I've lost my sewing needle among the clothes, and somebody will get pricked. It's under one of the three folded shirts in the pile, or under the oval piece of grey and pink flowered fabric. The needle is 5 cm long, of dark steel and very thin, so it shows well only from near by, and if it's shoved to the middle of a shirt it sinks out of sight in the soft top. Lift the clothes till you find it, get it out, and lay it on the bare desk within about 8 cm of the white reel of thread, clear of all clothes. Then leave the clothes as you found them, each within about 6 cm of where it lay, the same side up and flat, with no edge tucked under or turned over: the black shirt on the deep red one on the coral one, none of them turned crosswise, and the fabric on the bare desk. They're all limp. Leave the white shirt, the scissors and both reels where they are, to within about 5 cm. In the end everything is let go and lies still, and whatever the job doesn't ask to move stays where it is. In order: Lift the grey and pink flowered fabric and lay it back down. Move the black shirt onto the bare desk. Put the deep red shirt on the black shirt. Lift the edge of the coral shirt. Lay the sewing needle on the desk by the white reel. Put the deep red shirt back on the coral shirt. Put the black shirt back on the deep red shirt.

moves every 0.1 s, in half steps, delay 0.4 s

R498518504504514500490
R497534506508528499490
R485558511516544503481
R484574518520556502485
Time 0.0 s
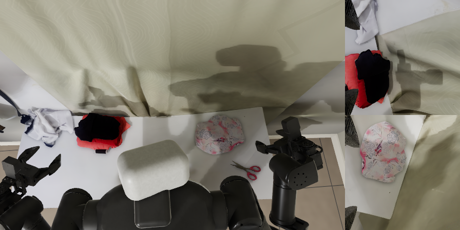C572 R592773315475583549590501544093e581750217 L373771302527556578595499467092e413754194

R473582517520560504480e352522462
R476578518522562504486e437464409
R485588509516564503481e481450403
R486604503510572503486e498448414
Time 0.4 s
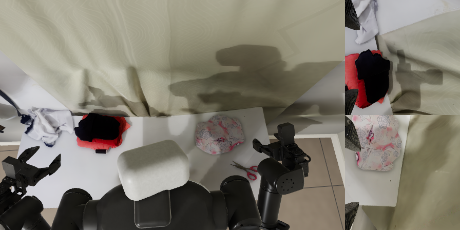C572 R593782316491579561598496519079e567756214 L373771302527556578595499467092e413754194

R482622498489566509480e512486479
R479638490467556515486e520520546
R475642490442532519481
R472628503428504521486e637526674
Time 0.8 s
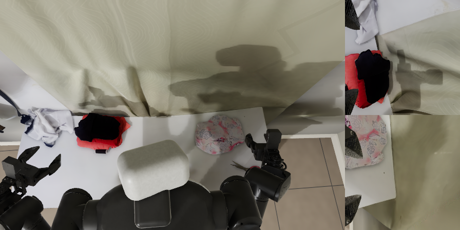C572 R590793322508571570600495494058e553758209 L373771302527556578595499467092e413754194

R481566532447488517491e672482643
R501556508447486513500e668458623
R510538499459490510500e625462595
R518518496472496505500e580470565
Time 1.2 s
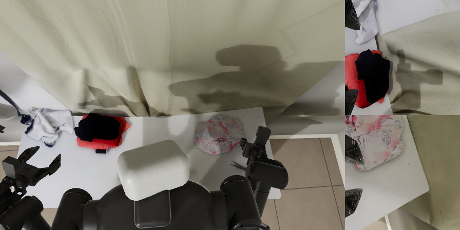C572 R588814318517584552596498471040e555760214 L373771302527556578595499467092e413754194

R520506498488500501500e535486529
hold
hold
hold
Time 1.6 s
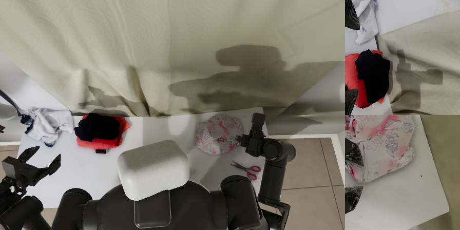C572 R583823323507594532597501477032e576758232 L373771302527556578595499467092e413754194

hold
R498500500
R498502502500498500500
R496504502500496500500e531478493
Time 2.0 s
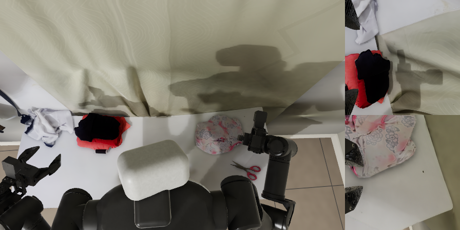C572 R586824323506596527597500477032e581756235 L373771302527556578595499467092e413754194

R496506502e541472490
R497512492496496498500
R495510492498496500500
R496506500e530476495
R498504500500496500500e538470496
R497508492498494498500
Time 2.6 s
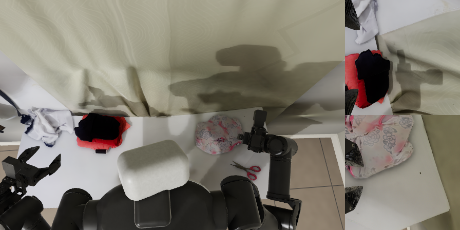C572 R585824324506596528598500479032e586752235 L373771302527556578595499467092e413754194

R497510494
R498508496e522480500
R498506498e528476499
R499510492
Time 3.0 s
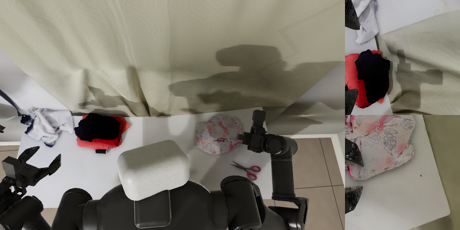C572 R585825324505596528598500481032e590749234 L373771302527556578595499467092e413754194

R497510492
R500508496
R500508498
R500508498e512488503
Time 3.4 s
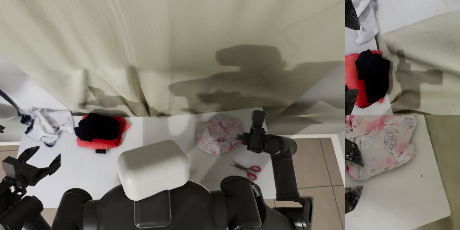C572 R585826324505596528598500482032e594746234 L373771302527556578595499467092e413754194

R500508498e512488503
R499510492
R497512492
R500500500
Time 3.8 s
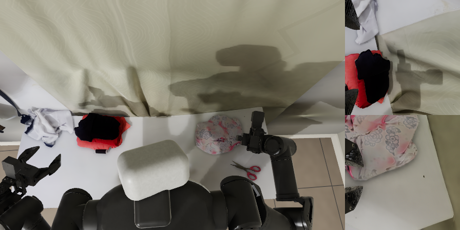C572 R585827324505596528598500482032e594746234 L373771302527556578595499467092e413754194

R500500500
hold
hold
R500502498502500500469
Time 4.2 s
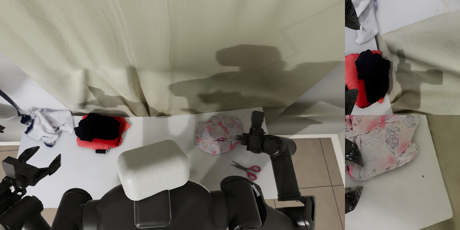C572 R585828325505596528598500482032e595744234 L373771302527556578595499467092e413754194

R500502498502500500469
R500502496500500500478
R498502498500500500492
R500500500500500500492
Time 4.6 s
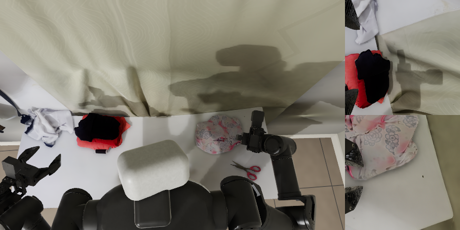C572 R585828325505596528598500482027e595744235 L373771302527556578595499467092e413754194

R500500500500500500492
hold
hold
hold
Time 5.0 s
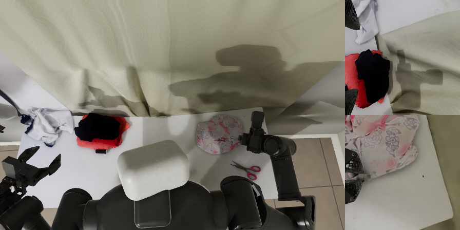C572 R585828325505596528598500482009e595744234 L373771302527556578595499467092e413754194

hold
R498492500
R498484500
R488470503
R478460504498500500492
R463446509496500500492
R455436514e513490527
R441422517498496502492e525476536
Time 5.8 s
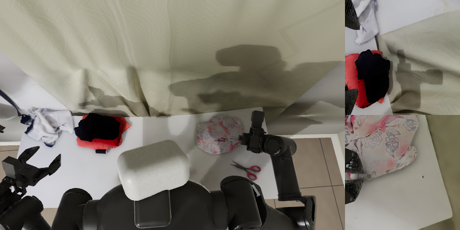C572 R584826324505596528598500482009e595744235 L373771302527556578595499467092e413754194

R435414514494494501492
R421408519494490501492
R411406518494486501492e543438576
R409404518496480500492e543424590
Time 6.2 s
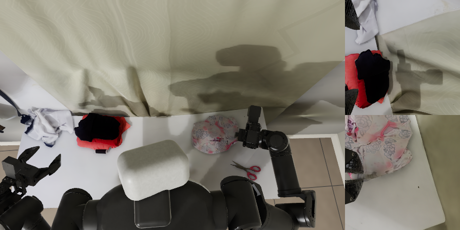C572 R576815325505597525598500481009e597743239 L373771302527556578595499467092e413754194

R415404514494474497492
R413402512494466499492
R417398512496462498492
R427408511498462496492e495402601
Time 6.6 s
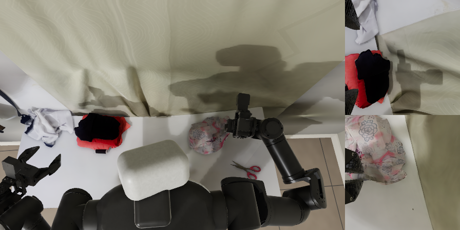C572 R560796328502598520599500487009e603734252 L373771302527556578595499467092e413754194

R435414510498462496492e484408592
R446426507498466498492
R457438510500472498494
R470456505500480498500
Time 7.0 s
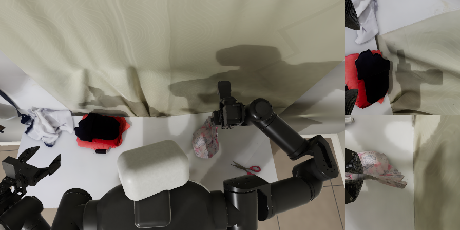C572 R542778329498599514599501511009e607717272 L373771302527556578595499467092e413754194

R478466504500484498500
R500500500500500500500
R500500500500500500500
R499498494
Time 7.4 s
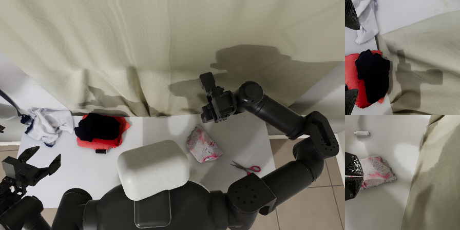C572 R531764329496599510594500533000e603705286 L373771302527556578595499467092e413754194

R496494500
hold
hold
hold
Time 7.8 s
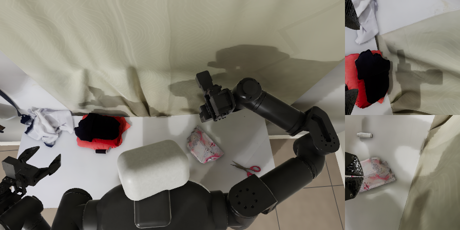C572 R530762329496599510593500536000e602701288 L373771302527556578595499467092e413754194

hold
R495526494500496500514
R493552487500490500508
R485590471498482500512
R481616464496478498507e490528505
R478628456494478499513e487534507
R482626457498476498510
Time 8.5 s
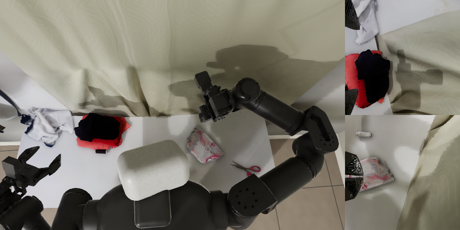C572 R529765329496599511592500539005e601702289 L373771302527556578595499467092e413754194

R482624455496478498512
R480622454494480499508
R478612454496486500505
R477602452496490500500
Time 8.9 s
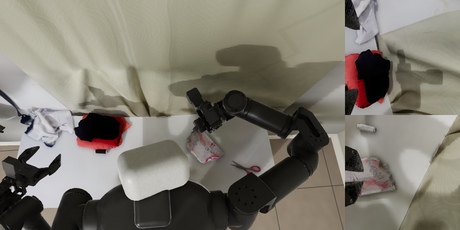C572 R526788324495599510585499552017e599709289 L373771302527556578595499467092e413754194

R482576457496494500500
R485552465
R490526483
R495510490
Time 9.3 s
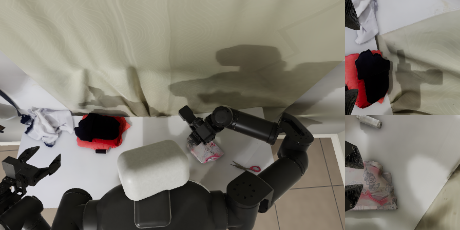C572 R522811316495599509578499563026e595720289 L373771302527556578595499467092e413754194

hold
hold
hold
hold
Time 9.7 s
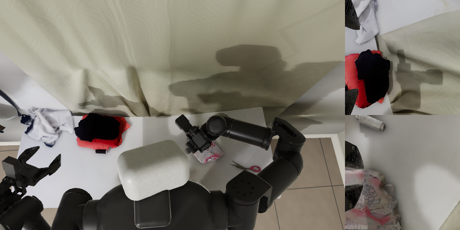C572 R520820311495600507577499564026e593725288 L373771302527556578595499467092e413754194

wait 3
R498500498502500502500
R496502498504500504500
R496504496
R496504498504500504500
R494502499504500504500
R496502496504500504500
R496502498
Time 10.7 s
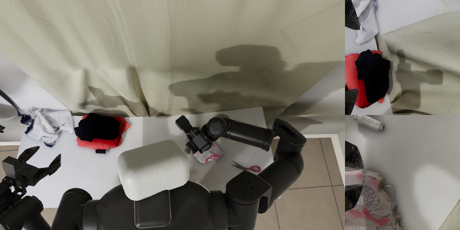C572 R519821311493599508577500564026e593725287 L373771302527556578595499467092e413754194

R498504496502500504500
R494504499504500504500
R496502498
R496502498504500504500
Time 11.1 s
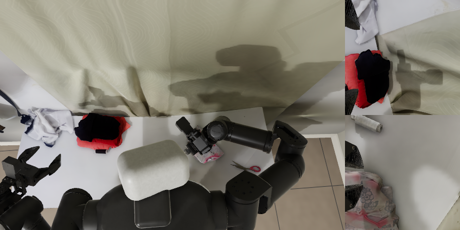C572 R518822311491599511577500564026e594726286 L373771302527556578595499467092e413754194

R496504500506500503500
R495504494504500504500
R493502495
R500504496
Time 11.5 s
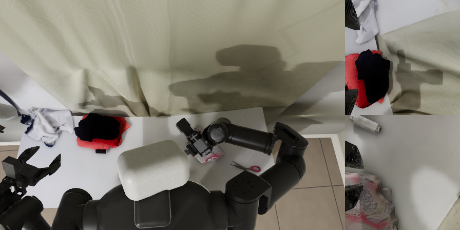C572 R517822311489598514577500563026e595726284 L373771302527556578595499467092e413754194

R500504498
R500506498
R500506500
R500506500
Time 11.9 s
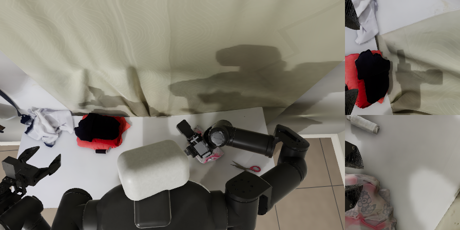C572 R517823311487598516577500563026e596726283 L373771302527556578595499467092e413754194

R500506498
R500508498
R500508498
R500508498
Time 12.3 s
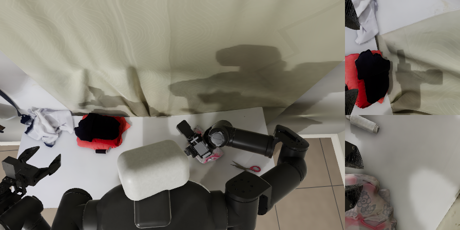C572 R516824311487598516577500563026e596727283 L373771302527556578595499467092e413754194

R500508498
R500508498
R500506498
R500506498
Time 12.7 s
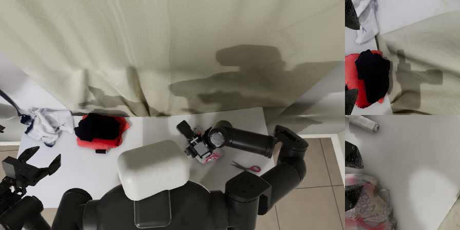C572 R516825311487598516577500563026e596727283 L373771302527556578595499467092e413754194

R500508498
R500508498
R500500500
R500500500
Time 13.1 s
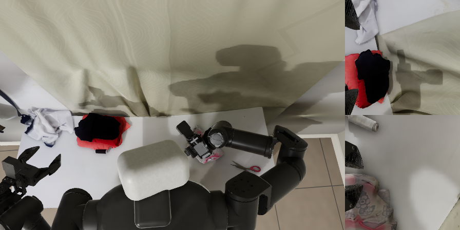C572 R516826311487598517577500563026e596727283 L373771302527556578595499467092e413754194

hold
hold
R502500502500500500474
R502500502500500500474
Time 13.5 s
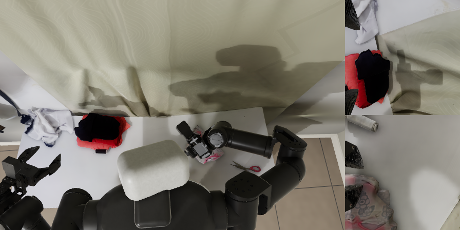C572 R516827311487598516577500563026e595728283 L373771302527556578595499467092e413754194

R500500500500500500483
R500500500502500500492
R500500500502500500492
R500500498500500500492
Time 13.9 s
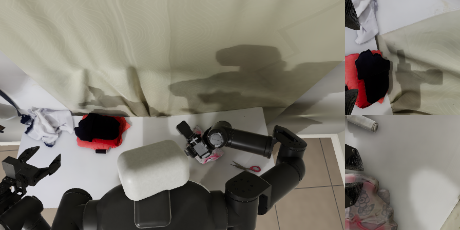C572 R516827311487598516577500563014e595728283 L373771302527556578595499467092e413754194

hold
hold
hold
hold
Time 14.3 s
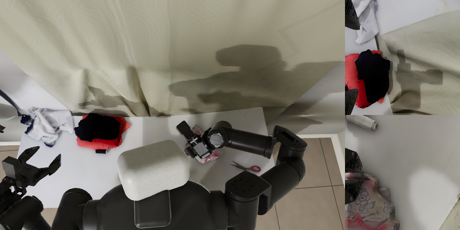C572 R516827311487598517577500563009e595728283 L373771302527556578595499467092e413754194

R502486502
R504474504
R511452515
R516436521
R525430534
R532432539
R545436548500500502492
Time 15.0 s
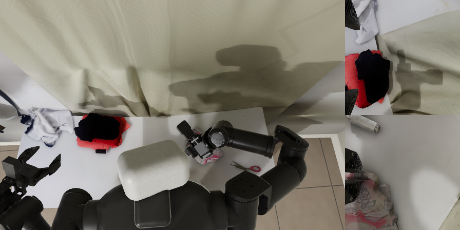C572 R517824310487598516577500563009e597726283 L373771302527556578595499467092e413754194

R553438553500502504492
R564446562499508506492
R568454558495510509492
R574468557491514515492e525472470
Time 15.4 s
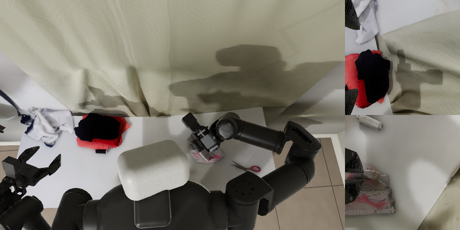C572 R523811315487598515577501564009e601718282 L373771302527556578595499467092e413754194

R575480555488516523492e523478468
R580498545481518532492
R580508537475520538492
R579522529475520538492
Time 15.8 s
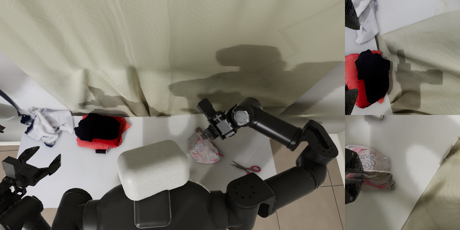C572 R535801325481598511579509561009e606709279 L373771302527556578595499467092e413754194

R576532523477520536492
R569542512483520530492
R557548507486518523492
R546550500489512515492
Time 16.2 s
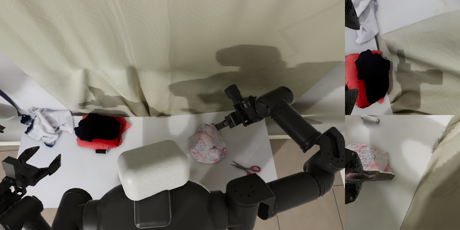C572 R549801333457590500579538548009e610706274 L373771302527556578595499467092e413754194

R536548499493510509492
R522536500496506504492
R514528499
R504514502
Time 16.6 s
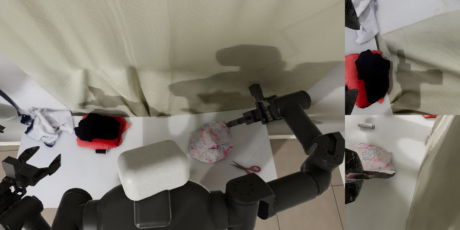C572 R562809335439579496574559533009e608710274 L373771302527556578595499467092e413754194

R502504500
hold
hold
R500498502500502500514
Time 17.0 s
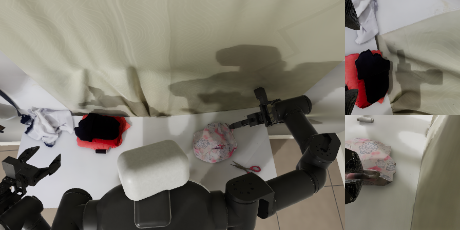C572 R566815335437577497573561530009e607713276 L373771302527556578595499467092e413754194

R500498502500502500512
R500500500500500500510
hold
hold
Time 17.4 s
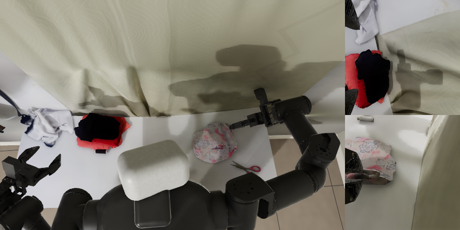C572 R566816335437577497573561529010e607714276 L373771302527556578595499467092e413754194

hold
hold
R506496501
R514490503
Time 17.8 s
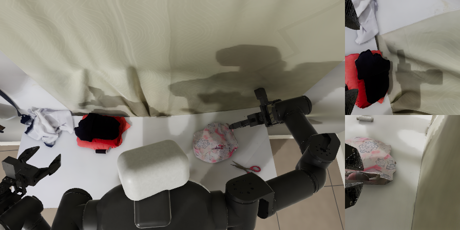C572 R567816335437577497574561529020e607713276 L373771302527556578595499467092e413754194

R528488501501506492500
R536488497503512486500
R535492483506518473507
R533500469506524461507
R528502457506528457509
R524508454506530453506
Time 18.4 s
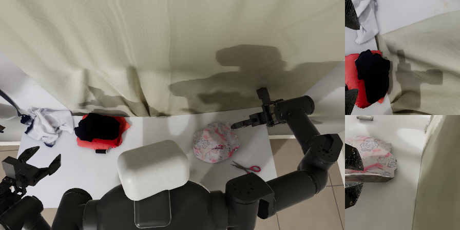C572 R570814335439579499576559527020e608711274 L373771302527556578595499467092e413754194

R519518448504526457500
R513526445503522466500
R513538445501518472500
R509544447500514476500
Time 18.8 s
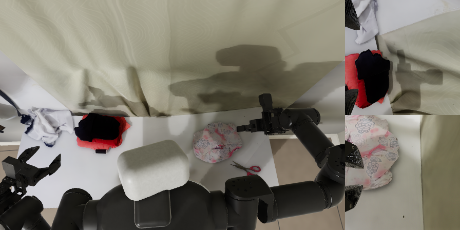C572 R578814331466593514594532512028e614702263 L373771302527556578595499467092e413754194

R504538457499510484500
R499532468499508490500
R501518484499504494500
R497506490
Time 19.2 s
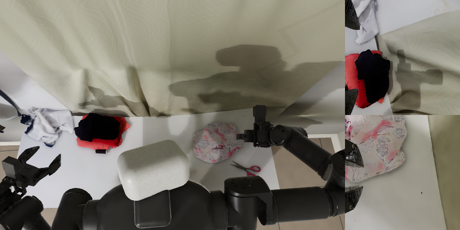C572 R582820322494598521600507497030e616698257 L373771302527556578595499467092e413754194

hold
hold
hold
R502502502
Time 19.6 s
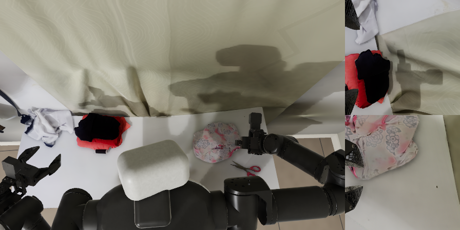C572 R582825317501598521600500492030e616700256 L373771302527556578595499467092e413754194

R500504502
R500506502500498500500
R502506504500496500500
R502506504
R500506504500498500500
R500506504500496500500
R500504504
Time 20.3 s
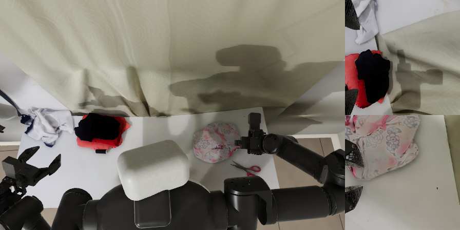C572 R581826317501598521600500493030e616700257 L373771302527556578595499467092e413754194

R502504504
R502504504
R502506502
R502506502
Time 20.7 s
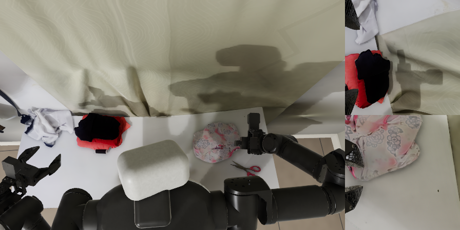C572 R581827318501598520600500496030e616701257 L373771302527556578595499467092e413754194

R502508500
R502508500
R502508498
R502510498
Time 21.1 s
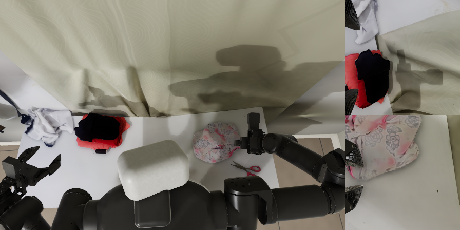C572 R581828318501598521600500496030e616702258 L373771302527556578595499467092e413754194

R500500500
R500500500
hold
hold
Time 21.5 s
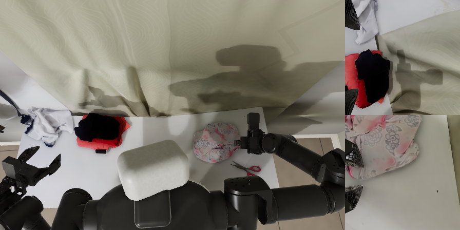C572 R581829319501598521600500496030e615702258 L373771302527556578595499467092e413754194

R500502500500500500470
R500502500500500500470
R504502498500500500479
R502502496500500500492
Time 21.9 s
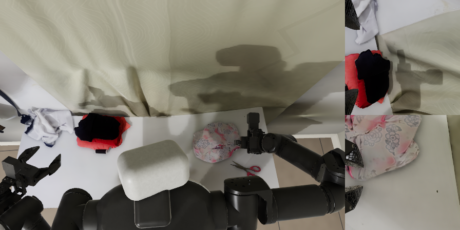C572 R581829319501598521600500496030e615703258 L373771302527556578595499467092e413754194

R502502498500500500492
R502502498500500500492
hold
hold
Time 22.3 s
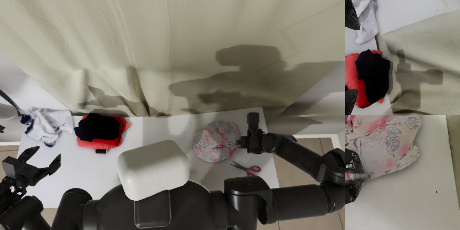C572 R581828319501598521600500496009e615703258 L373771302527556578595499467092e413754194

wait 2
R500492498
R500484498
R488470501
R476458506500500500492
R461442512498500500492
R453432512
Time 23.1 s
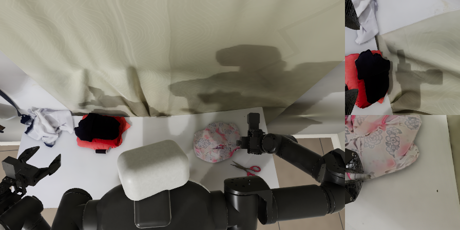C572 R582828318501598521600500496009e616702258 L373771302527556578595499467092e413754194

R439416518500498502492
R431408512498496500492
R415400520498494500492
R405398519496492502492
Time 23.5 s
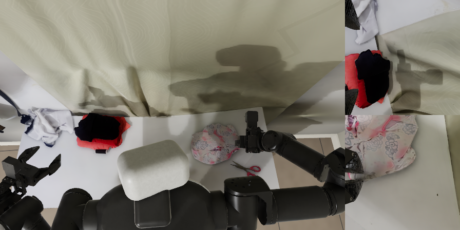C572 R577820317502598518600499495009e616699257 L373771302527556578595499467092e413754194

R399396519496490504492
R403396517498488502492
R403396513498484502492
R402394509496482502492
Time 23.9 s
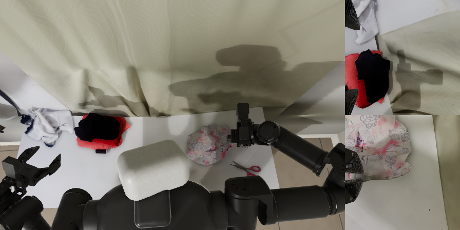C572 R563802317502599513600498497009e615698260 L373771302527556578595499467092e413754194

R414404508498482502492e466532567
R424414507498482502492e468492569
R438428504498484500492
R455436508502486498492
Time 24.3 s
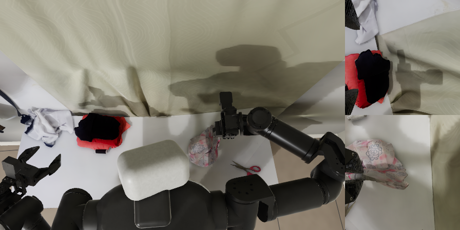C572 R544782317501600507600499505009e612703269 L373771302527556578595499467092e413754194

R468452505502490500492
R476464502502492500492
R488480503
R496490504
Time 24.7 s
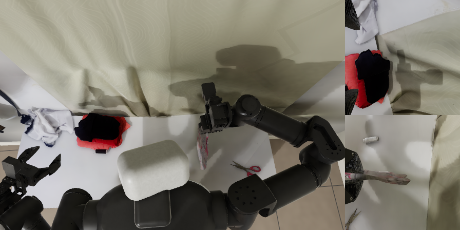C572 R530767317499600503599500517009e606702282 L373771302527556578595499467092e413754194

R498496502
R498496502
R498496502
hold
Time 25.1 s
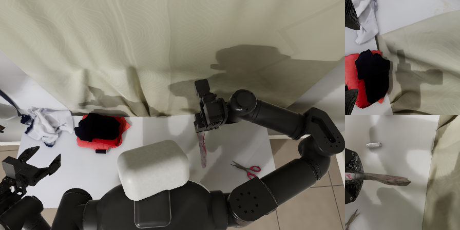C572 R526762317499600503598500521009e604697287 L373771302527556578595499467092e413754194

hold
hold
hold
hold
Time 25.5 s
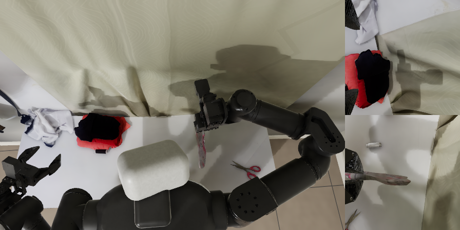C572 R526761317499600504598500521009e604697287 L373771302527556578595499467092e413754194

hold
hold
hold
hold
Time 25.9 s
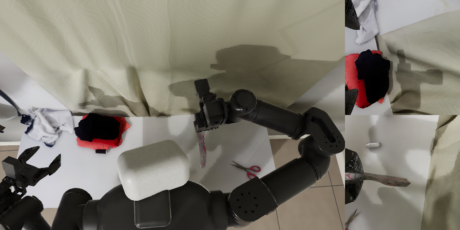C572 R526761317499600504598500522009e604697287 L373771302527556578595499467092e413754194

hold
hold
hold
hold
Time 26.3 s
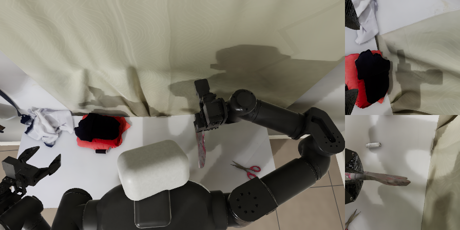C572 R526761317499600504598500522009e604697287 L373771302527556578595499467092e413754194

hold
hold
hold
hold
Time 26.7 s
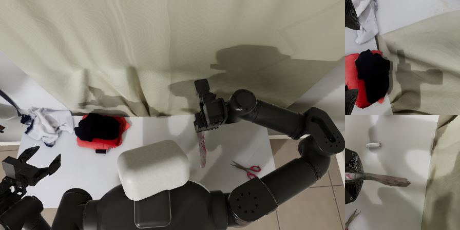C572 R526761317499600504598500522009e604697287 L373771302527556578595499467092e413754194

hold
hold
hold
hold
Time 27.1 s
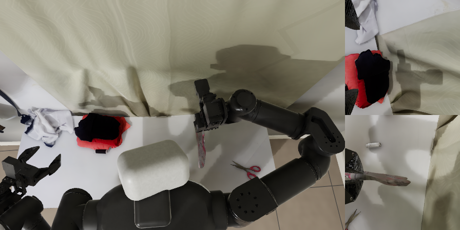C572 R526761317499600504598500522009e604697287 L373771302527556578595499467092e413754194

hold
hold
hold
hold
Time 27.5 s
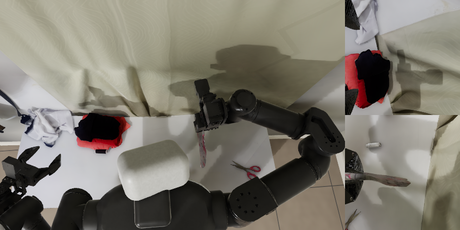C572 R526761317499600504598500522009e604697287 L373771302527556578595499467092e413754194

hold
hold
hold
hold
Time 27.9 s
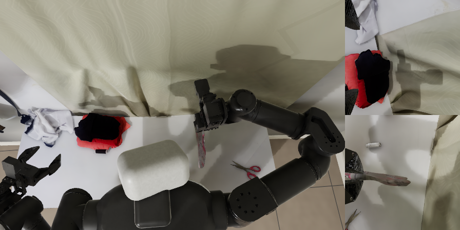C572 R526761317499600504598500522009e603697287 L373771302527556578595499467092e413754194

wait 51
R464500527500498500492
R427500555500494500492
R404500573500494500492e410482595
R399500582500494500492e398478590
R479544550
R560590515
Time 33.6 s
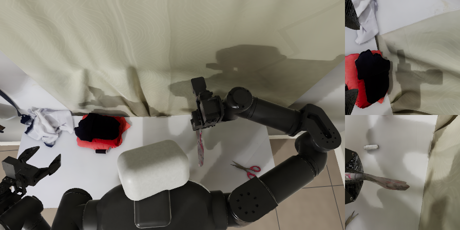C572 R521761321499600504597500523009e600697291 L373771302527556578595499467092e413754194

R600616495500514498492
R594614491502526500492e563522438
R593612487504528502492e560518432
R599612489506526499492
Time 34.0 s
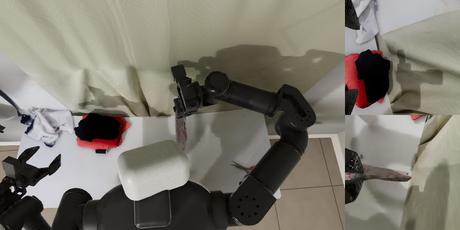C572 R510766333498600505596500528009e588696303 L373771302527556578595499467092e413754194

R608610476506522499492
R615608467506518499492
R627602460504510500492
R633598458504504500492
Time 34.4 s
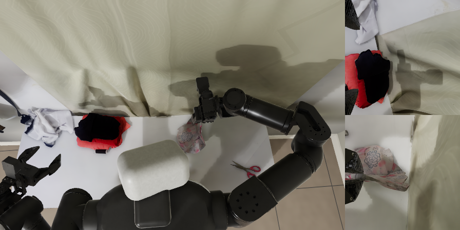C572 R530789334499599510599500511009e601701290 L373771302527556578595499467092e413754194

R633586462504504498492
R627576462502502498492
R606560472
R594550475502502498492
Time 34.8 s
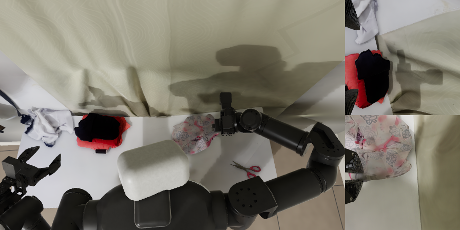C572 R553809330499599517600501502009e610703274 L373771302527556578595499467092e413754194

R571536483
R560528480
R533514489
R515506493
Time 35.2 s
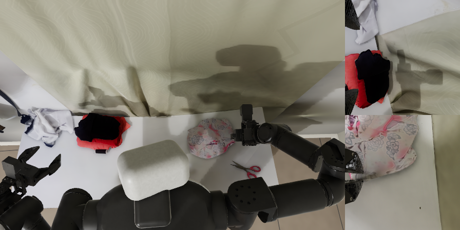C572 R575823325499598520600501501009e614701264 L373771302527556578595499467092e413754194

R504502496
R504502496
R504502496
R504502496
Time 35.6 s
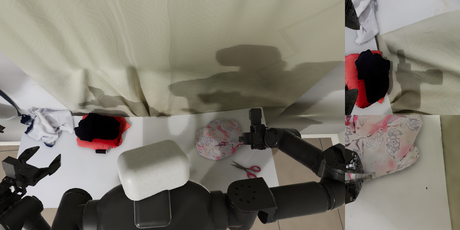C572 R585827323500598521600500501009e615701261 L373771302527556578595499467092e413754194

R504502496
R502502498
hold
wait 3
R500500500500500500514 L508518519494508505480
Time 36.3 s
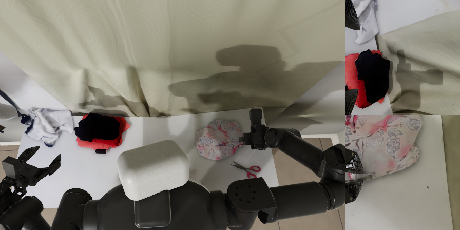C572 R585827323500598521600500501009e615701261 L373771302527556578595499467092e412754194

R500500500500500500512 L516536541487516509480
R502484498500500500510 L529560572477530514464
R502468496 L537576593472540519474e363472565
R505434493504498500507 L543584600470544519464e358466594
R509412487506494501506 L543588596468542521475
R516402478510480503527 L539584593472536519476
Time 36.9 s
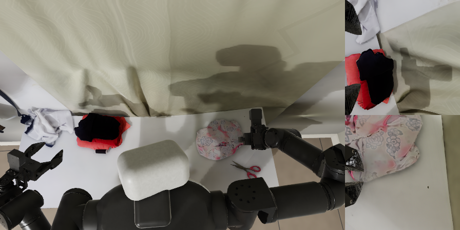C572 R585827322500598520600500501018e615700260 L374777307530563572592501460074e405753198

R516402474517466506525 L537578591477532516486
R518408474523452508540 L532574583485522509492
R518414474525442510529 L529568580491514507500
R517418468525440510540e473428400 L522554560494506503500
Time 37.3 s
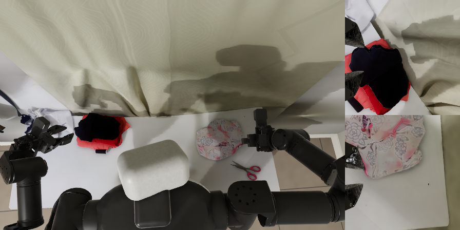C572 R587814318498598521600500506027e617694250 L382793327537580547577502436036e380747217

R517422466525440510530e466426417 L518538545
R517444462516452504520 L508520521
R518460472512468503508 L505506508
R507480487506484501500
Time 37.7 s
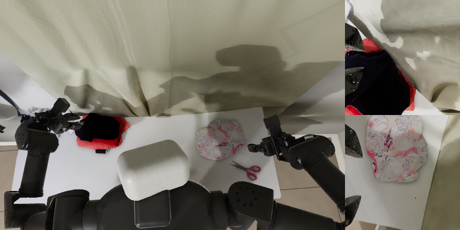C572 R590796313481592533590503543068e615683228 L388807343537587534567500426026e374745238

R508496495
hold
hold
hold
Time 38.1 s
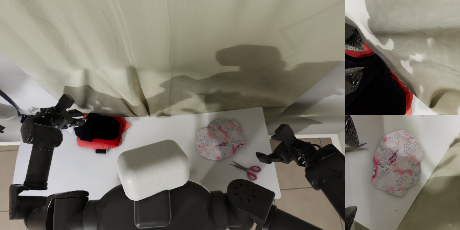C572 R592785307465587536572500569093e611674217 L389811348537587533567500426026e376746244

Le480480500
Le460456500
L494500497e452444502
L498500496e452440506
L494502497e453432508
L486504497e451422513
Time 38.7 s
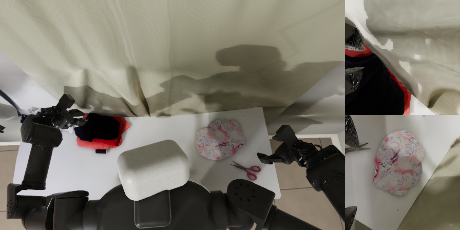C572 R593784307466587536572500570093e610673216 L390811348538586534567500426026e374744244

L483504494e453416516
L483504492e455412518
L483504492498494502500e462410522
L481504492498492502500
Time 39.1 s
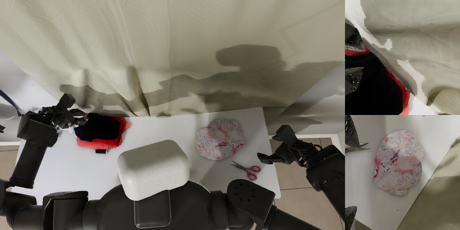C572 R593784307466587536572500570093e610673216 L391810348539586533566499425026e367736245

L479502492498492500500
L487500493500494498500
L492500497
L496502496
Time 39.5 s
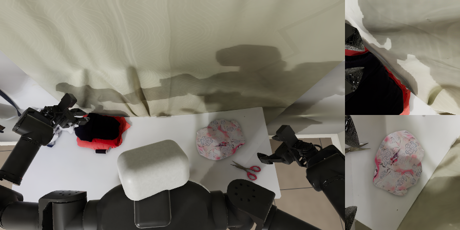C572 R593784307466587536572500570093e610673216 L391811349538587533565501424026e361724249

L501506494
L502504496
hold
hold
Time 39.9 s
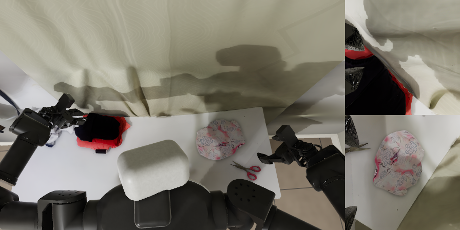C572 R593784307466587536572500570093e610673216 L389810348537587534566501425026e359721249

hold
hold
L500502500500498500500
L500506502500496500500
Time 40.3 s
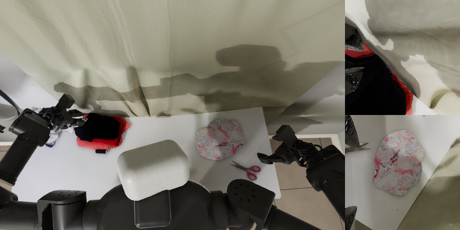C572 R593784307466587536572500570093e610673216 L389811348537587533567500426026e359720249

L502508500500494500500
L504508502500494500500
L504508502500494500500
L506506501
L504506500
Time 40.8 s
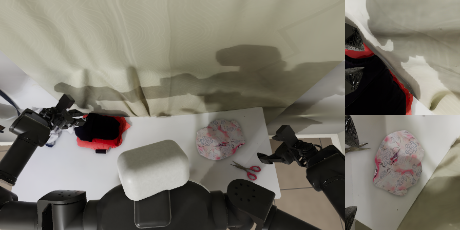C572 R593784307466587536572500570093e610673216 L389811348536587534568501427026e359720249

L504506500
L502508500
L502510500
L500512498
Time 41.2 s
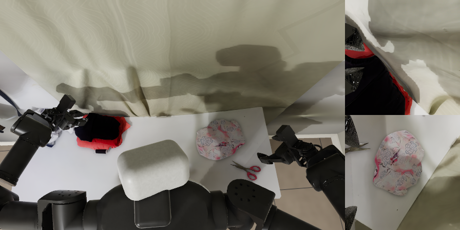C572 R593784307466587536572500570093e610673216 L389813348535587536571501429026e360721249

L500512498
L500512498
L502514496
L502514496
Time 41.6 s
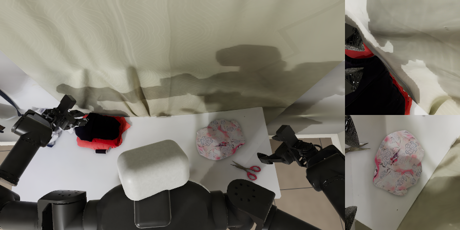C572 R593784307466587536572500570093e610673216 L390814349535586536571501429026e360722249

L500500500
L500500500
hold
L502504498
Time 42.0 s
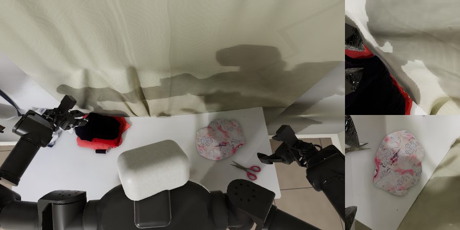C572 R593784307466587536572500570093e610673216 L390815349535586536571501429026e360722250

L500504498500500500474
L500504498500500500474
L500504498500500500483
L501506494500500500491
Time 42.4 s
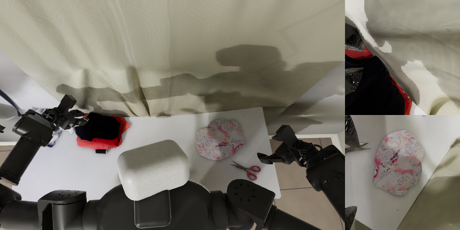C572 R593784307466587536572500570093e610673216 L390815349535586536571501429026e360723250

L500504496500500500491
L500502498500500500491
hold
hold
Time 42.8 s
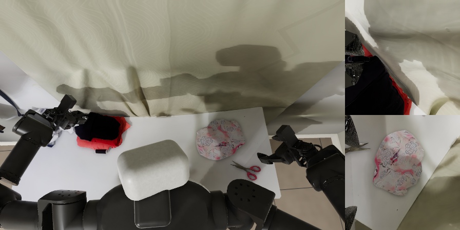C572 R593784307466587536572500570093e610673216 L390815350535586536571501429009e360723250

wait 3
L500492498
L502484498
L507470493
L515458493500500500491
L527442487
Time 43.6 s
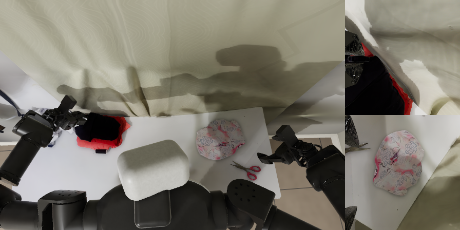C572 R593784307466587536572500570093e610673216 L390815349535586537571501429009e360722249

L537432485
L546420476502502500491
L553410469
L565402464
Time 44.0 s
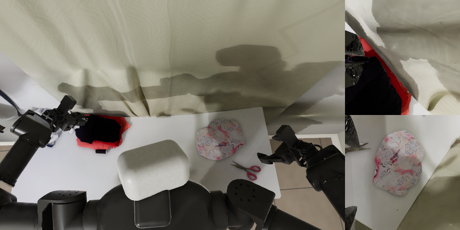C572 R593784307466587536572500570093e610673216 L392810346535587535571500430009e358718248

L571400459
L575400459
L575402459
L581412464504504502491
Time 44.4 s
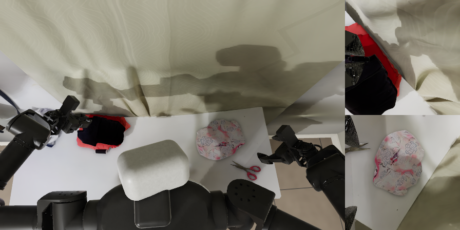C572 R593784307466587536572500570093e610673216 L402795339535587534572499430009e355709245

L586424470504504502491
L600438475506506497491
L605450480508506497491
L613470479506506497491
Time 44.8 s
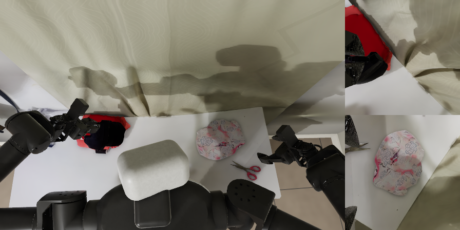C572 R593784307466587536572500570093e610673216 L417778328535588533572498430009e354701244

L619484479504506498491e536532581
L625502478502506498491e544532586
L626516474500508500491
L632522472500510498491
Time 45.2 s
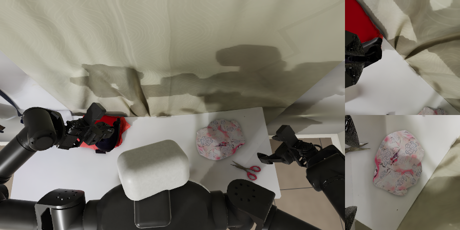C572 R593784307466587536572500570093e610673216 L436768320535587534570500429009e358711254

L632522474500508498491
L620522477500506498491
L611524480500508498491
L584528494e559512547
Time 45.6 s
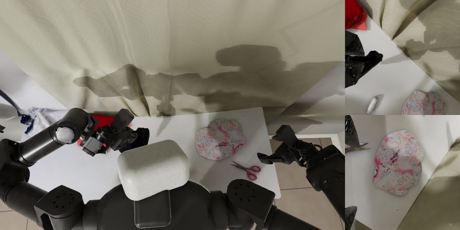C572 R593784307466587536572500570093e610673216 L460770316536587534568500427009e368720270

L564528502500504500491e546502538
L532534519
L515538527
L482546542
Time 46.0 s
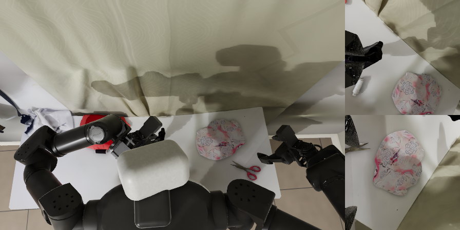C572 R593784307466587536572500570093e610673216 L483776312538587532565500424009e383730283

L462550550500500498491
L439558562
L430562565
L424566567
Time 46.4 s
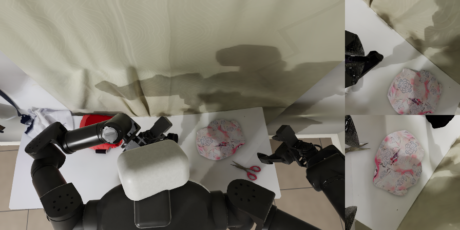C572 R593784307466587536572500570093e610673216 L489784315538587531563500422009e388732285

L424570567
L428574565
L433576558
L442568548
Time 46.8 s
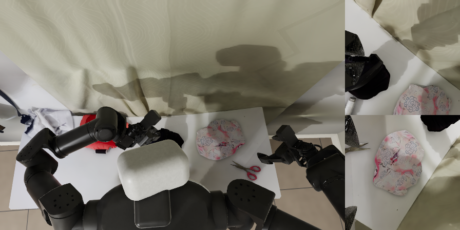C572 R593784307466587536572500570093e610673216 L478797326540587531562499422009e382732279

L450560541
L463546534
L471538529
L482524522
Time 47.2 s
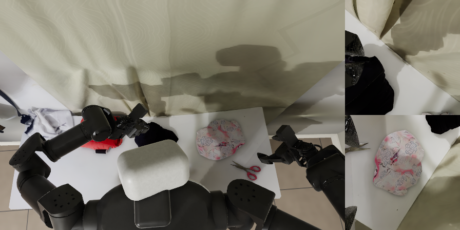C572 R593784307466587536572500570093e610673216 L464813338539587531563499422009e377731275

L490514517
L497504512
L499498508
L499496508
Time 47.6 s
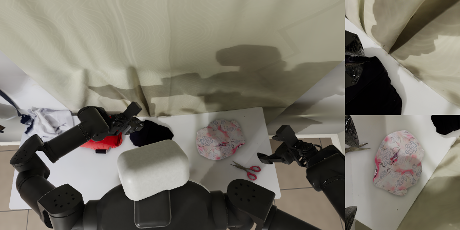C572 R593784307466587536572500570093e610673216 L457823343539587531563499422009e377732275

L499496508
L499496508
L499496508
L499496506
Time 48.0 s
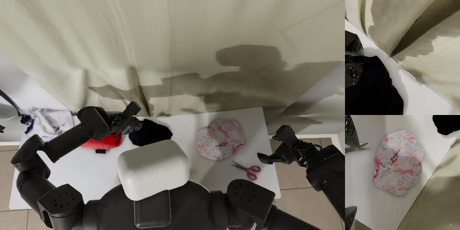C572 R593784307466587536572500570093e610673216 L456824344539587531563499422009e377732275

L500496504
L500498504
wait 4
L500498500500500500514
L500498500500500500511
L500500500500500500509
hold
hold
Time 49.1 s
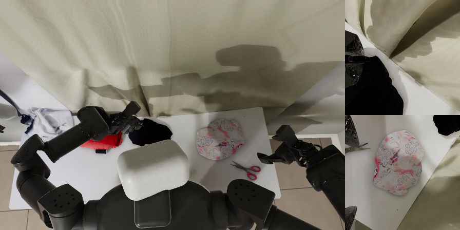C572 R593784307466587536572500570093e610673216 L456824345539587531563500423009e377732275

hold
hold
L498484496
L496468496
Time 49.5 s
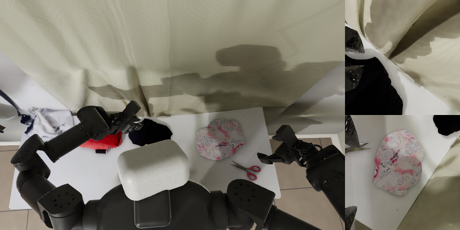C572 R593784307466587536572500570093e610673216 L456824345539587531563500423019e377731275

L486430495
L475404490
L459390486
L448390481502498502500
L429412470497484506510
L418432463491474509510
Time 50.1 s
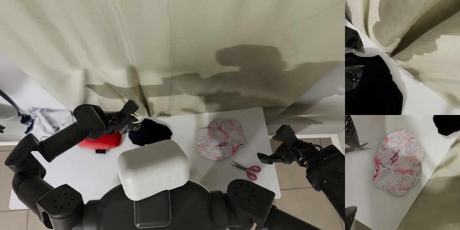C572 R593784307466587536572500570093e610673216 L455818343539587530563499423019e375729274

L401462451483458514517
L391478450479446516512
L388496442477446516514
L386500444479448516509
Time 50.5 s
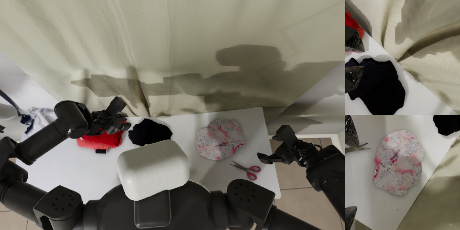C572 R593784307466587536572500570093e610673216 L442797336534589530569498428024e365717267

L394504442483464512506
L400502445489476509500
L428500457494488505500
L451500468
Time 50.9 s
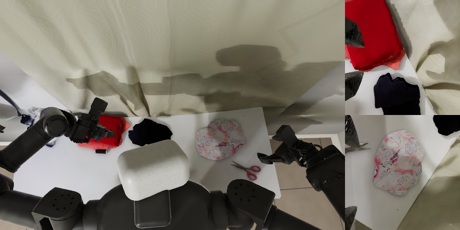C572 R593784307466587536572500570093e610673216 L421792324514596525591498458041e359710259

L474498484
L491498495
hold
hold
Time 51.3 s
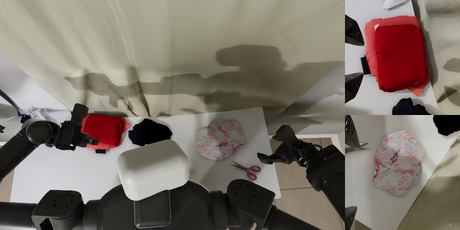C572 R593784307466587536572500570093e610673216 L404793315506598519596500472044e354702248

hold
L492510521504498500491
L484522540508496497491
L472540565510492497483
L464554584514492497487
L466558586512492497489
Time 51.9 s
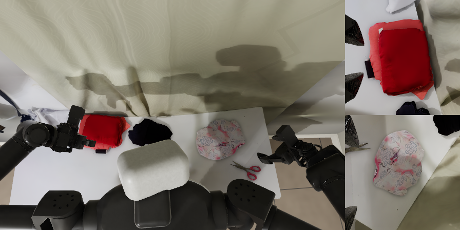C572 R593784307466587536572500570093e610673216 L401793314506598520596500472044e354700246

L465560576508492497494
L470560569506494497500
L472560563
L482548546
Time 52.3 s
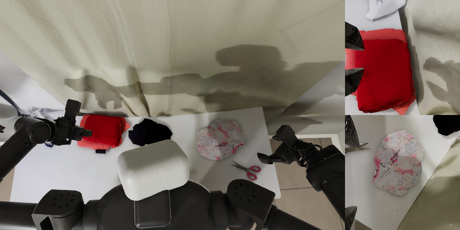C572 R593784307466587536572500570093e610673216 L395801329507595529597501476027e355705250

L487534533
L492518517
L496506504
hold
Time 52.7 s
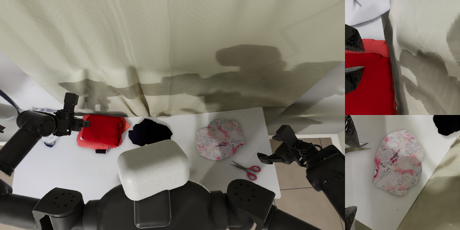C572 R593784307466587536572500570093e610673216 L389813343507594533598500479023e359712257

hold
L498504500
L498506500
L500508500500498500500
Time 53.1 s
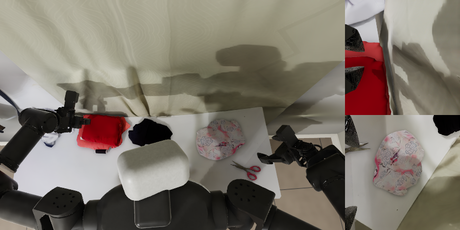C572 R593784307466587536572500570093e610673216 L388816346507594533598500479023e360715260

L500510500
L500510498500496498500
L500506498
L498506498
L498508500
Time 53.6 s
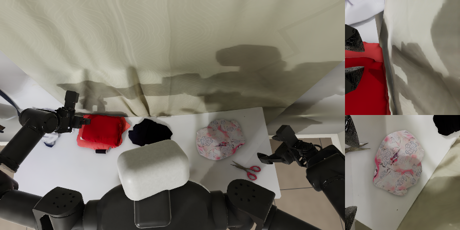C572 R593784307466587536572500570093e610673216 L388817346506594533598500480023e361715260

L498510500
L500510498
L500510498
L500510498
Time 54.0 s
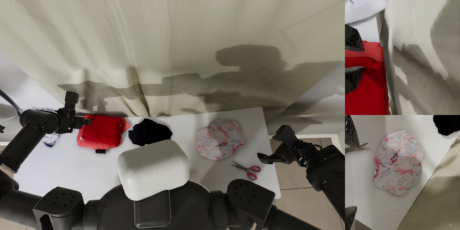C572 R593784307466587536572500570093e610673216 L388818346507594533598500481023e361716260

L500510498
L500510498
L500512498
L500512498
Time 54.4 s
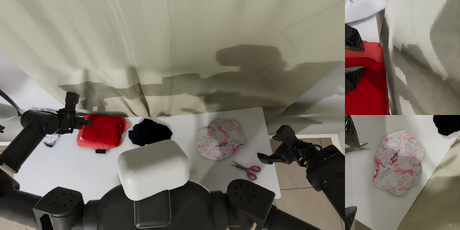C572 R593784307466587536572500570093e610673216 L388820346507594533598500481023e361717260

L500500500
L500500500
hold
hold
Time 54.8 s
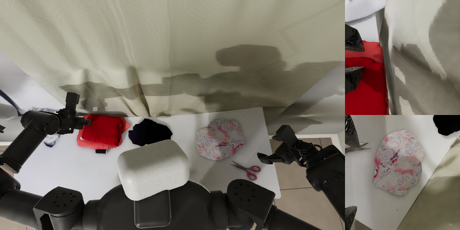C572 R593784307466587536572500570093e610673216 L388821346507594534598500481023e361717260

L500502498500500500477
L500502498500500500477
L498502498500500500485
L500502498500500500492
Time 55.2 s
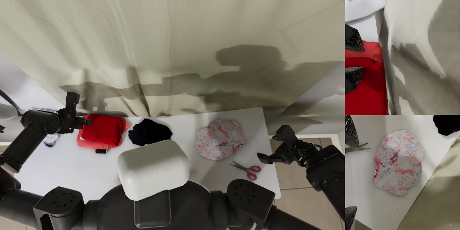C572 R593784307466587536572500570093e610673216 L388821346507594533598500481023e361717261

L500502498500500500492
L500502498500500500492
hold
hold
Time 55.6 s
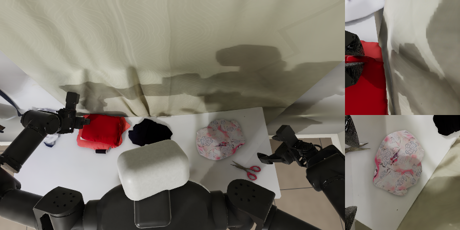C572 R593784307466587536572500570093e610673216 L388821347507594534598500481009e361717260

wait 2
L500494498
L502486498
L509472493
L516458495506500499492
L527442491510502499492
L535434483512502497492
L548422475514504497492
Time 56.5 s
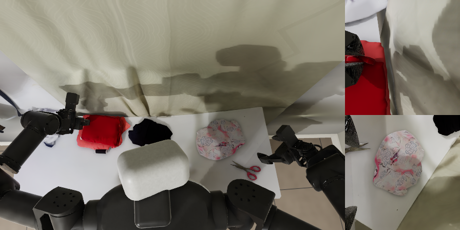C572 R593784307466587536572500570093e610673216 L388820345506594533598500481009e361716259

L553414467516504497492
L569406459520508494492
L574404453522512496492
L580404448522518494492
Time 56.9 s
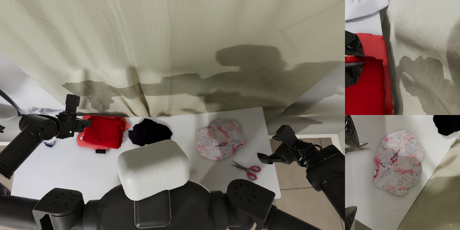C572 R593784307466587536572500570093e610673216 L393811342507593537598500481009e358712254

L582404448521520492492
L582410452520524494492
L586416454518526494492
L593426463518526494492
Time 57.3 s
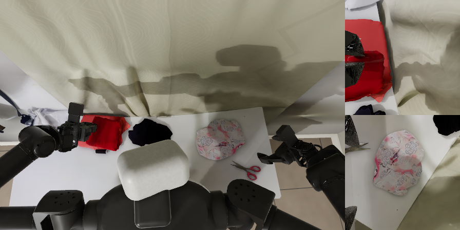C572 R593784307466587536572500570093e610673216 L405793333512587548597500476009e353700243

L598434469516526495492
L608448472512524495492
L614456477510522497492
L627470480506522495492
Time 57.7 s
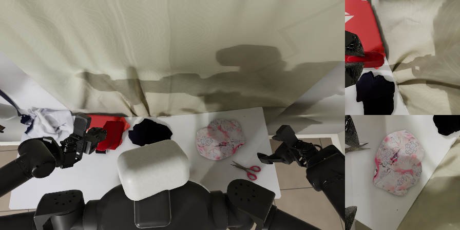C572 R593784307466587536572500570093e610673216 L425775321526579556591499458009e353689234

L635480485506520495492
L639488487504518496492
L643492487502518496492
L641494487502518496492e602622621
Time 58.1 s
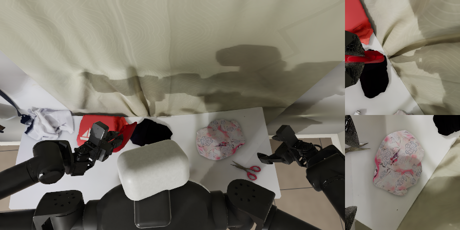C572 R593784307466587536572500570093e610673216 L446767314536575555583500445009e354695241

L639496485502516496492e614602608
L618504491500510496492
L596510495500508498492
L565518508498500500492
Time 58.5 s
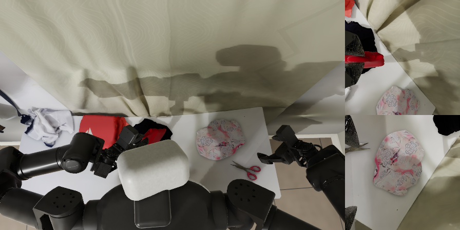C572 R593784307466587536572500570093e610673216 L472766311543574551576501435009e364719264

L544522516498496500492
L509532529496486502492
L485542536492476505492e506502503
L456554546491466507492e489498493
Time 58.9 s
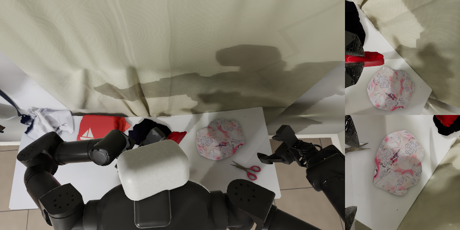C572 R593784307466587536572500570093e610673216 L493769309547574548572500430009e383734280

L435560554489460507492
L421570558485458507492
L419576558483460510492
L415588554479464510492
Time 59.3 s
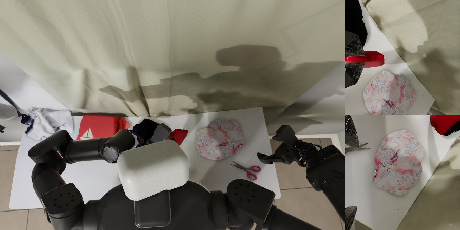C572 R593784307466587536572500570093e610673216 L494776314539577550580499440009e388737281

L417584558479468508492e486486499
L417580562483474508492e487480507
L423576559487480507492
L434568550486488505492
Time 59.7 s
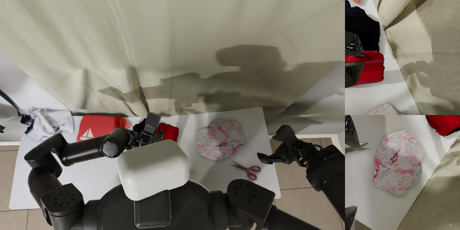C572 R593784307466587536572500570093e610673216 L479791325520585549593499464009e385737278

L444558543488496505492
L455544538492496505491
L465536533496496502491
L480524524
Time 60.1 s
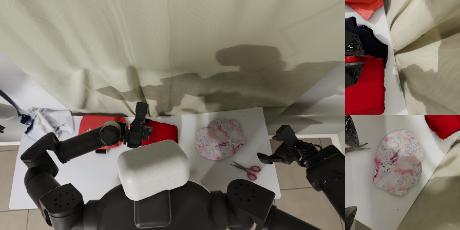C572 R593784307466587536572500570093e610673216 L464809334509592539598499479009e383735278

L486514517498498500491
L495504511
L497498508
L499496506
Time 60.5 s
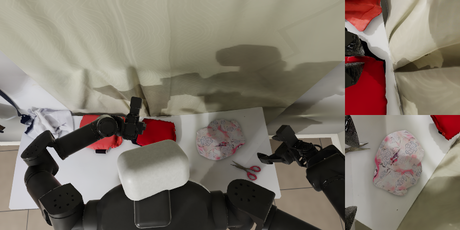C572 R593784307466587536572500570093e610673216 L456818340507594534598500481009e383734279

L499496506
L499496506
L499496506
L499496506
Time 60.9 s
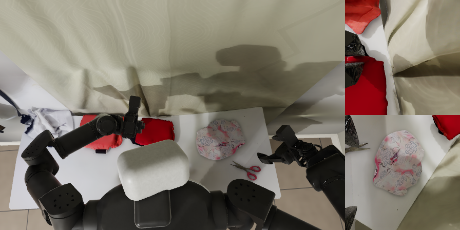C572 R593784307466587536572500570093e610673216 L455820341507594533598500481009e383734279

L500498504
L500498504
hold
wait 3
L502500500500502500514
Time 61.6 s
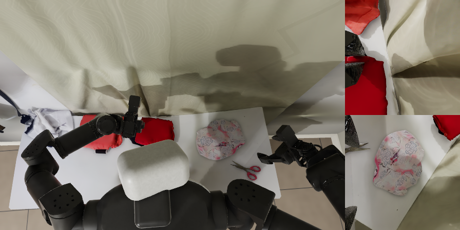C572 R593784307466587536572500570093e610673216 L455820342506594533598500481009e383734280

L500500500500500500511
L500500500500500500509
hold
hold
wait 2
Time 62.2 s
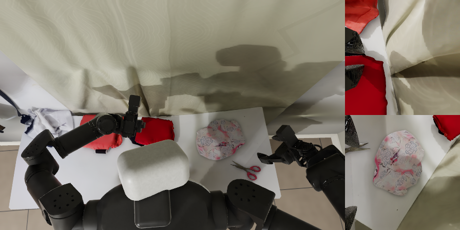C572 R593784307466587536572500570093e610673216 L455819342507594533598500481017e384734280

L498484496
L493466495
L479430492
L467406487
L448398481502502502505
L435402470500502502505
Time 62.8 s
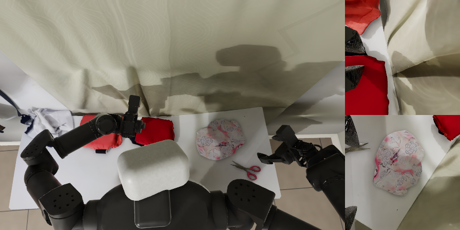C572 R593784307466587536572500570093e610673216 L455818341507594532598500481019e382733279

L414430460496504502516
L401452453492508503514
L391476446488510505518
L386488444488510505512
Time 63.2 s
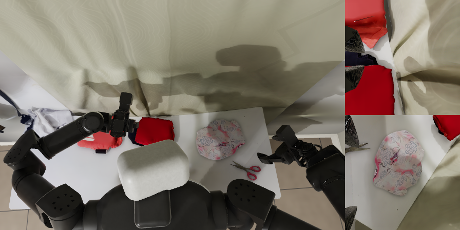C572 R593784307466587536572500570093e610673216 L447800336507595531598500480021e374725275

L390496444490506505507
L395496450494504505500
L422498459
L443498471
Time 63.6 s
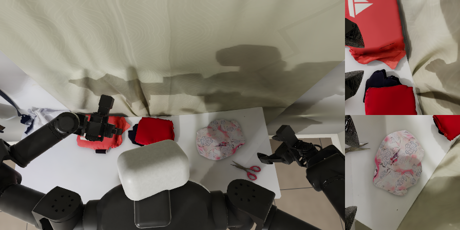C572 R593784307466587536572500570093e610673216 L427793325507597523596499473039e362713264

L474498484
L489498495
hold
hold
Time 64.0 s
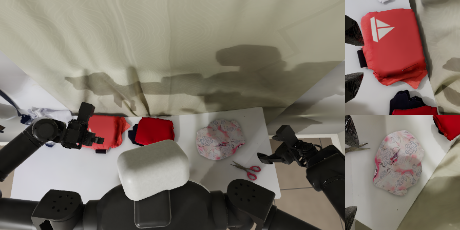C572 R593784307466587536572500570093e610673216 L409792316506598519596500470044e355704252

hold
L509516513502490500491
L517532527502480500491
L532560541502466498484
L540578559504456498488
L547584556502458498486
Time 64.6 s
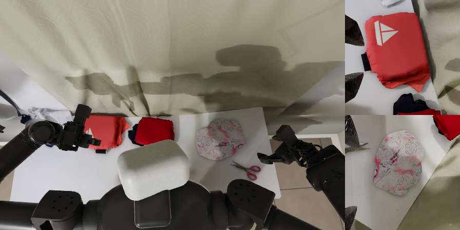C572 R593784307466587536572500570093e610673216 L407792315505598520596501472043e355703250

L545580556502460500491
L545570556502470500494
L543564554500482498500
L532546545500492498500
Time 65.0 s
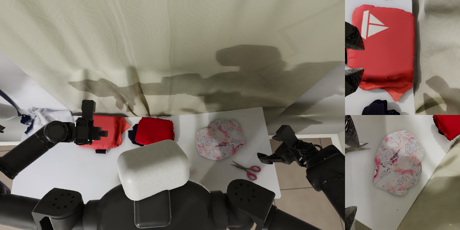C572 R593784307466587536572500570093e610673216 L412802325501597524600501494029e358711256

L521532534
L510514517
L503504506
hold
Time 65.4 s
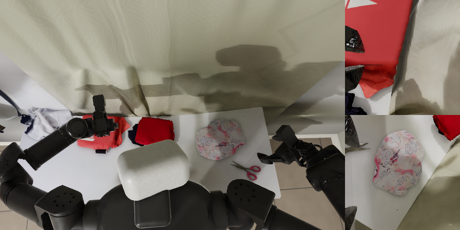C572 R593784307466587536572500570093e610673216 L422817338496597525599500516020e368725266

hold
L498504502
L498508502
L498508502
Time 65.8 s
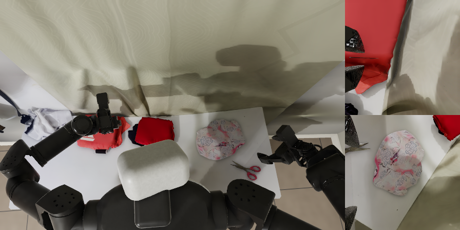C572 R593784307466587536572500570093e610673216 L424820341496597525599499517020e371728270

L498508502
L498508500
L500508498
L500510498
L500508500
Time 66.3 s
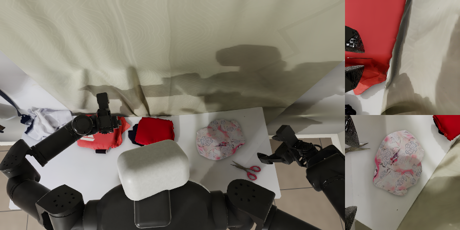C572 R593784307466587536572500570093e610673216 L424821341496597526599500517020e371728270

L498508500
L500510500
L500510498
L500508498
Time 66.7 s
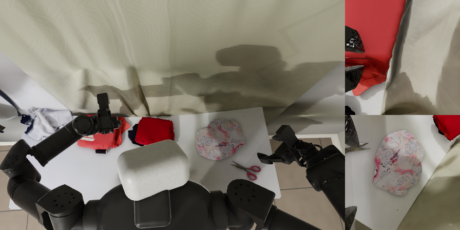C572 R593784307466587536572500570093e610673216 L424822341496597525599500517020e372728270

L498508498
L498508498
L500500500
L500500500
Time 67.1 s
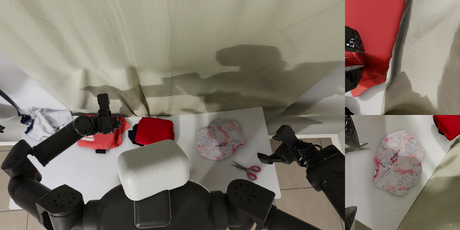C572 R593784307466587536572500570093e610673216 L424823341496597526599500517020e372729270

hold
hold
L500500500500500500480
L500500500500500500480
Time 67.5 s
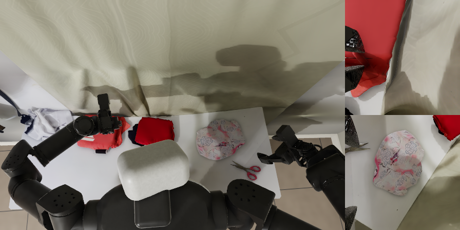C572 R593784307466587536572500570093e610673216 L424824341496597525599500517020e372729270

L500502500500500500486
L500504498
hold
hold
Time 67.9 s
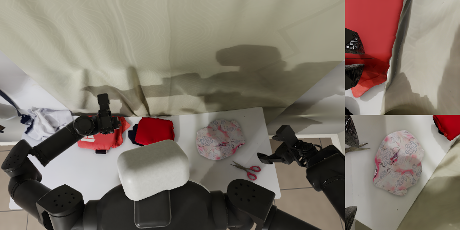C572 R593784307466587536572500570093e610673216 L424824342496597526599500517008e372729270

hold
hold
hold
hold
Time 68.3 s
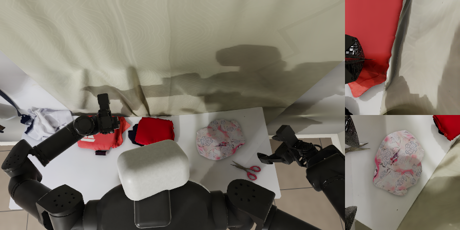C572 R593784307466587536572500570093e610673216 L424824342496597526599500517000e372729270

hold
L504486496
L507472491
L530448479
L547432469
L578440451502512498500
L590454435502522498500
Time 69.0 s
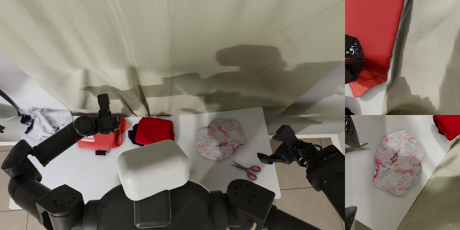C572 R593784307466587536572500570093e610673216 L424823340496597525599500517000e372729270

L603476422502538496500
L603490420502550498500
L603498418500554500500
L605500420500556500500
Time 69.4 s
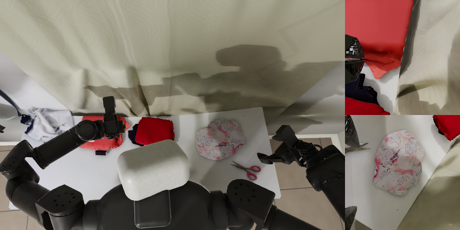C572 R593784307466587536572500570093e610673216 L434813332496597525599501513000e371728269

L599508424500552498500
L594514429500546498500e546518538
L584526436500534500500e549524532
L575534443502524500500
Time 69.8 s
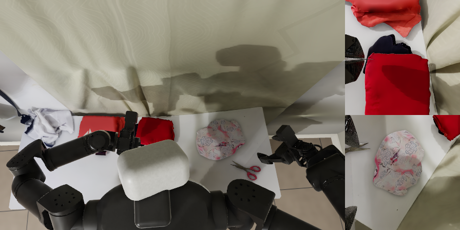C572 R593784307466587536572500570093e610673216 L455812315505597525597500478000e375732271

L560546450500510500500
L550550455
L535544471
L526538477
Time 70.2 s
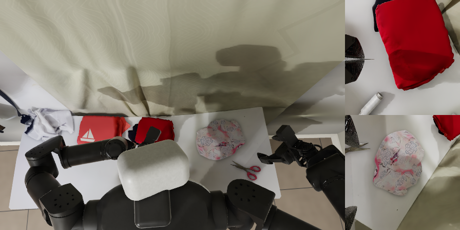C572 R593784307466587536572500570093e610673216 L471815302512597522588500452000e383737277

L513526493
L506516495e505498508
L502504504e501492510
L501498506
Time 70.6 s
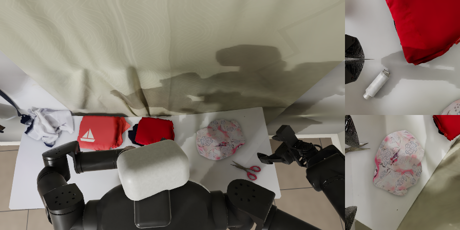C572 R593784307466587536572500570093e610673216 L482826293513597522586500448000e392745276

L501496506
L501498506
L501498506
L501498506
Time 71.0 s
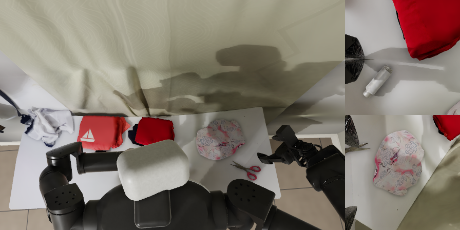C572 R593784307466587536572500570093e610673216 L483829291513597521586500448000e394746276

L500498504
hold
hold
hold
L500500500500500500520
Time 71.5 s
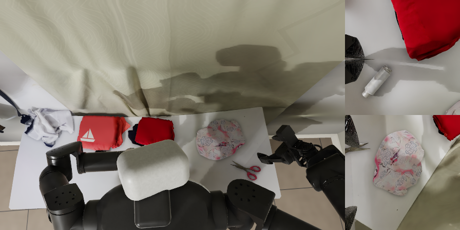C572 R593784307466587536572500570093e610673216 L483829292513597522586500448000e394746276

L500500500500500500520
L500500500500500500516
L500500500500500500506
hold
hold
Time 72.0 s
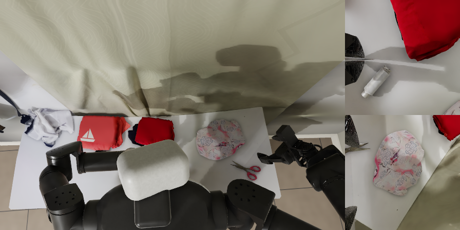C572 R593784307466587536572500570093e610673216 L483829292513597522586500449008e394746276

hold
hold
L498486502
L498472504
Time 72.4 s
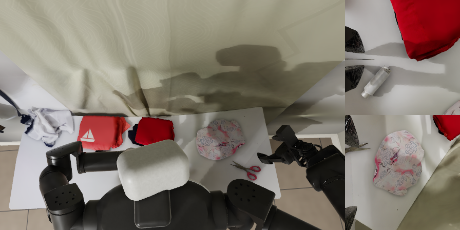C572 R593784307466587536572500570093e610673216 L483829292513597522586500449019e394745277

L492444521
L483426534
L472420561504498498500
L463426574506494497500
L452446589508484499500e462444520
L448464593508476499500e465450513
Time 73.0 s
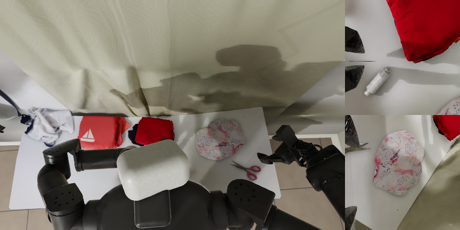C572 R593784307466587536572500570093e610673216 L482821294513597521586500449019e392742278

L443484598508470499500
L439498600508464497500
L443510596508468497500
L446520587506476499500
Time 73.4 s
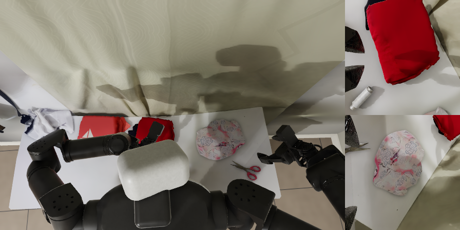C572 R593784307466587536572500570093e610673216 L474808309513596525590500456019e385733282

L453534575504486502500
L454540571502494502500
L468538549
L475530536
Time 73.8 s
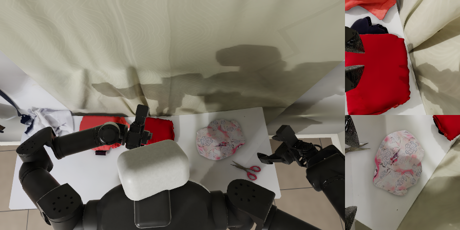C572 R593784307466587536572500570093e610673216 L464808326509595531597499475019e381729281

L489518515
L494506505
hold
hold
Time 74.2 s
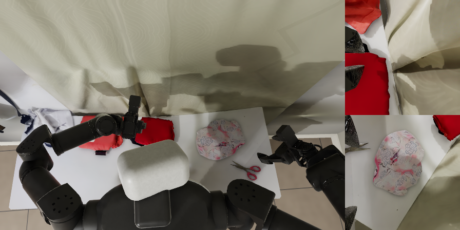C572 R593784307466587536572500570093e610673216 L456815341507594533598499481019e381728282

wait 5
L498504500
L498508500
L498508498
L498510496
L498510498
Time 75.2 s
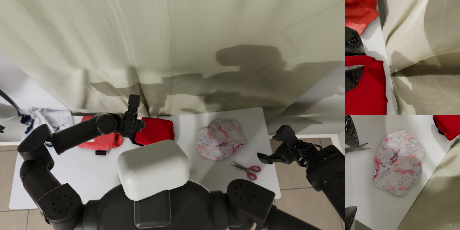C572 R593784307466587536572500570093e610673216 L455817342507594533598500481019e382728283

L498508498
L500506498
L500508498
L500510498
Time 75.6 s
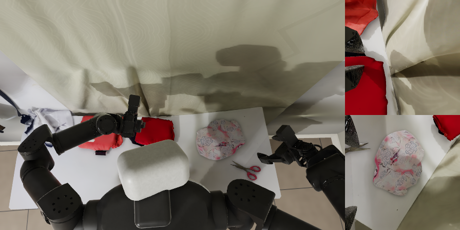C572 R593784307466587536572500570093e610673216 L454818342507594533598500480019e382728283

L500510498
L500510498
L500510498
L500512498
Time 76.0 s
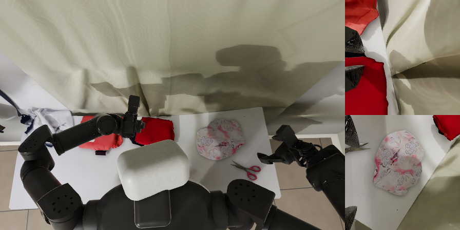C572 R593784307466587536572500570093e610673216 L454819342507594533598500480019e382729283

L500512498
L500500500
L500500500
hold
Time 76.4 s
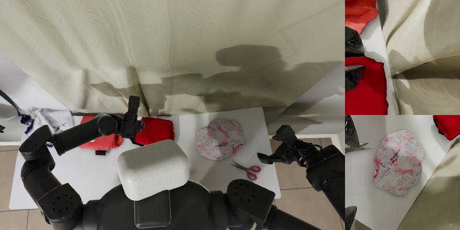C572 R593784307466587536572500570093e610673216 L454821342507594534598500480019e382729283

hold
L500502498500500500481
L500502498500500500481
L498502498500500500488
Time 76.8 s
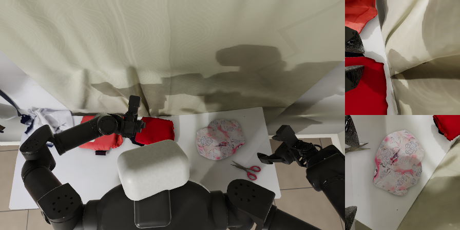C572 R593784307466587536572500570093e610673216 L454821343507594533598500480019e383729283

L500502498500500500492
L500502498500500500492
L500502498500500500492
hold
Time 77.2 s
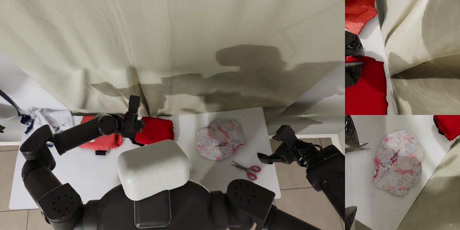C572 R593784307466587536572500570093e610673216 L455821343507594534598500480009e383729283

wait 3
L500492498
L500486498
L509470493502500500492
L519458492506500497492
L535442487510500495492
L540432478510500497492
L557420467514506495492
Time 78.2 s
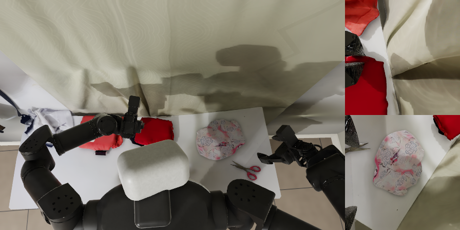C572 R593784307466587536572500570093e610673216 L454820341506594533598501481009e382729282

L565412464517508492492
L576406455519514492492
L584402450521520492492
L590400447521528490492
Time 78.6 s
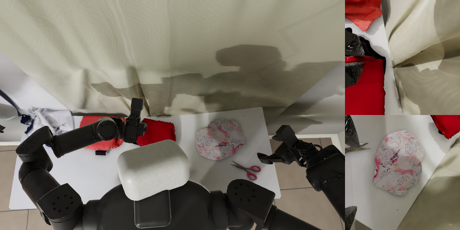C572 R593784307466587536572500570093e610673216 L459811338506592538598501481009e381729281

L588400448521534488492
L564408458519534490492
L545416464517532492492
L512426477515526493492e468452503
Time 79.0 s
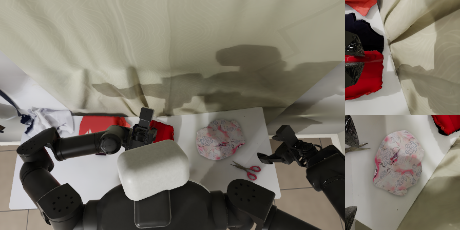C572 R593784307466587536572500570093e610673216 L474791327515586549595500470009e381729282

L490436483513522493492e451444487
L453454494512514497492
L432464500508508497492
L399478513506496497492
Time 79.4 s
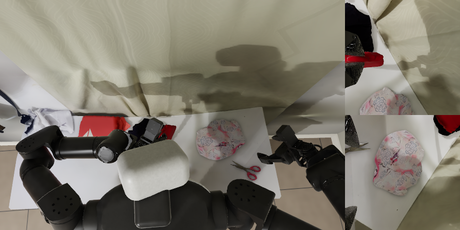C572 R593784307466587536572500570093e610673216 L486775317533578553586499448009e380725283

L379488521506488499492
L370502524502484502492
L374506526502484502492
L380512531500484502492
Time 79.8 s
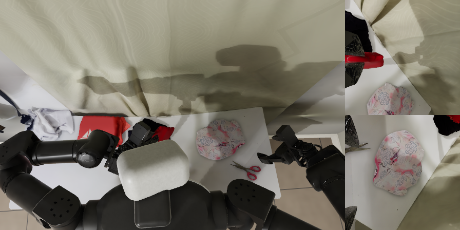C572 R593784307466587536572500570093e610673216 L476767315541574553580499440009e368714273

L389518532498484502492
L393526542498480504492
L400536543494480505492
L410546547490478505492
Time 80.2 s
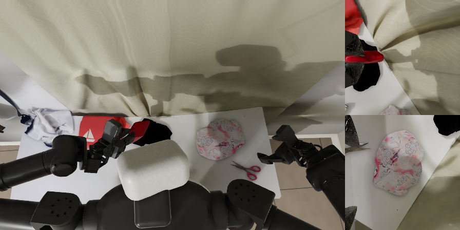C572 R593784307466587536572500570093e610673216 L452769319536574557585499448009e355701250

L411552554488474505492
L417562554486476505492
L415570554484478505492
L416576552480482506492
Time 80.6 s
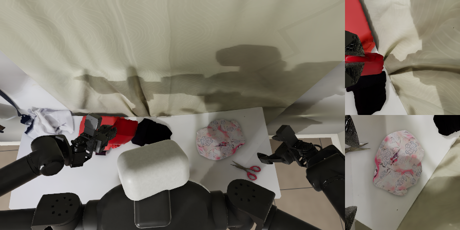C572 R593784307466587536572500570093e610673216 L431776326526577558591499459009e353696240

L414580550478482506492
L418578548482484506492
L422576543484488503491
L433568532486494503491
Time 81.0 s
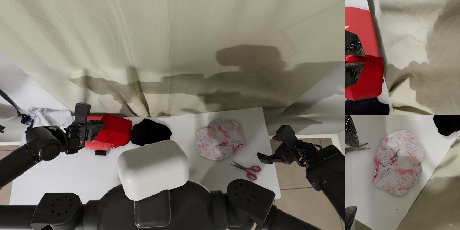C572 R593784307466587536572500570093e610673216 L413790335514585552597500474009e354700246

L440560528488496503491
L456546522492498503491
L463538517494498503491e514526521
L479524512e509520511
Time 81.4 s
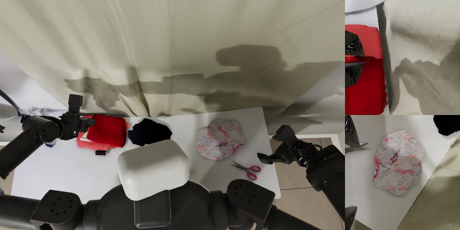C572 R593784307466587536572500570093e610673216 L397807343507591540599500483009e357706255

L489514509
L497504508
L497498508
L501496506
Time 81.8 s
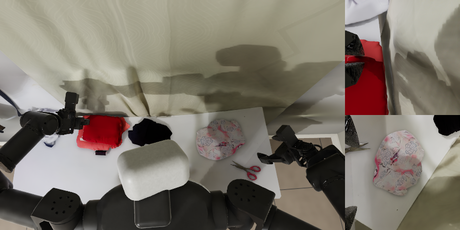C572 R593784307466587536572500570093e610673216 L388817345505594534599501484009e359711261

L501496506
L501496506
L501496506
L501496506
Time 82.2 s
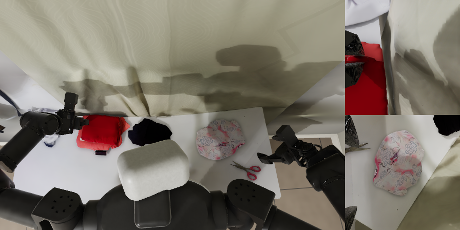C572 R593784307466587536572500570093e610673216 L387819345505594534599500485009e360712261

L501496506
L501496506
L500498504
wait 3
L500500500498500500514
L500500500498500500511
L502500500500500498509
hold
hold
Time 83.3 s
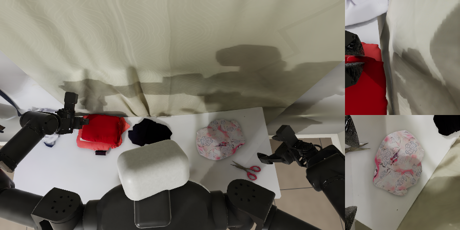C572 R593784307466587536572500570093e610673216 L387819346505594534599501485009e360712261

hold
hold
L506488499
L510474499
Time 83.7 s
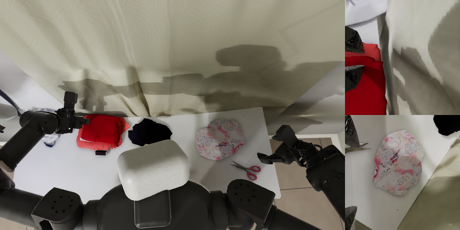C572 R593784307466587536572500570093e610673216 L387818346505594534599500485019e360712261

L539458504502504500500
L563452504502506500500
L601464503504520496500
L621478503508534495500
L632492498509550493500
L634500496511560491500
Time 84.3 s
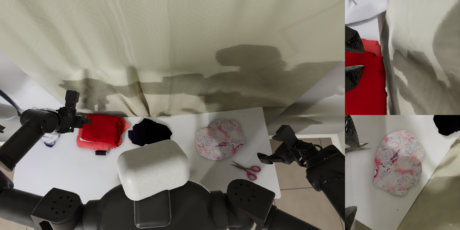C572 R593784307466587536572500570093e610673216 L390814346505594533599501484019e360711261

L630506494511562493506
L630508492511562493506
L622516493509552493505
L612524494507542493500
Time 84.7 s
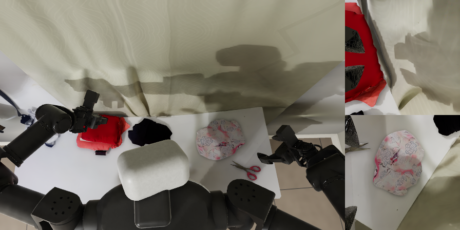C572 R593784307466587536572500570093e610673216 L415810346518592536590499457019e362712266

L598538493504526496500
L582550494500512498500
L560546494e540546520
L542536496e531538509
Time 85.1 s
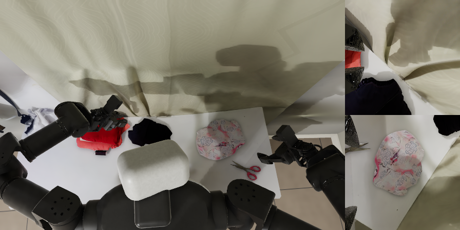C572 R593784307466587536572500570093e610673216 L440812346536588532565500424025e367717272

L520518500
L508506499
hold
hold
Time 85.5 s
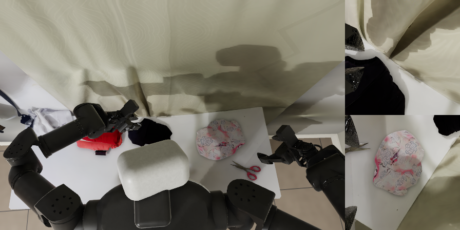C572 R593784307466587536572500570093e610673216 L455820345540587529558500419025e375724278

hold
hold
hold
hold
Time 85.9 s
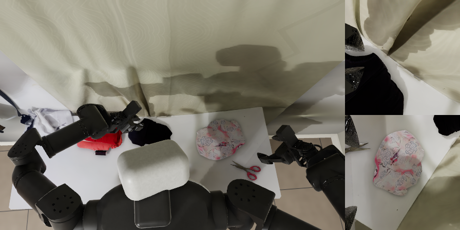C572 R593784307466587536572500570093e610673216 L457822345540587529558500419025e376726279

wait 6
L498504500
L498506502
L498508500
L498510498
L498510496
L498508496
L500508496
L500508498
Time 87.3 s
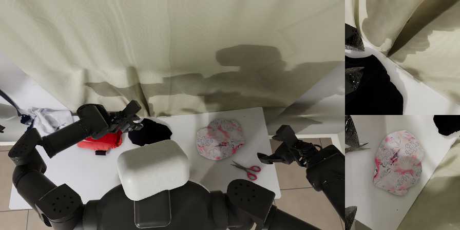C572 R593784307466587536572500570093e610673216 L457823345540587530559500419025e377726279

L500510496
L500510496
L500512496
L500500500
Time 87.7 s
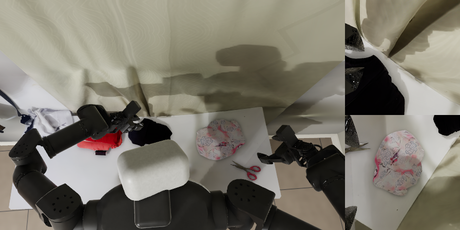C572 R593784307466587536572500570093e610673216 L456824345540587530559500419025e377727279

L500500500
hold
hold
L498502498500500500474
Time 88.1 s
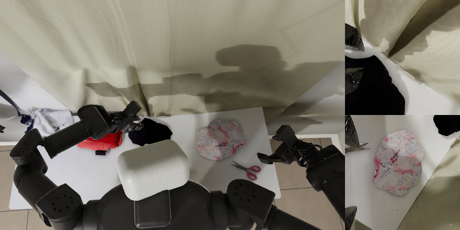C572 R593784307466587536572500570093e610673216 L457825346541586530559500419025e377727279

L498502498500500500474
L498502498500500500483
L499504494500500500491
L499504494500500500491
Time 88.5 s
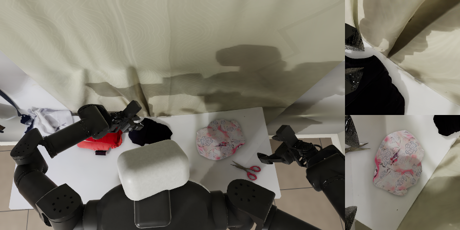C572 R593784307466587536572500570093e610673216 L457824346541586529558500419021e377727279

L500502496500500500491
hold
hold
hold
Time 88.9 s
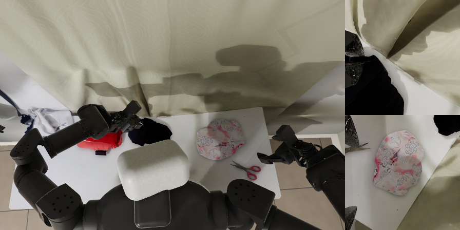C572 R593784307466587536572500570093e610673216 L457825346541586530559501419009e377727279

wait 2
L502492498
L502486496
L509470491
L517456490
L531438485
L536430479500500500491
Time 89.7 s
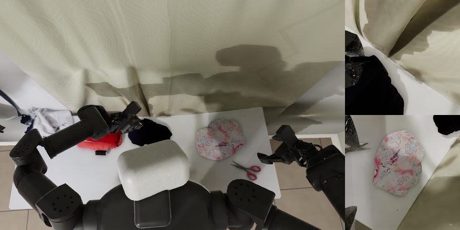C572 R593784307466587536572500570093e610673216 L457824345541586530559500419009e377727278

L547416469
L557404465
L568398456504502496491
L574396451
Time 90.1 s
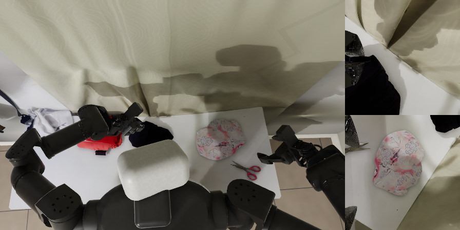C572 R593784307466587536572500570093e610673216 L460817340539587528559500419009e375725278

L568398452
L558402454
L533412465506498497491
L514418473504496498491e499484508
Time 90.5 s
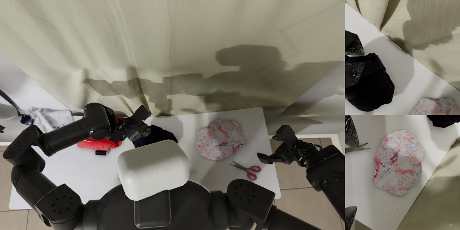C572 R593784307466587536572500570093e610673216 L470800329539588528560499420009e376723281

L480430484504494500491
L461438492504492498491
L430448501504488498491
L409456511504486500491
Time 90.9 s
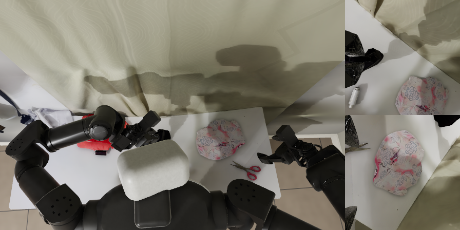C572 R593784307466587536572500570093e610673216 L479785319539587528560499420009e379721285

L391470518504486502491
L382478523504486500491
L382490529504486500491
L387496533504486502491
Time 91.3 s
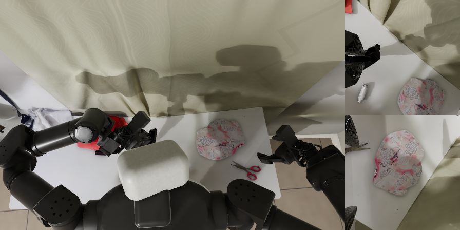C572 R593784307466587536572500570093e610673216 L469773315538587531565499424009e370715277

L394508532502490502491
L401516537502492502491
L408530545502492500491
L412540548
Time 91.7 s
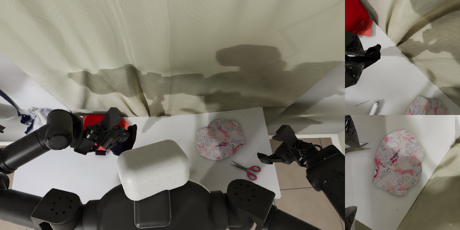C572 R593784307466587536572500570093e610673216 L449770318536587534570499429009e358706261

L414556546
L418564550
L418572552
L419576554
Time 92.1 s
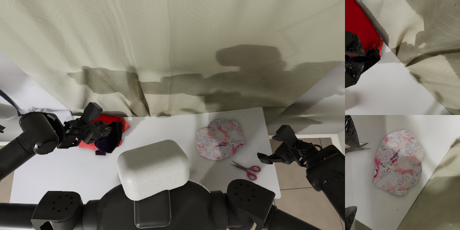C572 R593784307466587536572500570093e610673216 L427776326534587537573500432009e354699248

L422578549
L428578547
L438570542
L445562537
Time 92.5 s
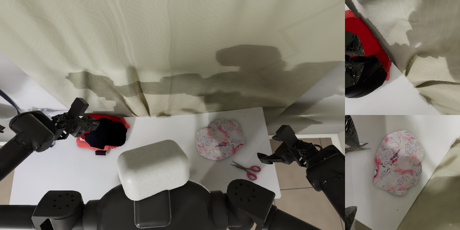C572 R593784307466587536572500570093e610673216 L410790336534587537574500432009e354701246

L459546530
L468538525
L480524520
L487516513
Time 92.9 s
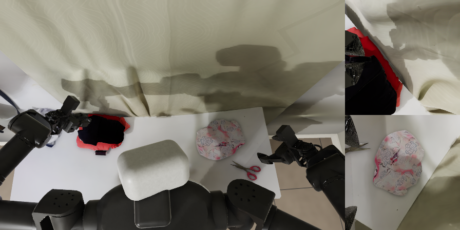C572 R593784307466587536572500570093e610673216 L396805344534587536574500432009e355707250

L495504511
L497498508
L499496508
L499496508
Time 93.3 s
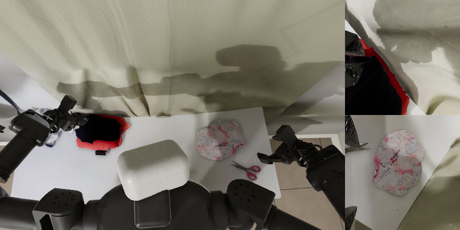C572 R593784307466587536572500570093e610673216 L390813347533587536574500433009e357711253

L499496508
L499496506
L499494506
L498496504
L498496504
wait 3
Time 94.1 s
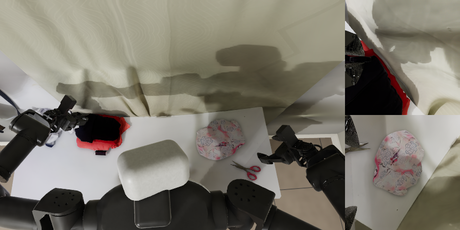C572 R593784307466587536572500570093e610673216 L390814348533587537574500433009e357712253

hold
L500500500500500500514
L500500500500500500511
L500500500500500500509
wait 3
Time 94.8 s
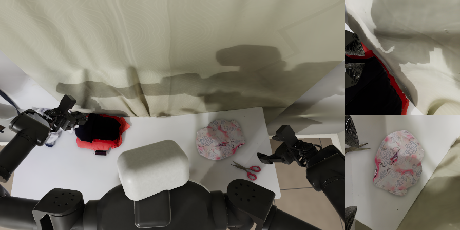C572 R593784307466587536572500570093e610673216 L390813348533587537574500433010e357712253

hold
L500486498
L499470494
L500442476
L498424456
L490420431500490502536
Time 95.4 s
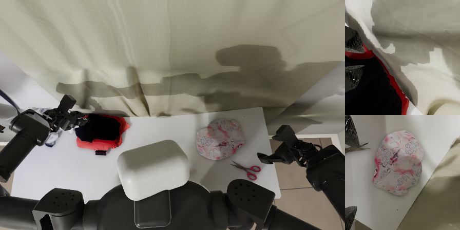C572 R593784307466587536572500570093e610673216 L390813348533587537574500433019e357711253

L486422409500478502536
L484432391498466500540
L483442383498456500540
L487460399498462500536
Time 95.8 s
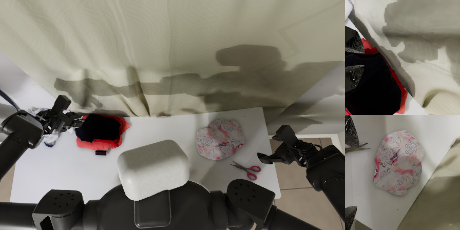C572 R593784307466587536572500570093e610673216 L389801342533587538576500435023e354702245

L493472422498472500524
L498488460498486500512
L503498484
L504502496
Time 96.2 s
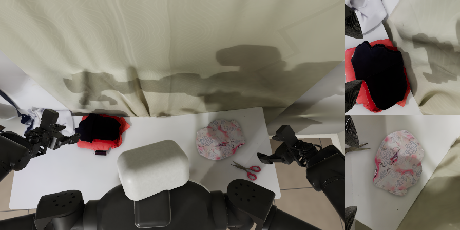C572 R593784307466587536572500570093e610673216 L385787322521586546590500457074e353683227

L506502495
L506502497
L504502498
hold
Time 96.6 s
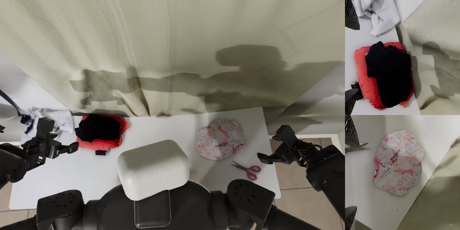C572 R593784307466587536572500570093e610673216 L384784315517587547594500466092e355677220

hold
hold
hold
hold
hold
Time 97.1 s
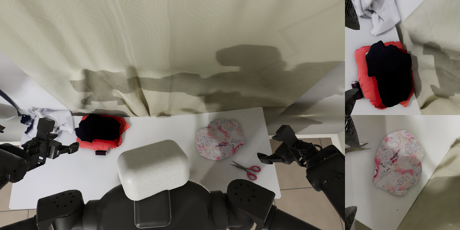C572 R593784307466587536572500570093e610673216 L384784315517587547594500466092e355677220

hold
hold
hold
hold
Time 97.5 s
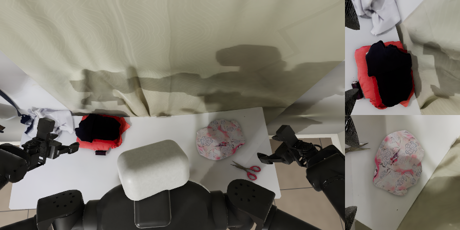C572 R593784307466587536572500570093e610673216 L384785315517587547594500466092e355677220

hold
hold
hold
hold
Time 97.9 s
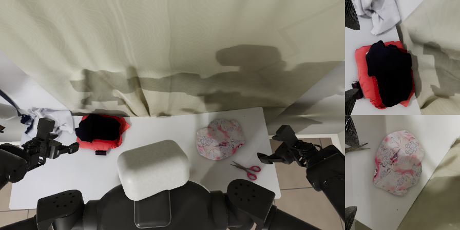C572 R593784307466587536572500570093e610673216 L384785315517587547594500466092e355677220

done
